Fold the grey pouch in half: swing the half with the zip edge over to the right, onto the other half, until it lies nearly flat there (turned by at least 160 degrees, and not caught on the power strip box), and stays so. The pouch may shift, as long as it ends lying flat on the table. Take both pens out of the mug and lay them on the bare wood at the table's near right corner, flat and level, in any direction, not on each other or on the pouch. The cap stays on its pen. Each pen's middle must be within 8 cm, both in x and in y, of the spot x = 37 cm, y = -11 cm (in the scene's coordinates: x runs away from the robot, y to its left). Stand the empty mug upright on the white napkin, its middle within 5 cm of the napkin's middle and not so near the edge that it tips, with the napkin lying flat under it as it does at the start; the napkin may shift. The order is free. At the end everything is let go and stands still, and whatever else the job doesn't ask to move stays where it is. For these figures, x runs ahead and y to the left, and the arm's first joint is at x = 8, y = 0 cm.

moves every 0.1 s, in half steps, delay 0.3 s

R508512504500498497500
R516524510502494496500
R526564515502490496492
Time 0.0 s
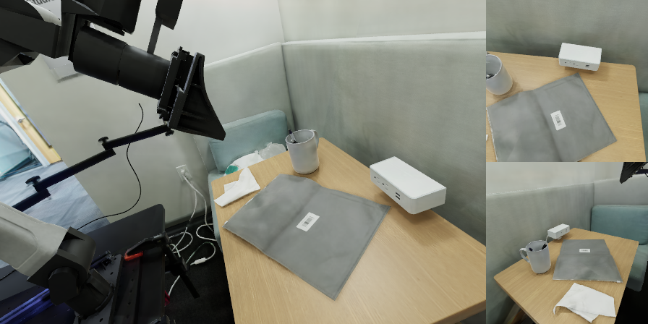C528 R476534340570567526536498407074

R525604518499486498492
R529650523497480503487
R536670525495478504495
R542682525495476504485
R544680526496476501500
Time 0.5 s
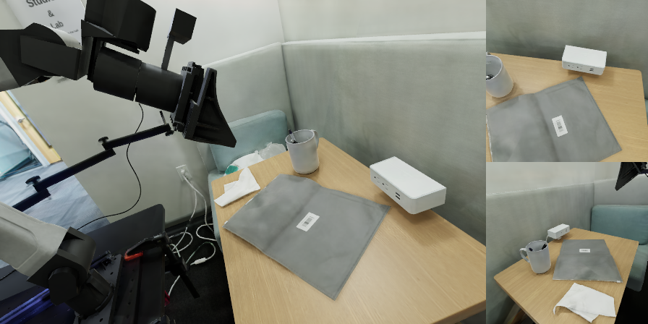C528 R479542342570565529539498408062

R542676525496476501484
R540674524497476500500
R530660517497478503485
R519646513497480505500
R507608505498484507494
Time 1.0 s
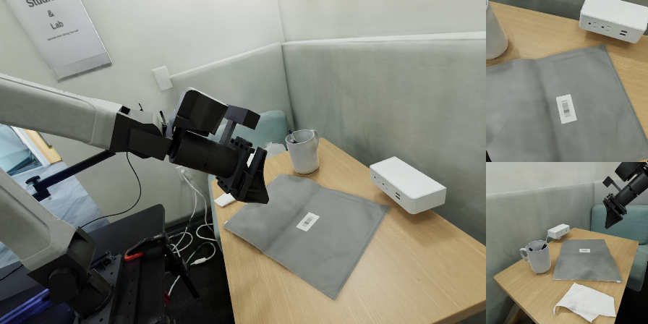C528 R483581345559574533551498414038

R496580501498488507507
R496542498498494504500
R499522498
R499514498
R496514498
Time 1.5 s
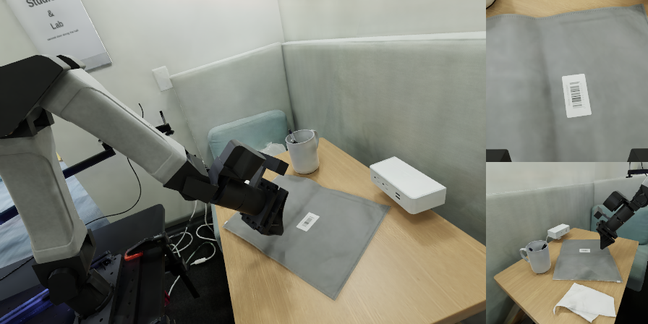C528 R484605347550579536559500419031

R493514498
R492516496
R492514496
R495510497
R496504498
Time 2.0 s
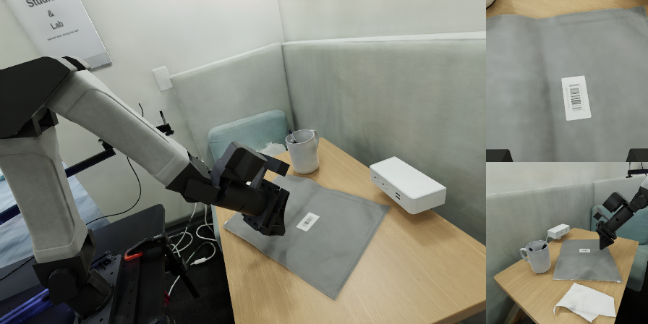C528 R485606347550579536559499420030

hold
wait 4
R503508500503500497500
R506514501503498495500
R498534494
R483550488
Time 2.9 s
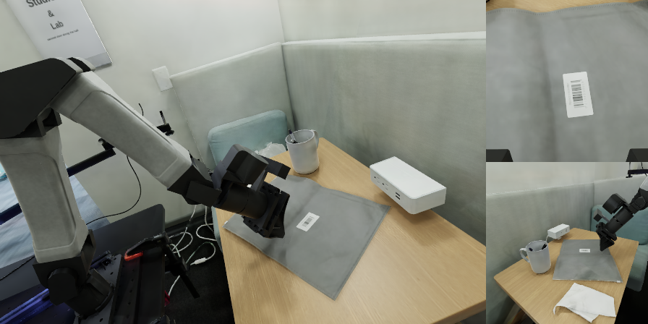C528 R485607347549579536560500420030

R464548475
R455538467498498501500
R454518460
R438518447495500507500
R424518436493500511500
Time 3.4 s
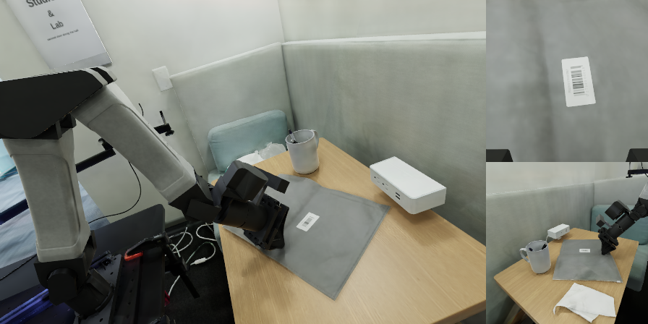C528 R483614345550577538561500421030

R418518435490500513500
R420518441490500513500
R426518447491500515500
R429520458491500518500
R432520465489500522500
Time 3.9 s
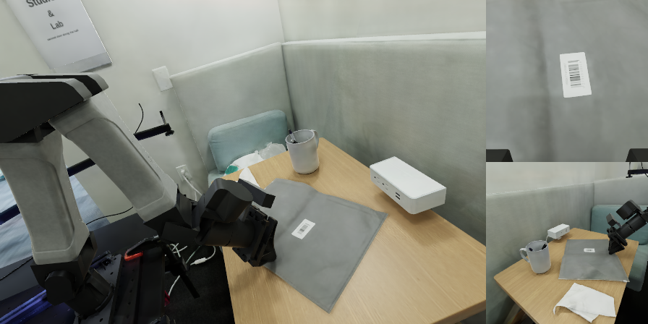C528 R476614337553575540561499421030

R429506473484496528500
R424492474478494533500
R428466484465492526500
R442440496455490514500
R442438530439496496500
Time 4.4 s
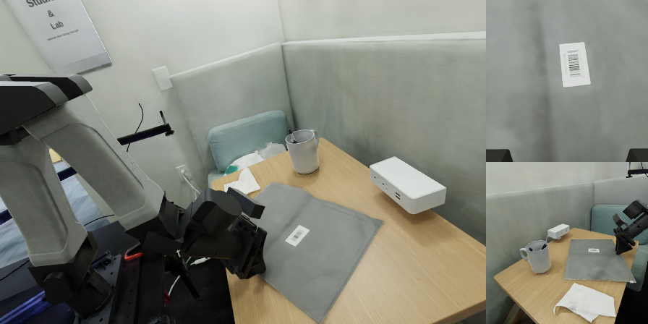C528 R471614332551577539561500421030

R436448548429508480500
R406470559419518474500
R395478552414530467500
R408476552419534458500
R420474553425532450500
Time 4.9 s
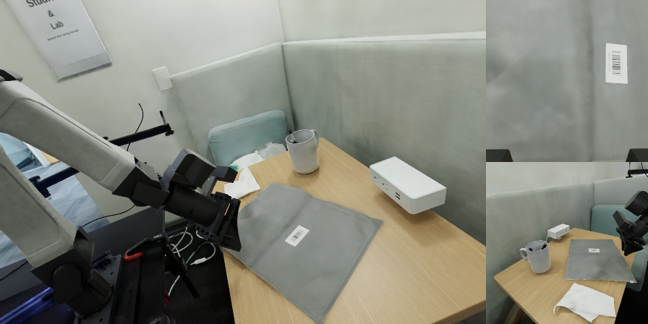C528 R457604342546586520571478433030

R436490539445528452500
R449504523460524455500
R469510497476518465500
R482510491487512475500
R495498491496508483500
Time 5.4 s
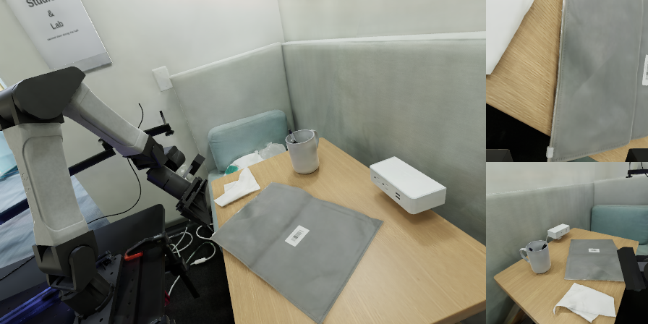C528 R438605364561578486564442450030

R503490497500506487500
R504488502502504490500
R505490503501502492500
R503492503501502492500
R503492503502500493500
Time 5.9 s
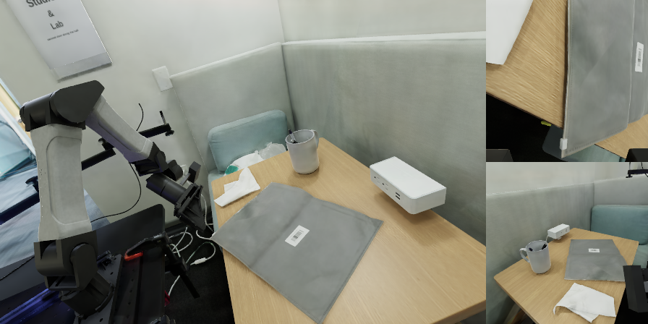C528 R433609364568568474552429452030

R504494502
R500496500
hold
hold
hold
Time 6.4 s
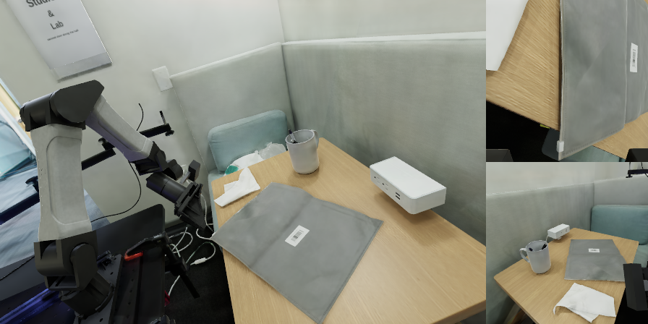C528 R434608364570567474550428451030

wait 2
R504506502
R507514505503500500500
R515530503
R520544499504500499500
R525548487
R529542479
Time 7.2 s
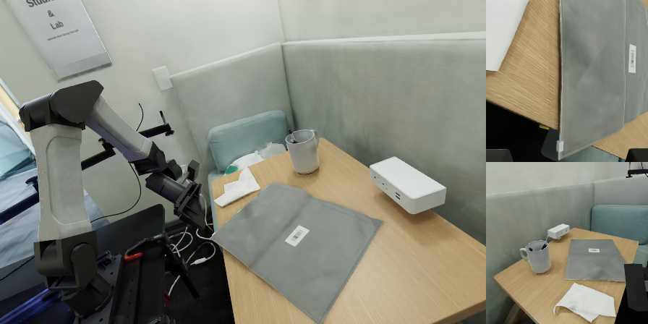C528 R434608365570566474549428451030

R531528477497498500500
R530518480
R524512482496496501500
R517508483494496502500
R511504491
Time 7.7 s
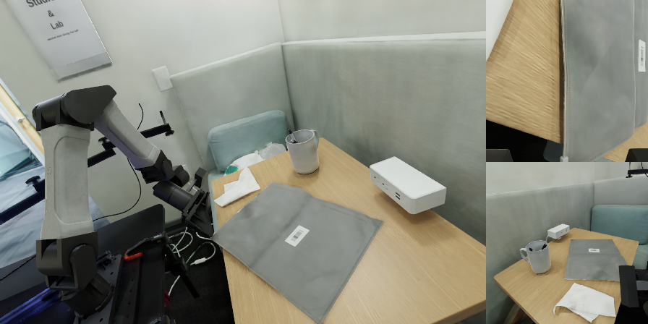C528 R438614361570566474548429449030

R507504496
R503502497498498501470
R500500500498500501470
R497500503498500501483
R490508510504500505488
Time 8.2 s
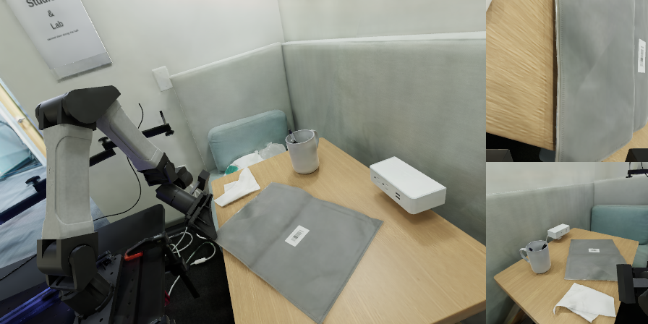C528 R440615359570566473549428451024

R489512515505502506489
R491514515508502506490
R491516515508504506490
R491516515509504508491
R491516515509504508491
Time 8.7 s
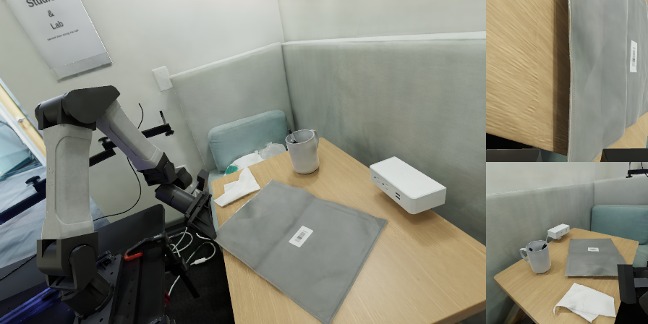C528 R440613358573563471548424455010

R491518515509504508491
R491518515509504508491
R493516514509502505491
R493516514509502505491
R493516514509502505491
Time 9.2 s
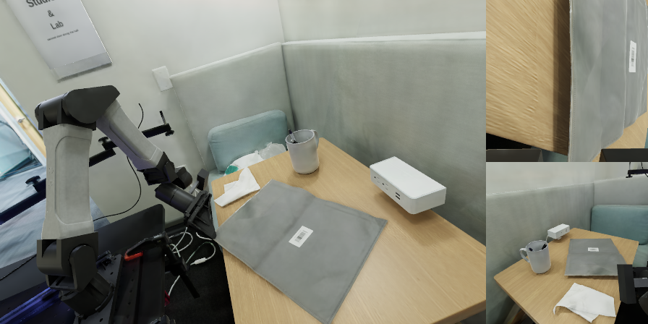C528 R440613358572563471548424455010

R493514511509502505491
R493514511509502505491
R493512511508502504491
R495510509507502505491
R495510509507502505491
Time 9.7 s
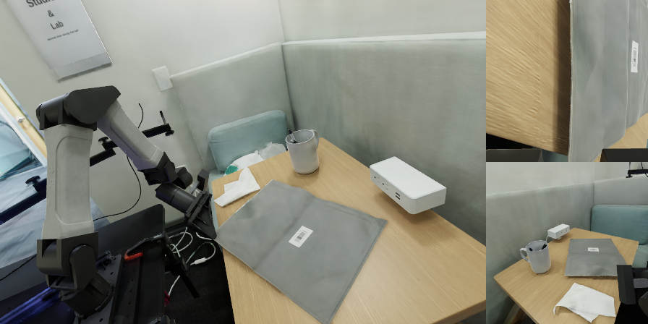C528 R440613359572563471548425455010

R494498502504502505491
R493486498499502506491
R495456494498502507491
R497426490496504508491
R503392495502506512491
R515370496502508512491
R525360492510508518491
R530362486517508527492
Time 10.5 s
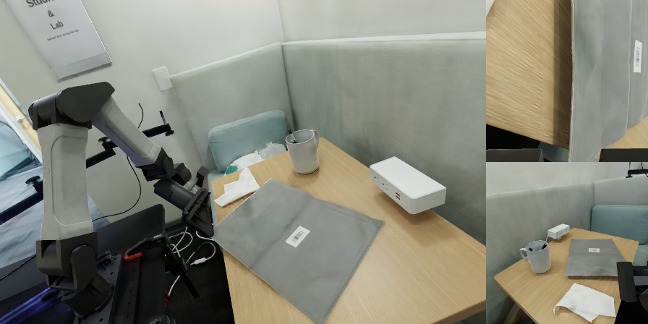C528 R438611360567569473551430450009

R529372476530506537492
R528384472540502545492
R524404463545498548492
R518422456548496549492
R512440449551494546492
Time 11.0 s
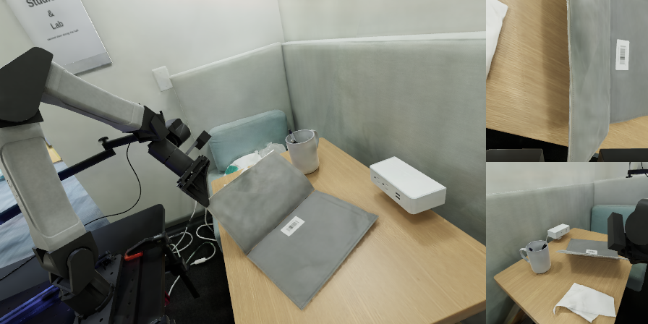C528 R443589367550586489554459426009

R507452445554492546492
R500468438557490544492
R493484431560490544492
R482500422562490544492
R477506418564490543492
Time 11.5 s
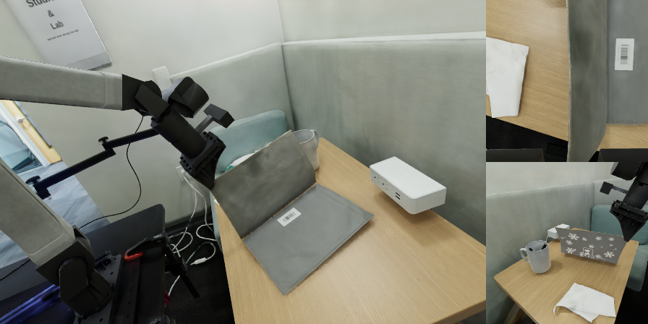C528 R453575363524593528550513414009

R483516413564488543492
R483528407562486544492
R492540408552484535492
R499556405539484525492
R494580411517480512514
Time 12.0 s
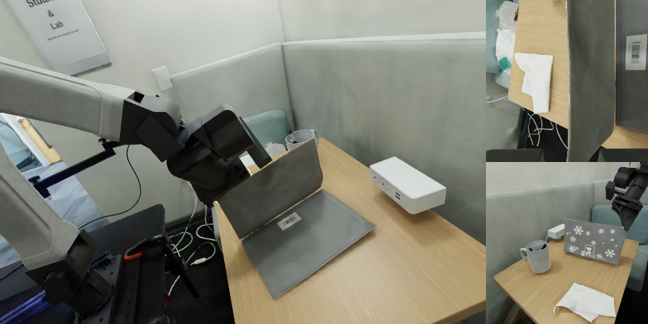C528 R460574349504572569534564431009

R491600417501478504500
R484594430493478501512
R488586438490480498500
R483576439488482502507
R473570439487484506509
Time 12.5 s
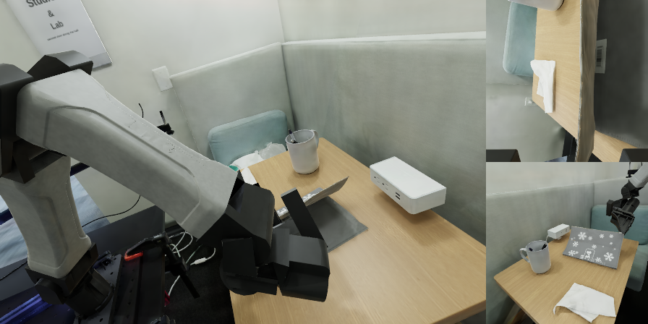C528 R468587334498550586523584451025

R465548433486484509500
R459528428486482511500
R461514434486482509500
R460508445486484509500
R452504464487482513500
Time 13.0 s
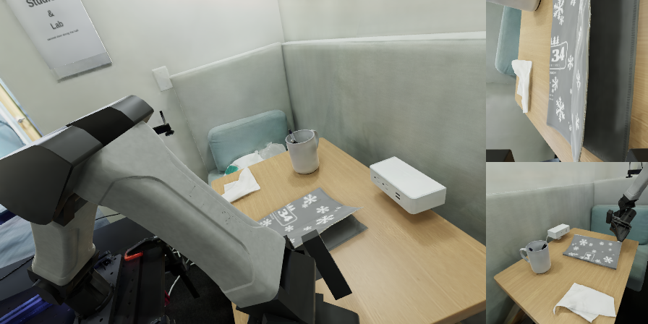C528 R472602324499548588526585453029

R450502477489482515500
R449502482489482515500
R452502483489482515500
R452502483489482515500
R452502483489482515500
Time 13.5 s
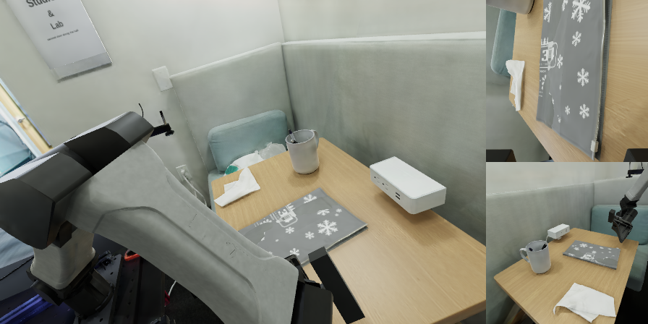C528 R473603318501549587527584453028

R456502484489484515500
R465502485489488512500
R473502489492492509500
R482502491494494505500
R489500496
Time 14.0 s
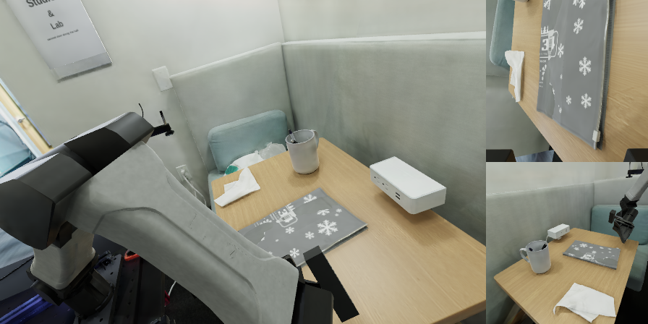C528 R470603317495551586527583452028

R494500499
hold
hold
R504498502
R505498503
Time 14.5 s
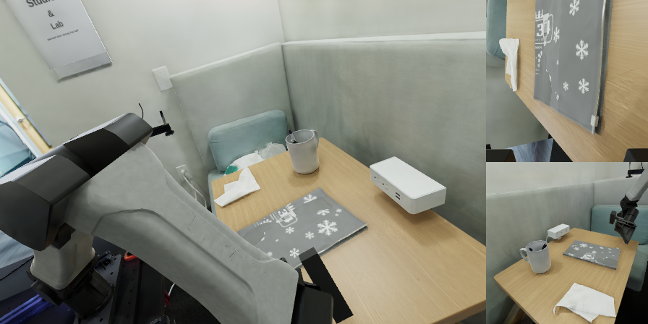C528 R467604316490553584526583450028

R507498502
R506498501
R507498502
R507498502
R506498501
R506496501
R504496502
R504496502
R503496500
R503496500
R503496500
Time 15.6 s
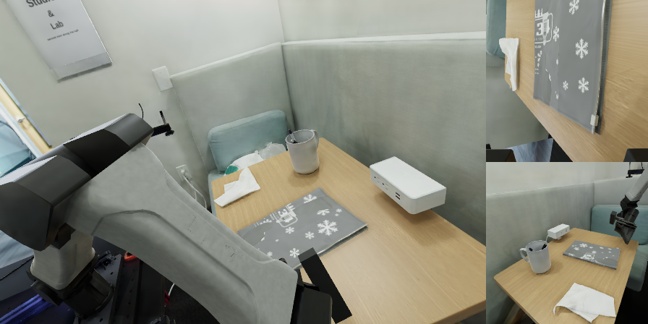C528 R467604316490553584526583450028

hold
hold
hold
hold
R500494500500502497500
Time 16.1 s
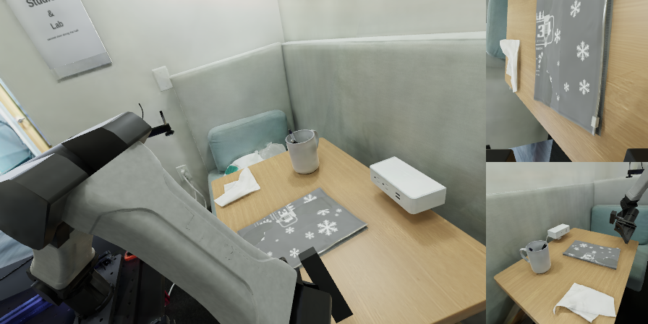C528 R467604316491553584527583450028

R503488500501502492500
R515476509499504477500
R527468517498506466500
R554458544495510444500
R579456567493514428500
R599442610494518414500
R616430638498522406500
R617418658502528408505
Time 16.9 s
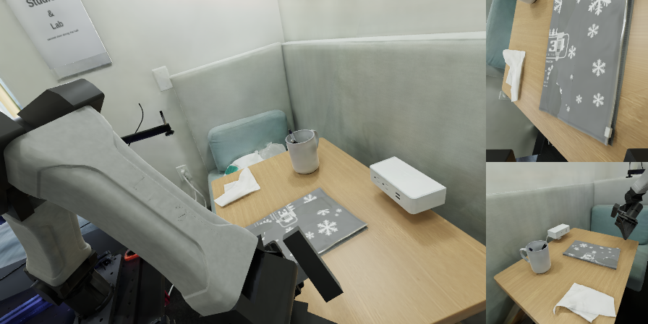C528 R470597319504556583540575447028

R619406669506534407505
R606410679506540412506
R598414691504544414500
R598416691507548414500
R600418675508550416500
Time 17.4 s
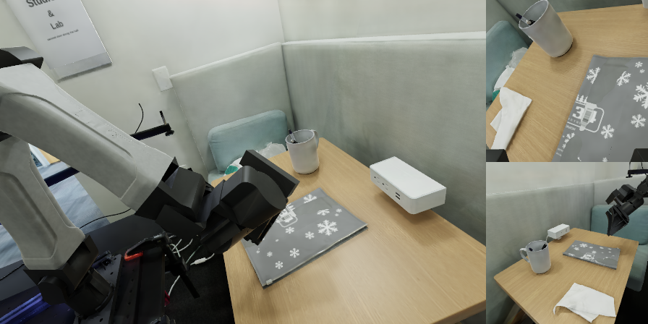C528 R479587346533549580566548443033

R600438640507550427505
R595464616502548439505
R579480593497538453500
R563490573495530463500
R543504540494522477500
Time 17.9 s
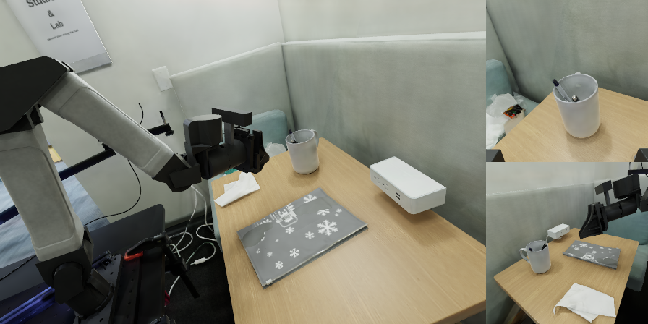C528 R487576387559526576576515436037

R532518517493516488500
R524524498491512495500
R519526495492510496500
R516524494493508498500
R515526496493506498500
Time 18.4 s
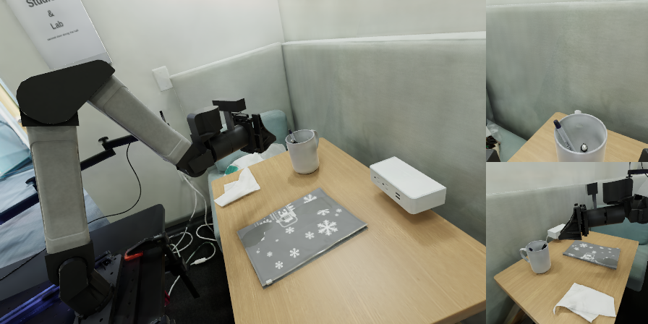C528 R493572402570513570570503429039

R513526497493506498500
R512526498493504498500
R510522497494504499500
R506510498
R504500499
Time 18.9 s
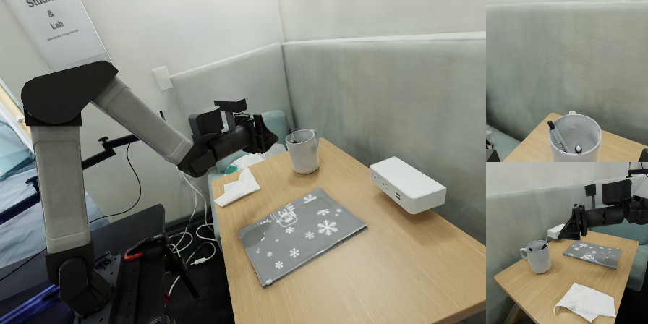C528 R495573401572514568568501427039

R501496502
hold
hold
hold
R510502510
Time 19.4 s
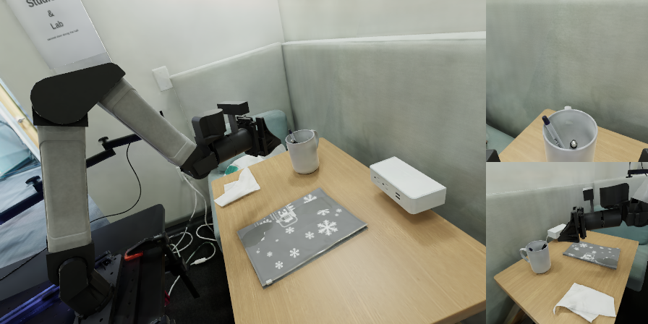C528 R496575401573515566567499426039

R522504518498500501500
R548510536
R562520547
R564536546495498507500
R556548537494498508500
R534562516492500509500
R515568503492498509500
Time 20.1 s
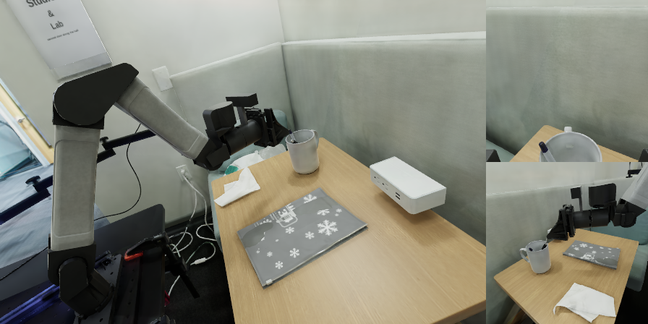C528 R504573409574510567567499426039

R498564494492498509500
R495554494494498508500
R496530495497498505500
R499514496
R499506496
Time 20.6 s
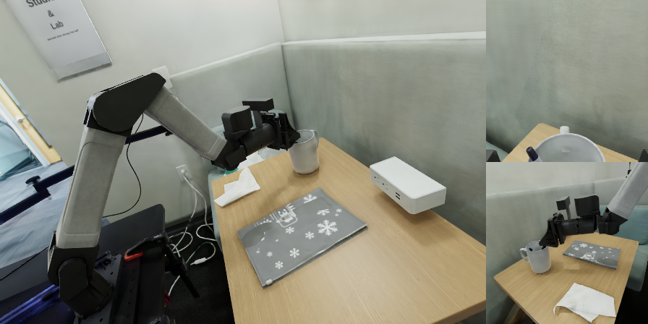C528 R510582413574513566567499425039

R499506496
R499506496
R500506497
R499506496
R499506498
R497506500
R497506500
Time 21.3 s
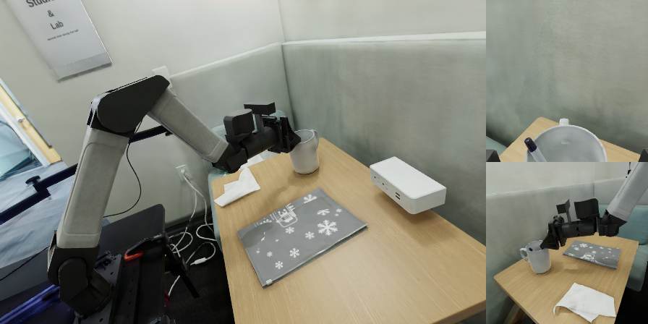C528 R510584412574515566567499426039

R497506500
R497506500
R497506500
R499506498
R499504498
hold
R499504498500500500481
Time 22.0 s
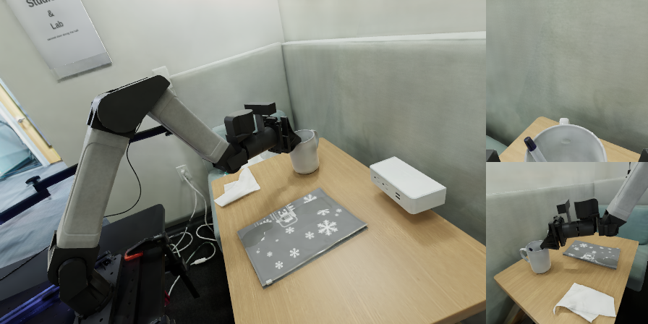C528 R510584412573515567567500426039

R499508498500500500481
R499508498500500500491
R499506498500500500509
R497506497498500501477
R497506497498500501480
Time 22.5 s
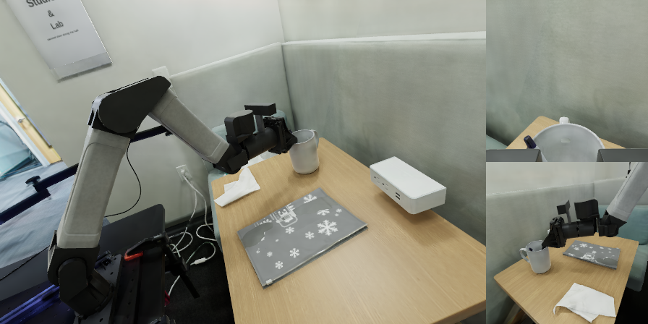C528 R510585412573515567567500426017

R497504497498500501493
R497506497498500501493
R497506497498500501493
R497504497
R499504498
R499504498
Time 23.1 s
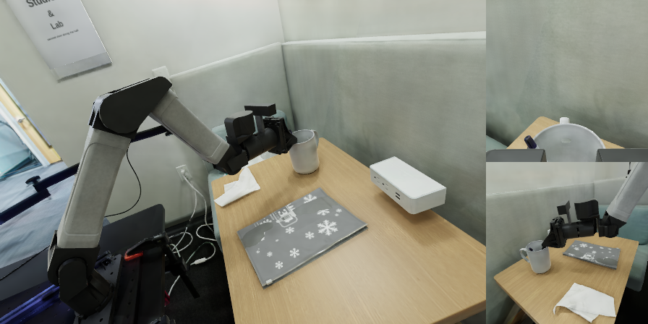C528 R510585412573514567568500426007

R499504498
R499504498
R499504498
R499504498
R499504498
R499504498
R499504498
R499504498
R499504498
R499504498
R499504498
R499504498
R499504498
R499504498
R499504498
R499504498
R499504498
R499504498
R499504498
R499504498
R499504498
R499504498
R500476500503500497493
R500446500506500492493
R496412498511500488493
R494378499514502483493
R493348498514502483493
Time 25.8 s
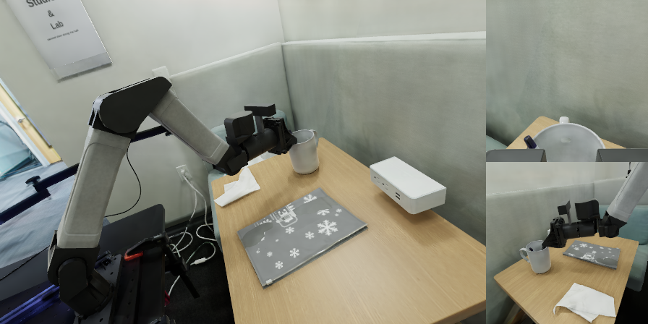C528 R510585412573514567568500426007

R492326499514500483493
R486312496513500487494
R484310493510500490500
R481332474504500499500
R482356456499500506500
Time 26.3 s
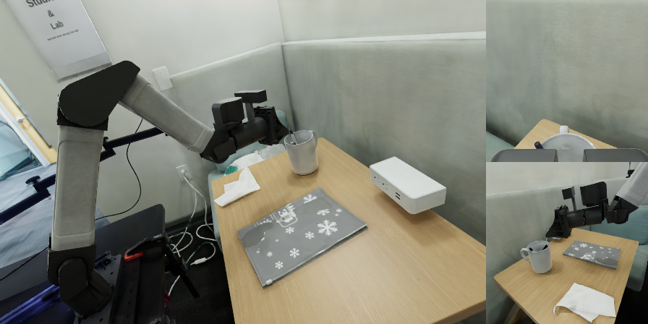C528 R506572408573516567568500426000

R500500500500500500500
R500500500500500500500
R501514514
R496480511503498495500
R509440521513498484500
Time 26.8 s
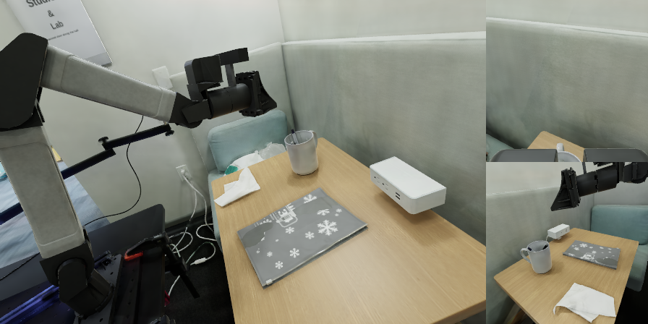C528 R503553402573520565566500425000

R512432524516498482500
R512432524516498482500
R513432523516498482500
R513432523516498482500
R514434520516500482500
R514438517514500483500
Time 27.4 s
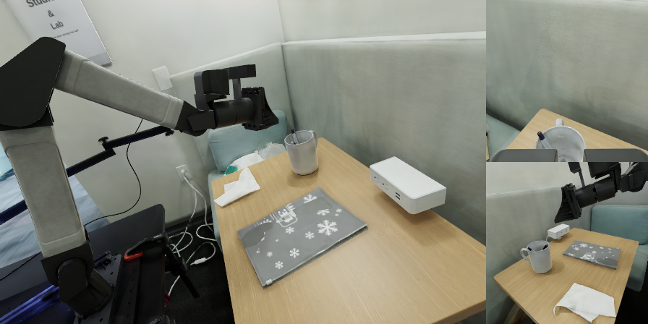C528 R501562400571529564567500425000

R512450511513500487500
R507468505506500492500
R503488500
R500504497
R500512497
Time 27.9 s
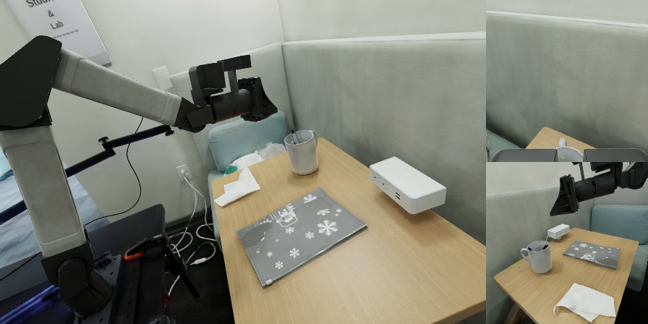C528 R502555403572521566567500426000

R500512497
R499508498506502495514
R496504501516502484509
R480536498519504479531
R465578495519504479518
R462614498506504492523
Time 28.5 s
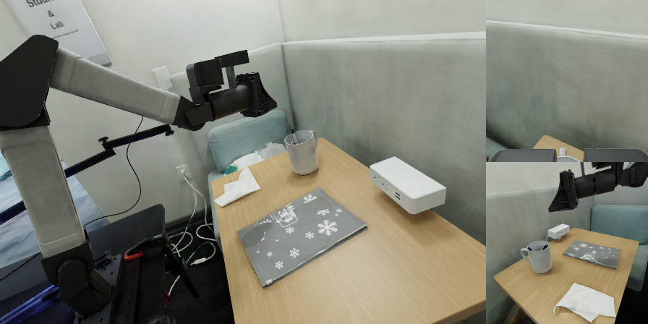C528 R503551404573515566567500426007

R468628495498502504505
R484582493497504505505
R494538492
R499518493
R496522493
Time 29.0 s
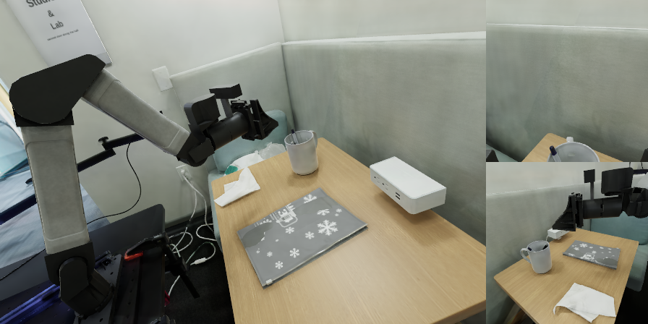C528 R497564404574506567567499426040

R494530492
R494532492
R492534494497500505500
R493532495497500505500
R496524498
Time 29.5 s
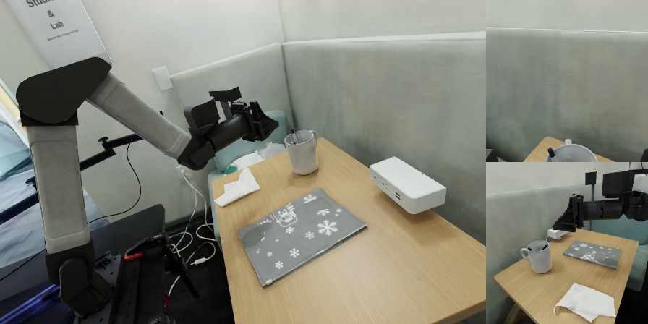C528 R497564404575503566566499425040

R497510500
hold
hold
hold
R500508500498500501500
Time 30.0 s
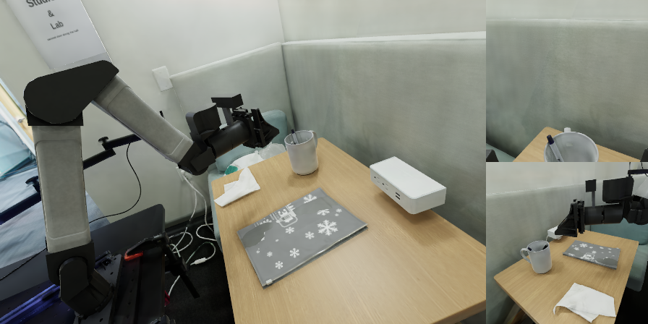C528 R496568403575506566566499425040

R500518497495500504500
R502534496492500509500
R502550493489502512500
R502552493489502512500
R502546493489502512500
R503530495492502509500
R505516496494500505500
R506510498
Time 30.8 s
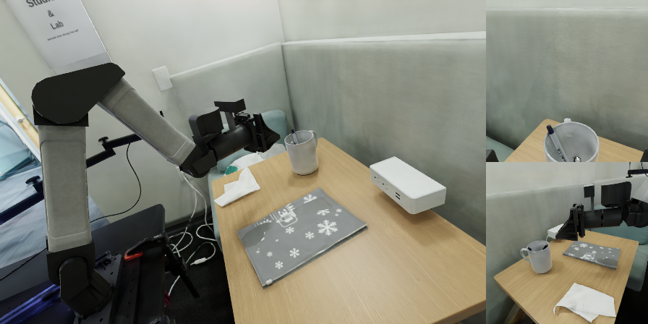C528 R496573402575511565566500425040

R506510498
R504510499
R503510500
R506508501
R506504501
R506498501
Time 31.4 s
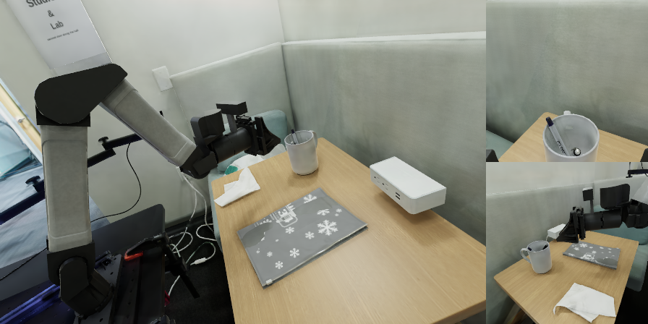C528 R496575402575513565566500425040

R504496499
R504496499
R502496499
R500496500
hold
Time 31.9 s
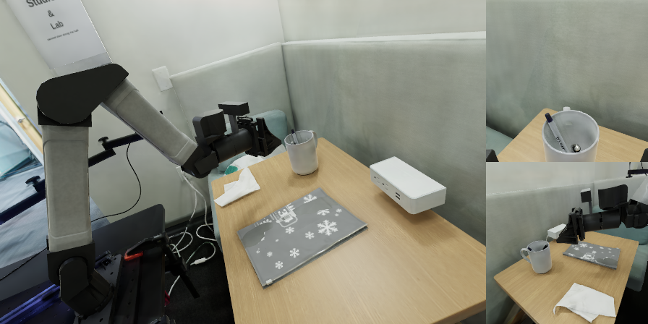C528 R496576402575515565565500424040

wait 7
R499502496490500510500
R497508490481498524500
R499512480463498543500
R504504471452498555500
R510494465447498562493
R504500458441496570493
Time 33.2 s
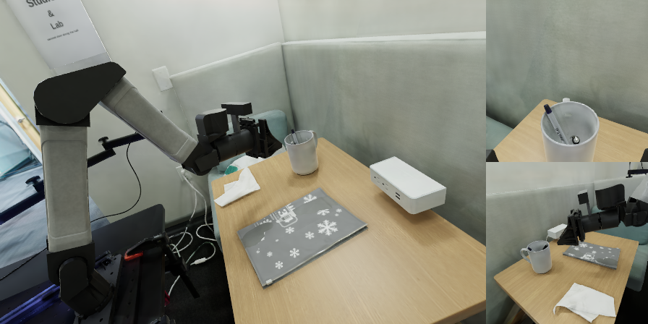C528 R496579401573524564566499425040

R498506457442496568493
R495512460447496564500
R496536470458496550500
R495552478468498537500
R481560477476498528500
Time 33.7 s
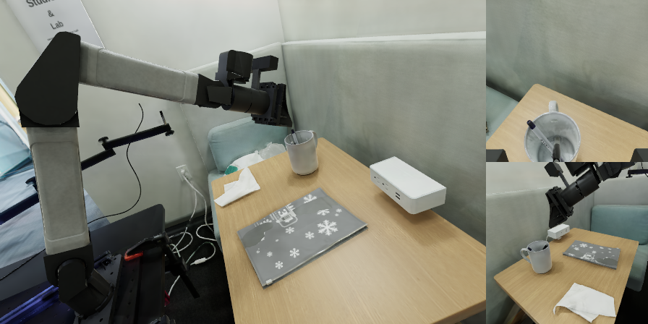C528 R508565402563554556566499425030

R479548481484498521500
R483530486490500513500
R491516492495500507500
R499510496
R500508497
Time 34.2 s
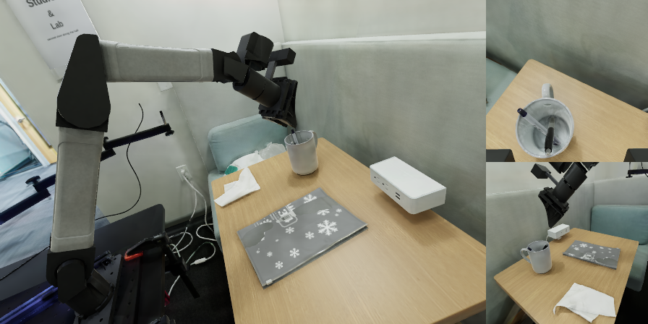C528 R509568400553570548568499426029

R500508497
R500508497
R500506497
hold
hold
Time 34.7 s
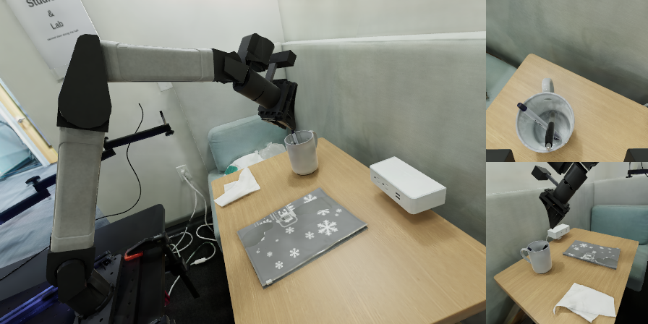C528 R508569399551572547568499426029

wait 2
R508506506500504500500
R516510510502508499500
R529530520502514499500
R536544525503522497500
R544558534503526497500
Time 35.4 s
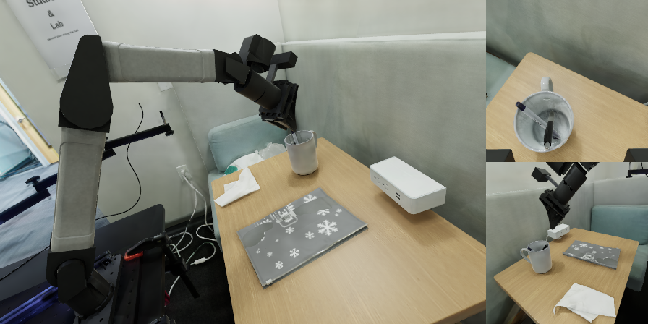C528 R509570399551572546567500426029

R546564537503528497500
R541556541505524496500
R536546540503520495500
R531532534505514493500
R528522528505510493500
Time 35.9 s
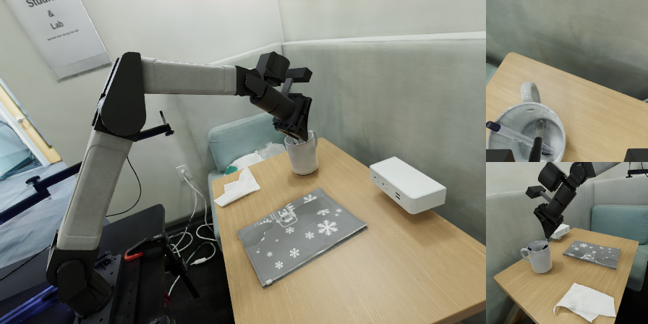C528 R515583403554574539560499420029

R522514521506508495500
R517508517505506496500
R511500514505506496500
R507496512505504496500
R505494509505504496500
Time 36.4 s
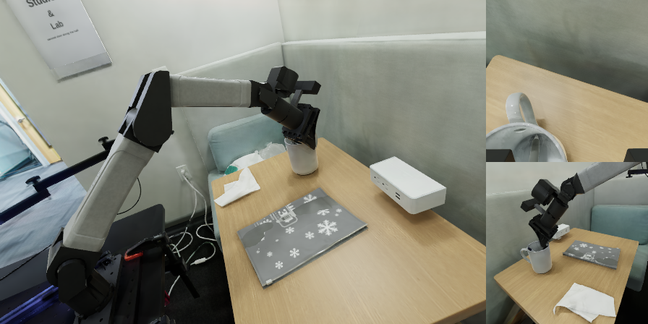C528 R520592407556574537556499417029

R505494509505504496500
R503494510505504496500
R503494510505504496500
R504496507503504497500
R501498504
hold
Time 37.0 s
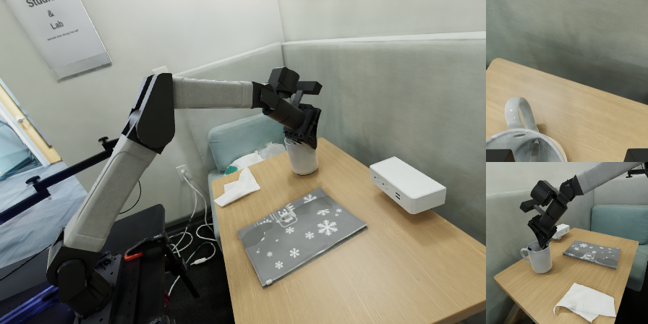C528 R521592408557574537555499417029

hold
hold
hold
hold
R500500497500500500471
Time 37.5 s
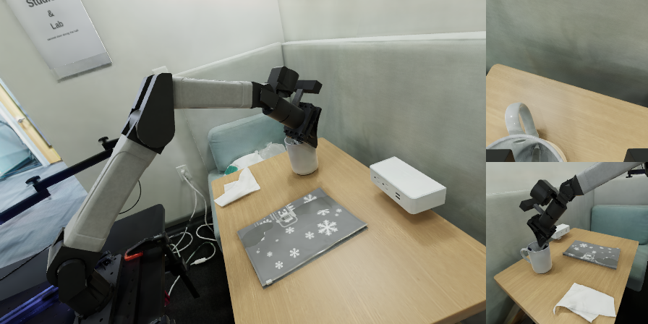C528 R521591408558572537554500416029

R500502497500500500471
R500502497500500500484
R500502497497500500495
R500502497497500500495
R500502497497500500495
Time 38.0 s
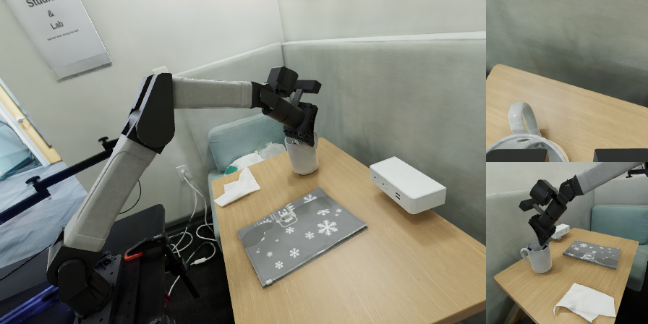C528 R521591409558572537554500416006

R499478496
R498456494
R499454496
R500450497
R504452502
R508452506
R510454510506498495495
R512454511508498494495
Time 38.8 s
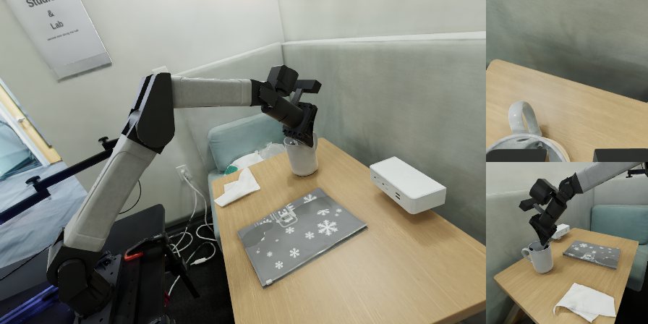C528 R520591407557575535553499415005

R511454514509498492495
R510454515506498492495
R511454514506498492495
R513456513508498491495
R514458514508498491495
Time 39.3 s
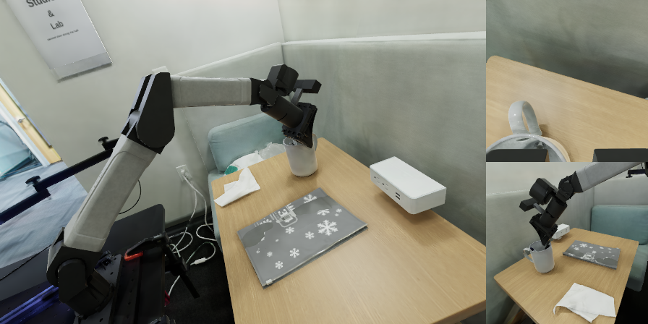C528 R520591407556576533553498415005

R514464514509500492495
R513464513508500491495
R513468513509500492495
R508474509508500494495
R506476508506500495495
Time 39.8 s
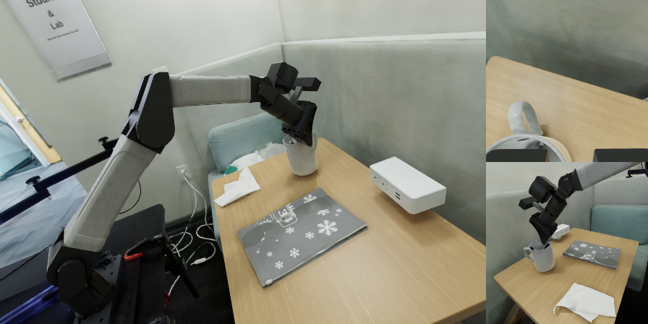C528 R520589407556576534553498416005

R504478507
R501482504
R501488502
hold
R496508498
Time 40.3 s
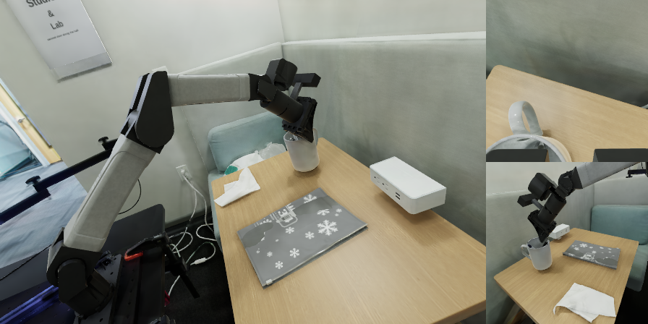C528 R521587408558574535553498416005

R495514497
R493516495
R495514497
R495514497
R496510498
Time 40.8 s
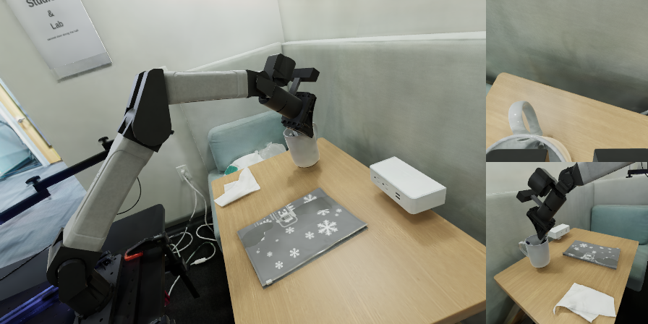C528 R522584409559572537554499416005

R497510497
R499508498
R499506498
R500504500
R494480499
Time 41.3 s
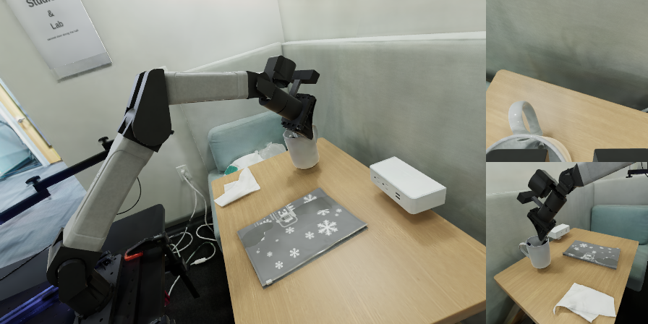C528 R521585408559572536554499416005

R490452498502500499495
R479420499503498495495
R467386504506496492495
R444382510508484491495
R424396518508472488495
R393438518505454491495
R373476519502438493495
R362502518498430494495
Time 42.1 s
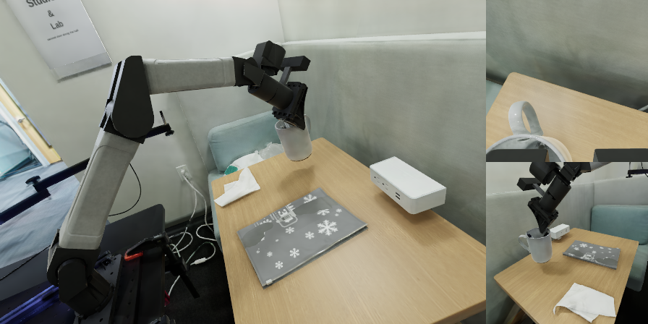C528 R515573407559571539556500417005

R361508516498426494495
R363498519501426492495
R367484521505426491495
R383482524507430489495
R395490527508436488495
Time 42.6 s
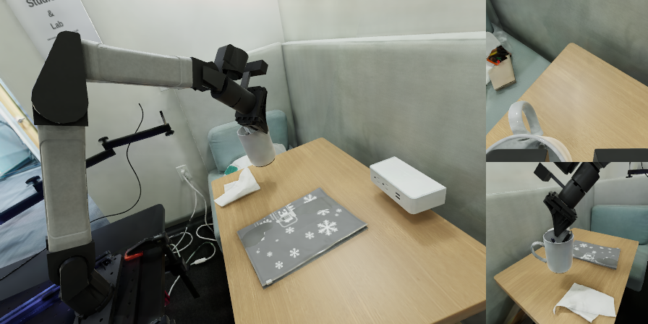C528 R488570407541572556581500441005

R427532521505452493495
R450574515499464498495
R476588509496478501495
R492588506496488501495
R499582506496492501495
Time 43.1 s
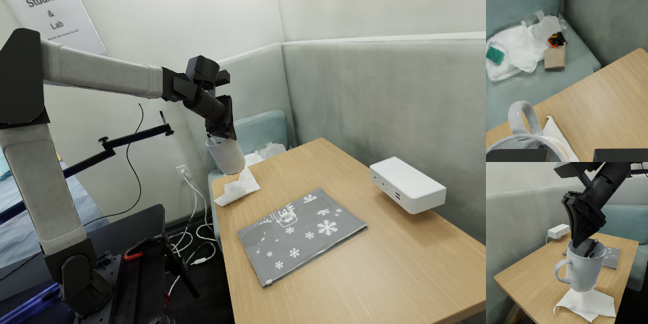C528 R466570409520570569596499473005

R498578504496492501495
R497568503496492501495
R497564503494494502495
R494556499494494502495
R495554497494494505495
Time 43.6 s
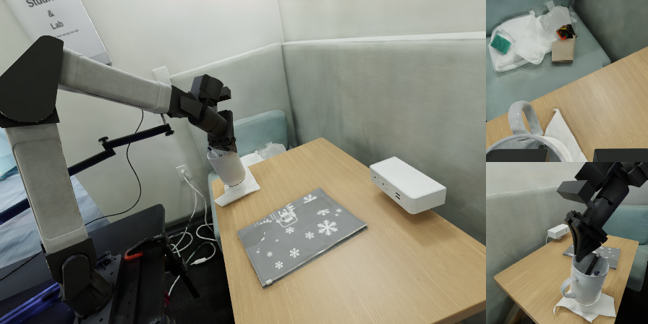C528 R464580409517571569597499478005

R493548495494494505495
R493546495494494505495
R492544496494494505495
R492544496492494506495
R491544495492494506495
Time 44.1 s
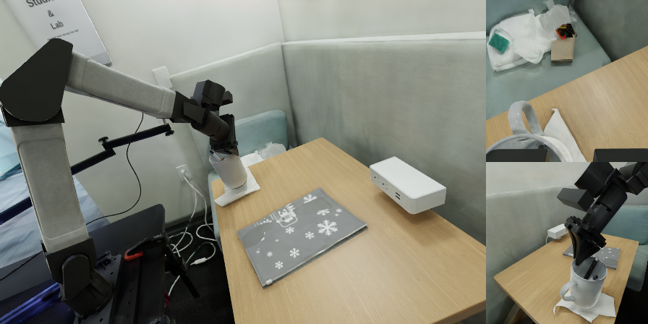C528 R464582410517570569597498478005

R491544495492494506495
R491538495493494504495
R495522497495496504495
R496506498
R497504500
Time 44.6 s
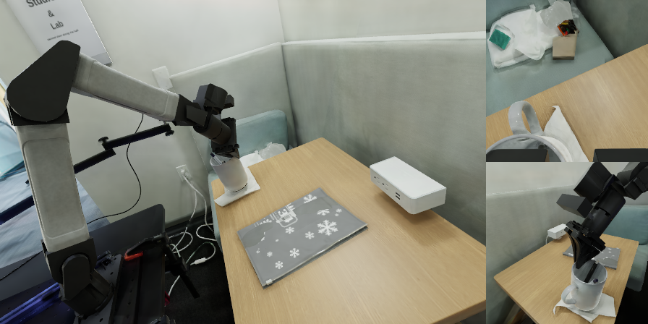C528 R464586410515572568598499479005

R497504500
R499504498
hold
hold
R499502498498500501520
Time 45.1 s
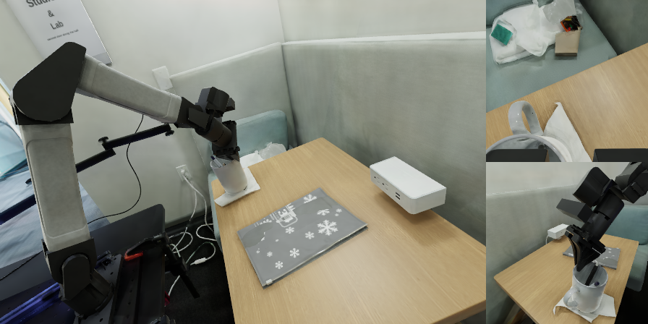C528 R463588410514572568598500481005

R499502498498500501520
R499502498498500501518
R499506493
R501510489494504499500
R501510489494504499500
R501510489494504499500
R500510490494504499500
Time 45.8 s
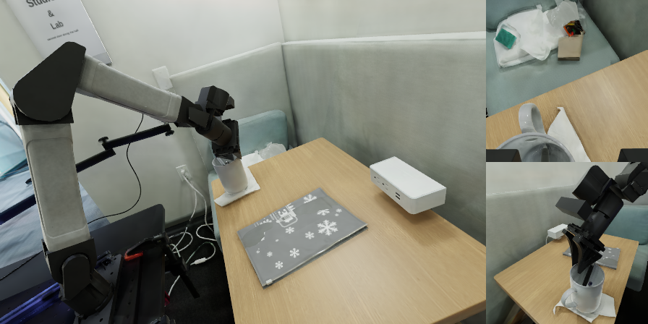C528 R463587411512571570598501482024

R496486485
R493460482499502498500
R483452467490500503500
R477440457484498506500
R472432453464490504500
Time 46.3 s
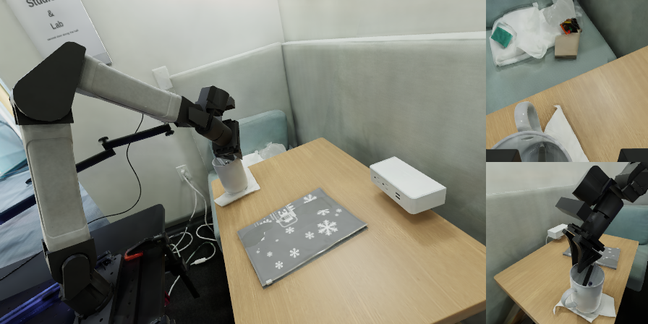C528 R463587410514572568598500481024

R469430453447484502500
R467428463434474495500
R459442469423466491500
R455486467420466494500
R459520459421468495500
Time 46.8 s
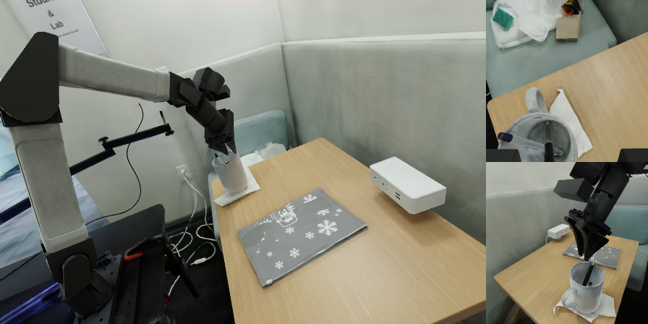C528 R462575406512581557598498483024

R472536456438478497500
R485530469458482496500
R495514475476490496500
R501500486487494497500
R502496493493494498500
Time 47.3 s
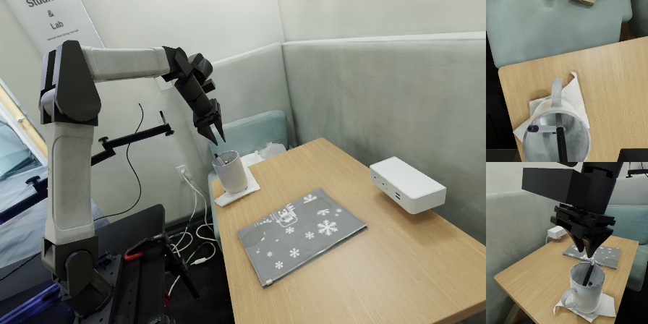C528 R455570409510596528599489504024

R503498497496496498500
hold
R500504497
hold
hold
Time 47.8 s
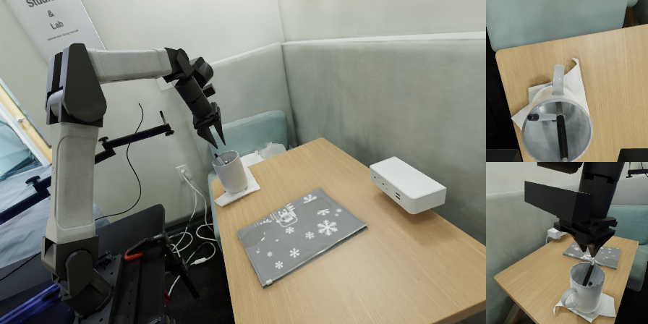C528 R456571407511597521599487507024

hold
hold
hold
hold
hold
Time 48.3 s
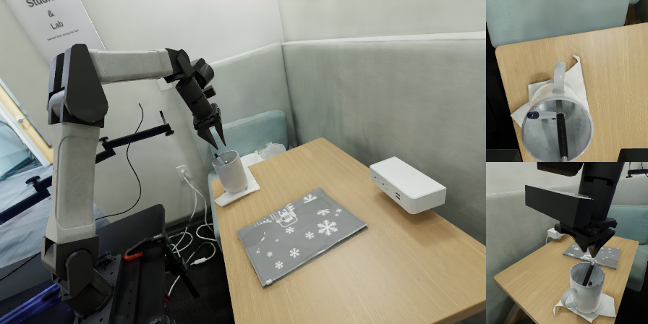C528 R456571406511597520599488508024

R500506503
R500512503498500501500
R503530503494498502500
R503546503491498505500
R503554500488498507500
R502554499488500507500
R502546496488500507500
R501536494489500506500
R501532494489500506500
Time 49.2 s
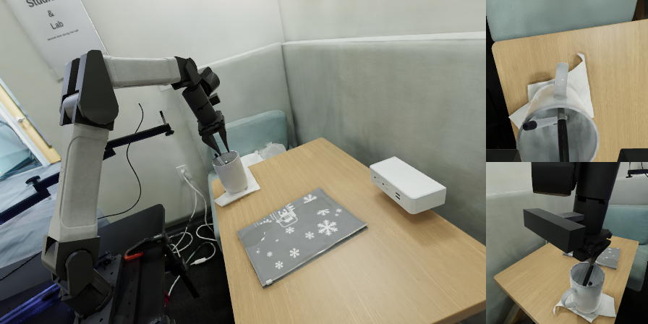C528 R456578407508599515599491510024

R499530493489500506500
R501532492491500505500
R500532490489500506500
R501526492493500504500
R501520494495500504500
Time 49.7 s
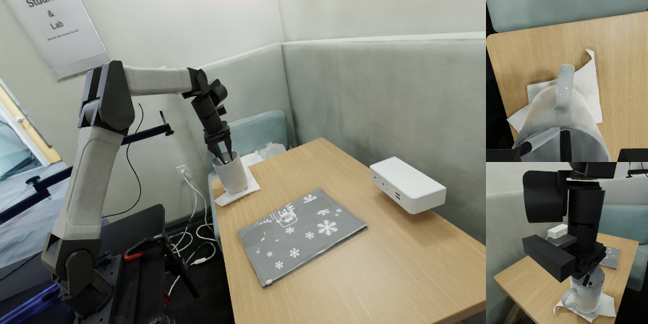C528 R456586407504600508599495511024

R502510496
R502504496
R500502497
hold
hold
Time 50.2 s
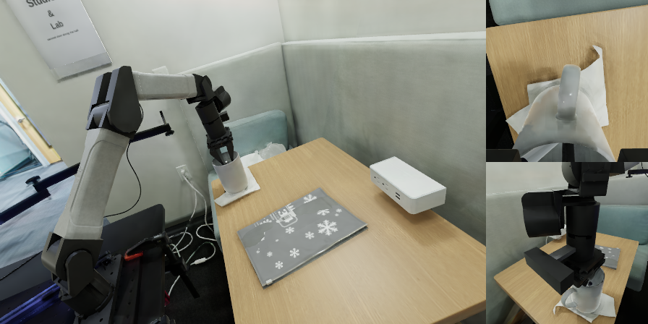C528 R456590406502600504599498511024

R500502497
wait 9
R500504497
R500508497
R500508497500500500475
R500508497500500500475
R499506498500500500488
R500506500500500500491
R500506500500500500491
R500506500500500500491
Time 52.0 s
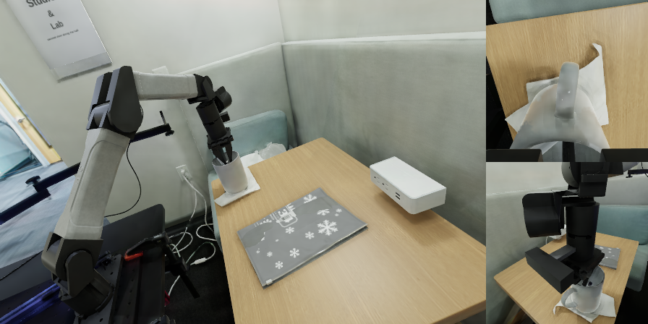C528 R456591406502600503599498511010

R500506500
R500506500
R500504500
R500504500
R500504500
R500504500
R500504500
R500504500
R503474503506500495491
R505442503512500493491
R504416499517500489491
R505390493520502489491
R505366488524502485491
R506354485529504484491
R501348479530502483491
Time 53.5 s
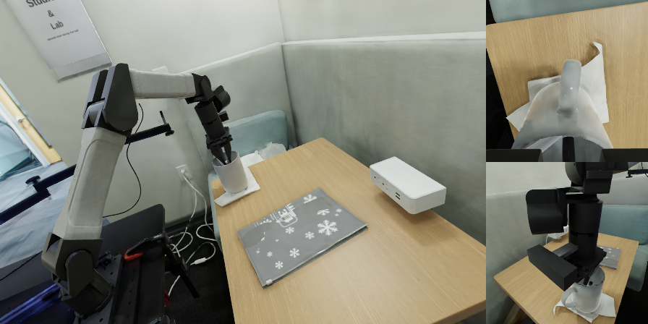C528 R456588405503600505599497511010

R499346480532502482491
R500350482536504478491
R502354480541504477491
R511386457541512477491
R523414440543518477491
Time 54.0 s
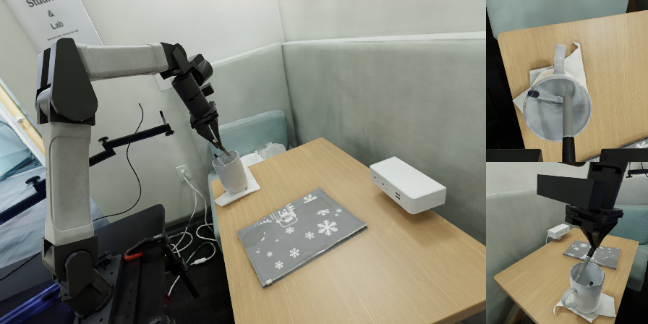C528 R456565400511597520599487508010

R536460405543528480491
R545486388543534480491
R551508383546538480491
R553514389546538478491
R555520397549534475491
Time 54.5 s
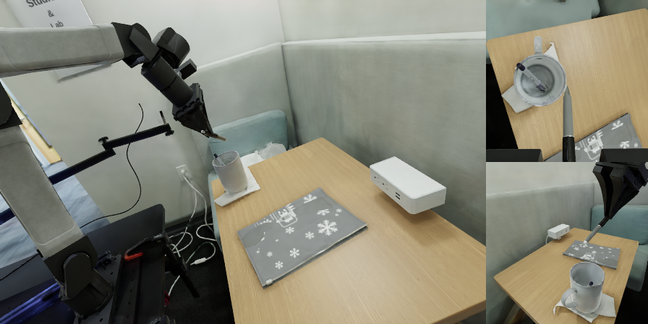C528 R458554384525590536597476494010

R558526403550532472491
R562528402549530468491
R565526403546528465491
R570520399544526462491
R575516397541524459491
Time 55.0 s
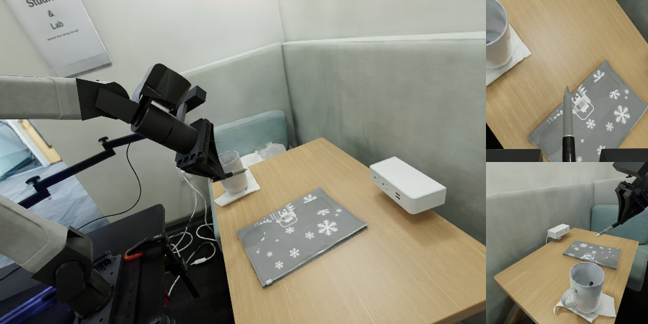C528 R464568352542580542588475460010

R580514390537522457491
R582516386533520455491
R576526381528520462491
R569534376525522464491
R557544393521518475491
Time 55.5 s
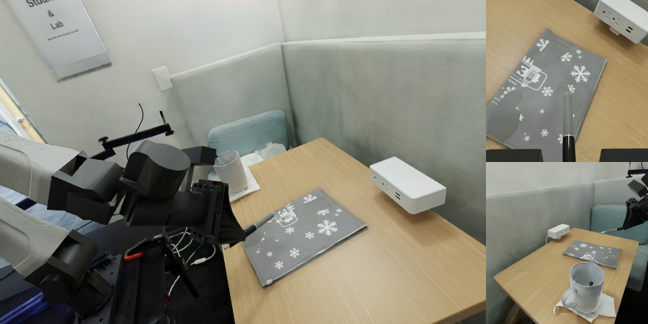C528 R472584323563566542569479431010

R549554408519516485491
R536554447515508496491
R536550468511502504491
R537532485505498503491
R531526490504498505491
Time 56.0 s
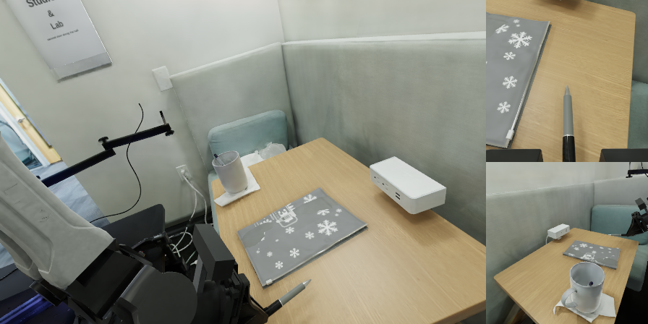C528 R475604299572559537551493414010

R523514494
R519508498501498502491
R517500496
R517496496
R515494496
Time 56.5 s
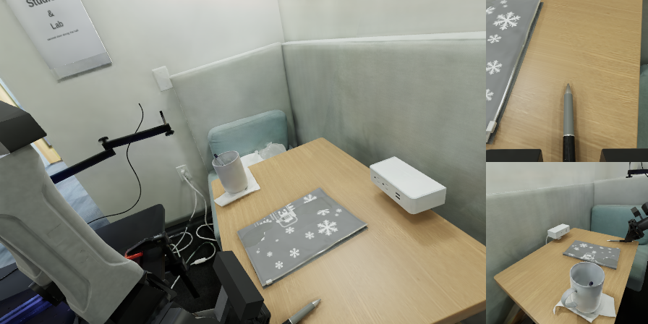C528 R476613298568562540550501413010

R515494496
R515494496
R515494496
R507496496
hold
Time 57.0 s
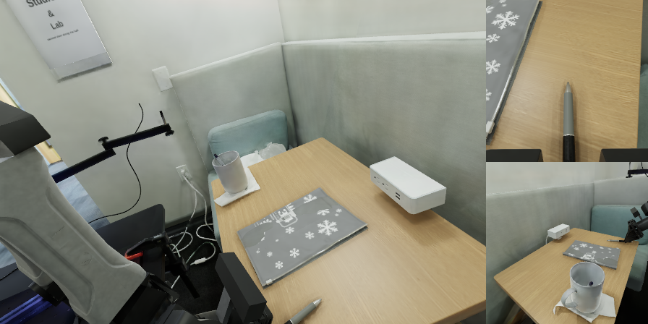C528 R477614297568562540550501414010

hold
hold
hold
hold
hold
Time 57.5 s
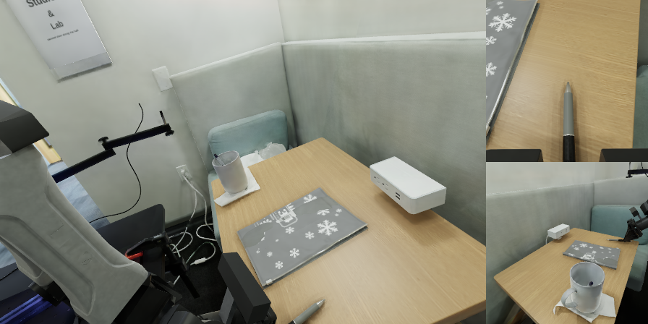C528 R478613297567562540550501414010

hold
hold
hold
hold
R503498500499500498515
R503498500499500498515
R503498500499500498514
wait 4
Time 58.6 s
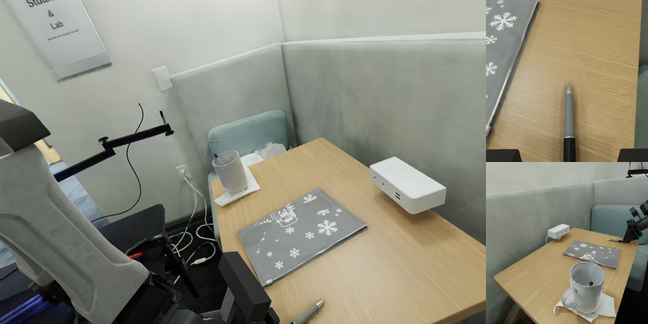C528 R478613297567562540550501414024

hold
R498484501
R494468502501500502500
R488446505502502506500
R479436509505504512500
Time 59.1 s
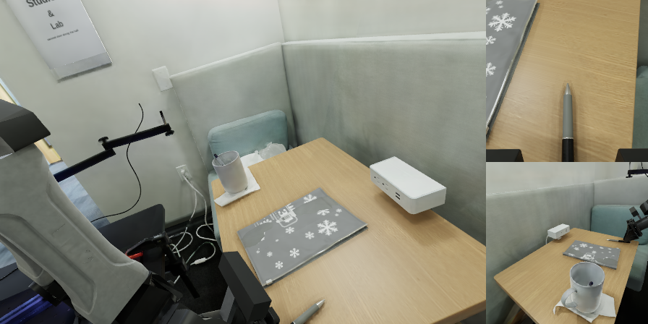C528 R478613297568562540550500414023

R466436531509514524500
R455440552511522532500
R443448594514536545500
R430456620516548557500
R415470640516558567500
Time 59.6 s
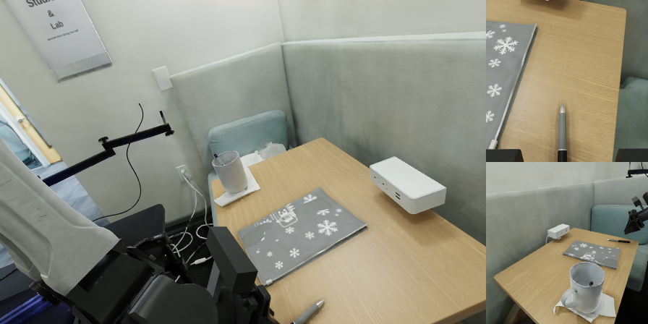C528 R480598297570561537549496413023

R410480639514566574500
R416474631508572573500
R428464627505574569500
R434452624504574564500
R434450624501574564500
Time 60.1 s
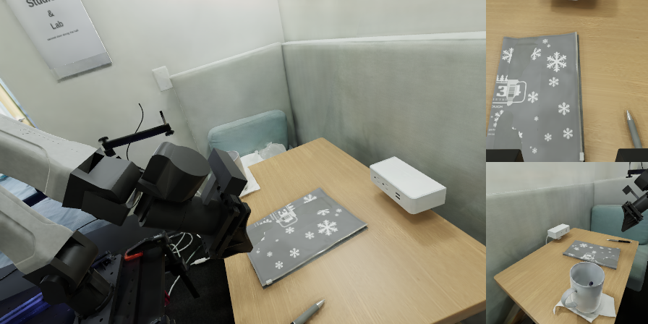C528 R472585327558575531534511407023

R431456624499572565500
R430456625498570564500
R432458626498566561500
R438460629498564561500
R445478625499558555500
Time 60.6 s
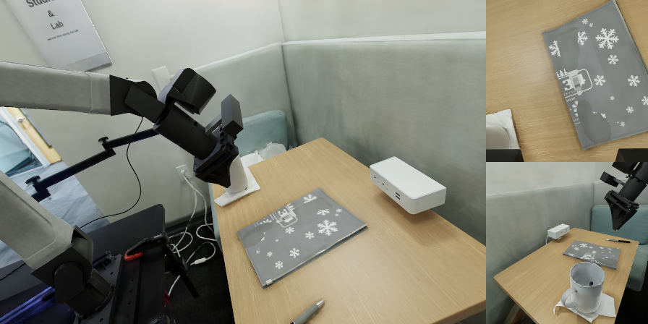C528 R464570361540589522501523403023

R451496623501554551500
R451524607500546547500
R455542599499542543500
R459550588498536538500
R465552583498532535500
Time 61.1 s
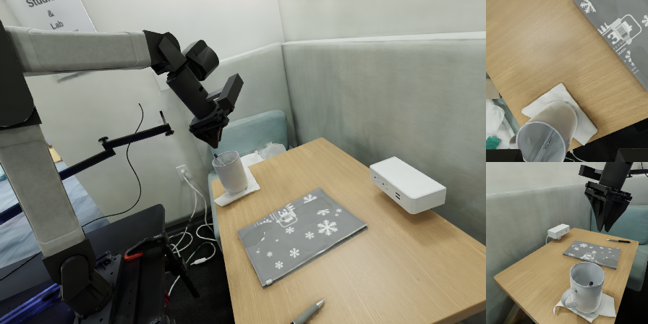C528 R458562392522596518468524409023

R474542563499524527500
R482534544498518523500
R485522520497512515500
R491516508497510513500
R490514500496506511500
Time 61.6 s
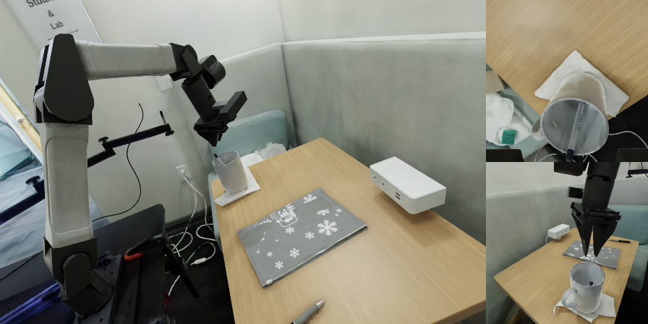C528 R452569409509598516451519415023

R492514499496504511500
R492514499496504511500
R492514499496504508500
R493512498496504508500
R496510498497502505500
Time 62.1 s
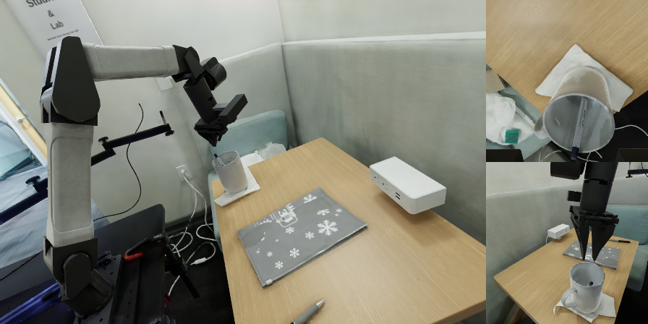C528 R451570412507598517447518417023

R497506500
hold
hold
R503496500
hold
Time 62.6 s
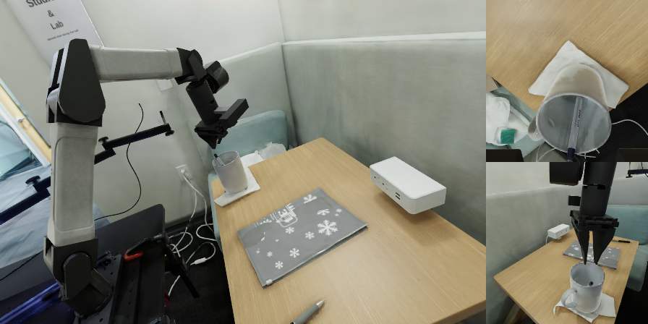C528 R450572411503599514445514417023

R501504502
R501512502498500501500
R501530504495502504500
R501548504492504506500
R500558503489504506500
R497560503488504507500
R497550505489504506500
R498542507491504505500
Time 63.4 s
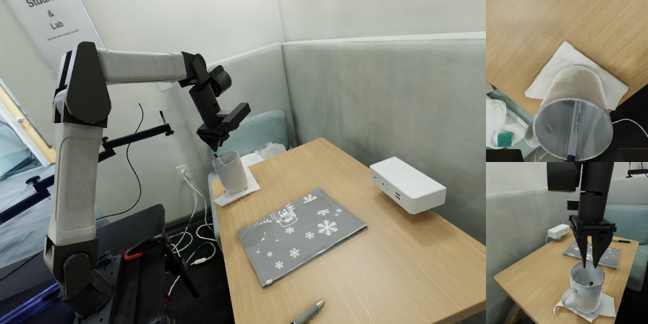C528 R450574412502599513445511418023

R495536504491504505500
R494534502491504505500
R493534501491502505500
R493536501491502505500
R494530499493502504500
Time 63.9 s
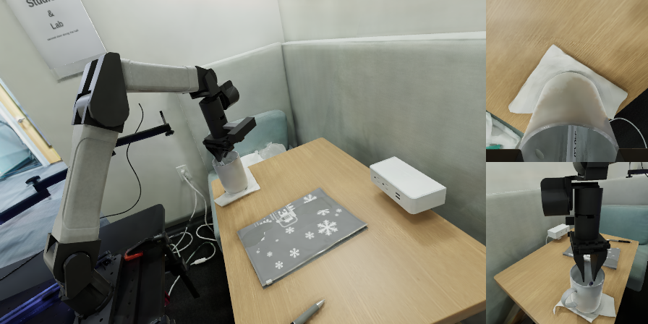C528 R450585412496600505442502419023

R496524501495502504500
R497514500
R498506501
R498504501
hold
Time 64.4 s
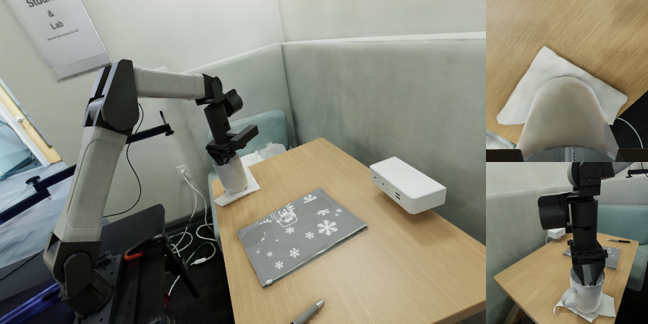C528 R449591413493600501441497420023

R497504500
R497504500
R497504500
R497504500
R497504500
R499504498
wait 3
R500502500499500498477
R500502500499500498477
R500502500499500498489
R502502499499500498493
R502502499500500500493
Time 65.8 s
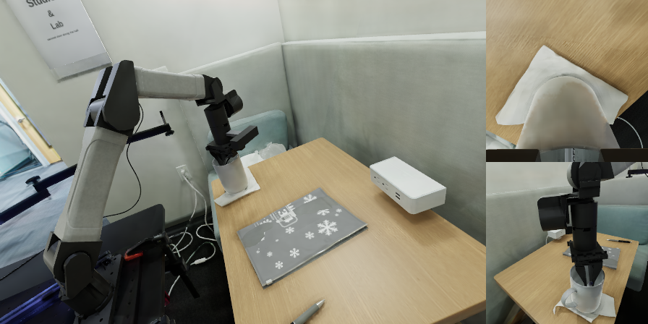C528 R449591413493600501440497420009

R502502499500500500493
R501472502505498496493
R502442506511498491493
R497422505515498490493
R490400503518496488493
R487372503524496482493
R485358504529496481493
R485346497530496480493
R485342491532496479493
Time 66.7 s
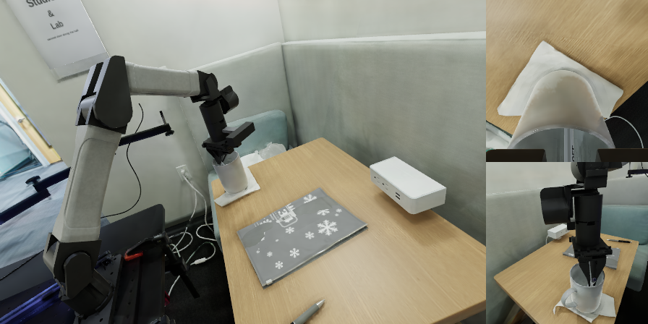C528 R447586412495600503441500419007

R486342483533496478493
R485342476534494475493
R499372454526488468493
R512402433518480462493
R536456395502470455493
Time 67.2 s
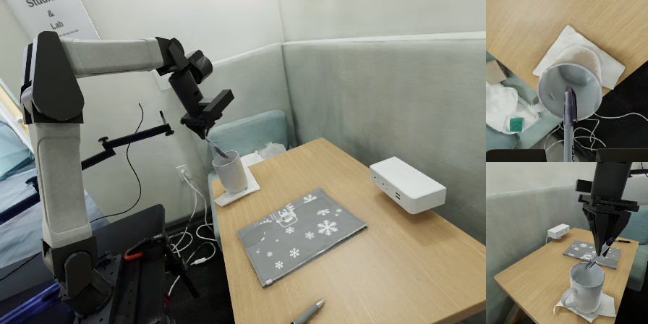C528 R444560411506598521444521420007

R558494369491462448493
R578526353484460443493
R584538353483456439493
R582548360485452435493
R581552369487450433493
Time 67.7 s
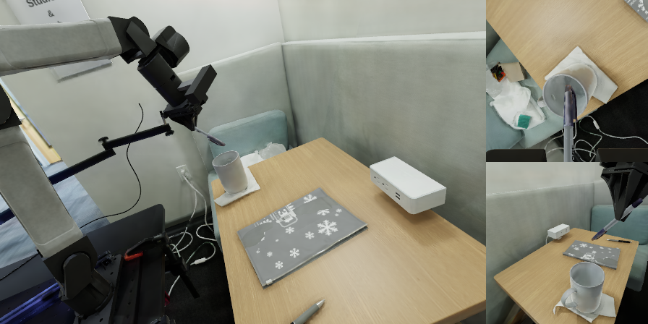C528 R446550395521594527460534415007

R585554373487448431493
R590550377486448429493
R594546378485446425493
R596540380483446423493
R600534382481444420493
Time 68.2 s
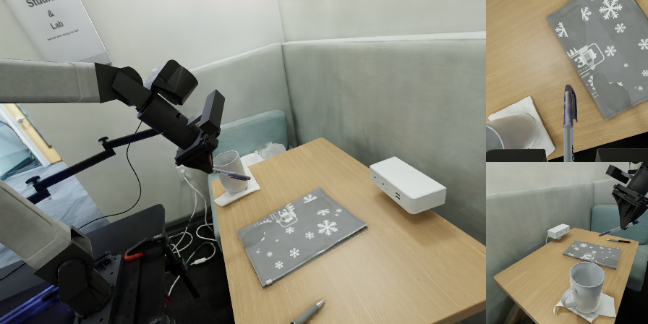C528 R457568363541589522490528405007

R602528382478442417493
R603526379474442418493
R602528375470442419493
R585546386471448436493
R567556396473452452493
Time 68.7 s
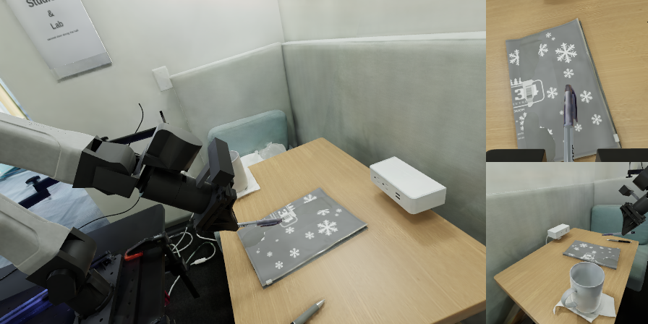C528 R468587333562575523518515403007

R548556435483460473493
R535556461488470489493
R531538487493478495493
R535526495496484498493
R530508496496490495493
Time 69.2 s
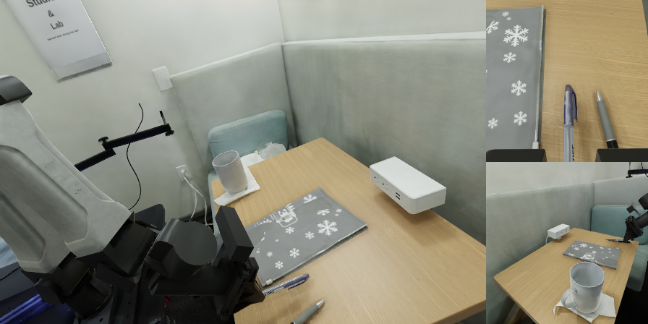C528 R473607310566570527537502407007

R520504496497494497493
R512498495496496495493
R512494495496496495493
R513492494496496495493
R515490493498496494493
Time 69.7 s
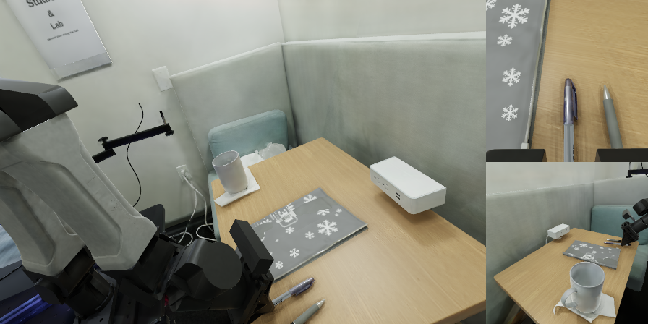C528 R475614310562572531543502410007

R515490493498496494493
R513490494498496494493
R510492497
R507492499
R504494499
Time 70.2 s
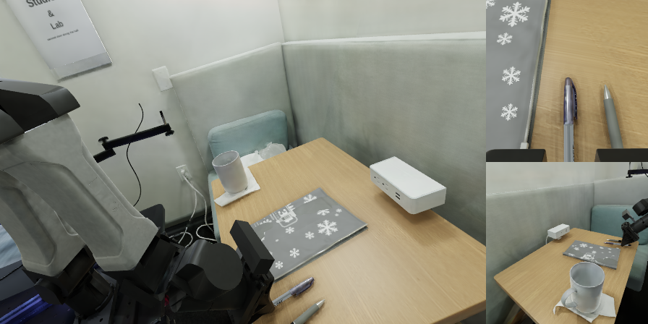C528 R476614310562572531544502410007

R503494497
R502496499
R502496499
R503496500
R503496500
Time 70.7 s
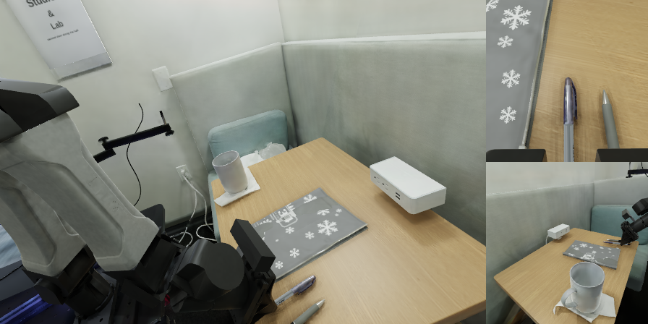C528 R476614309562571532545501411007

R503496500
R503496500
R503496500
hold
hold
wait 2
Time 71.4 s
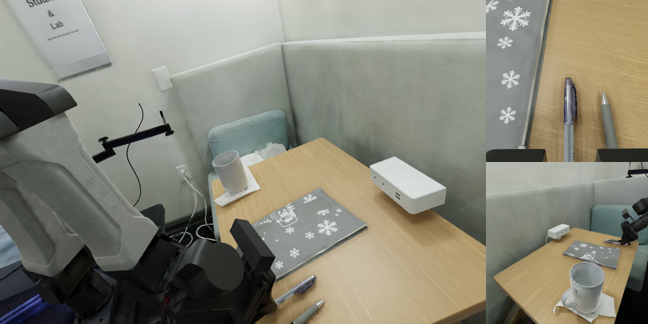C528 R477613309563571532545500411007

R500504500
R500508500
R500508500500500500515
R500508500500500500515
R500508500500500500515
R500508500
R498508501
R497508500
R498504501
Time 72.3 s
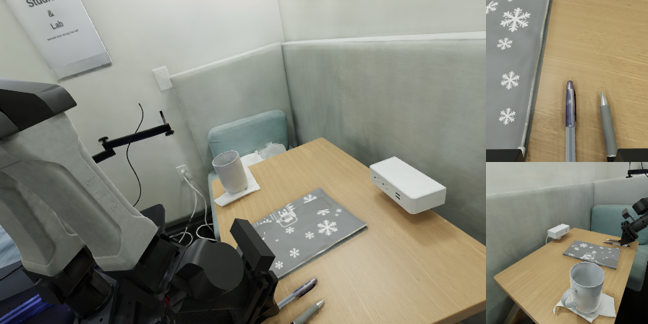C528 R477613309563571532545500411022

R496488501500500503500
R491472502501500504500
R478448502500502510500
R471430503500502516500
R464410501498504525511
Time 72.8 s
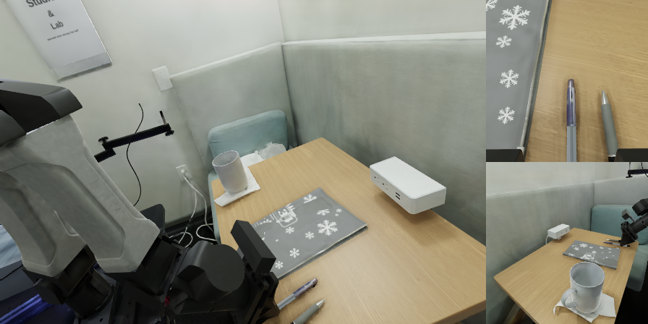C528 R477614309562571532545501411022

R455404498492508538511
R456396497487510544540
R456396497484512550534
R463432496486512545529
R471468496488512536507
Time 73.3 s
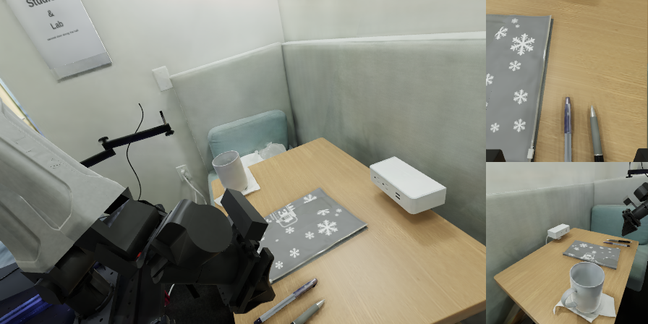C528 R478595309561573530545499410040

R461502496491510530500
R458518496496508527500
R465516495498506520500
R476508496497506513500
R486502496498504507500
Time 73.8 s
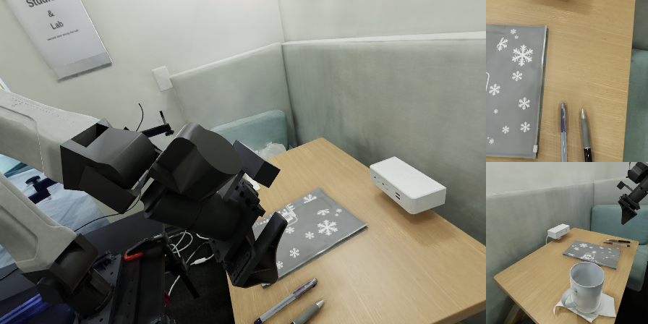C528 R480581309552582523542498409073

R488500495498504507500
R490500498
R496498498
hold
hold
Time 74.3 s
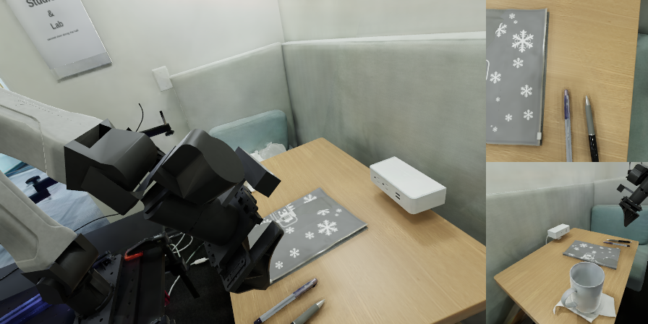C528 R477583309547586521541500409073

hold
hold
hold
hold
hold
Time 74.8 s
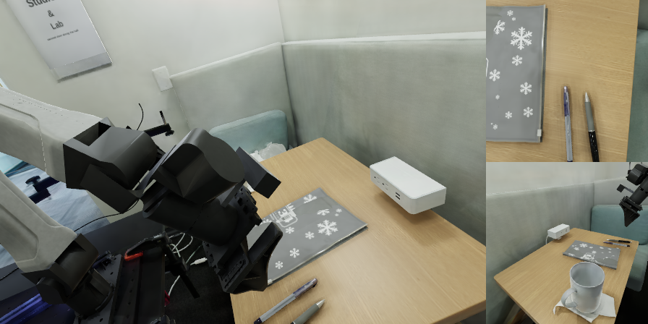C528 R476583308546586520540500408073

hold
hold
hold
hold
hold
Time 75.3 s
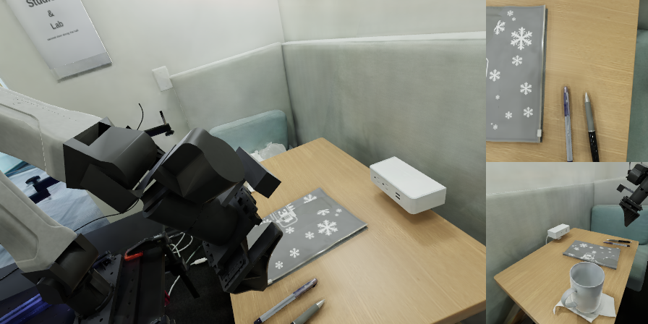C528 R476582308546586520540500408073

hold
hold
hold
hold
hold
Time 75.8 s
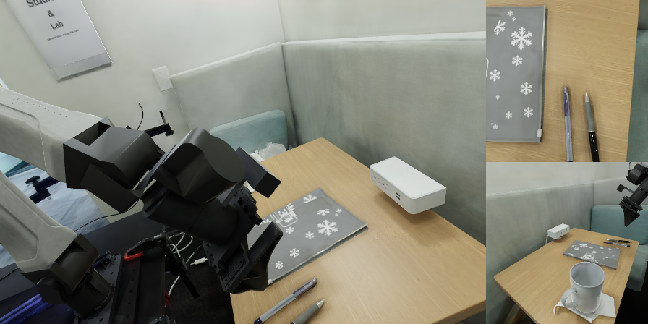C528 R476582308546586520540500408073

done
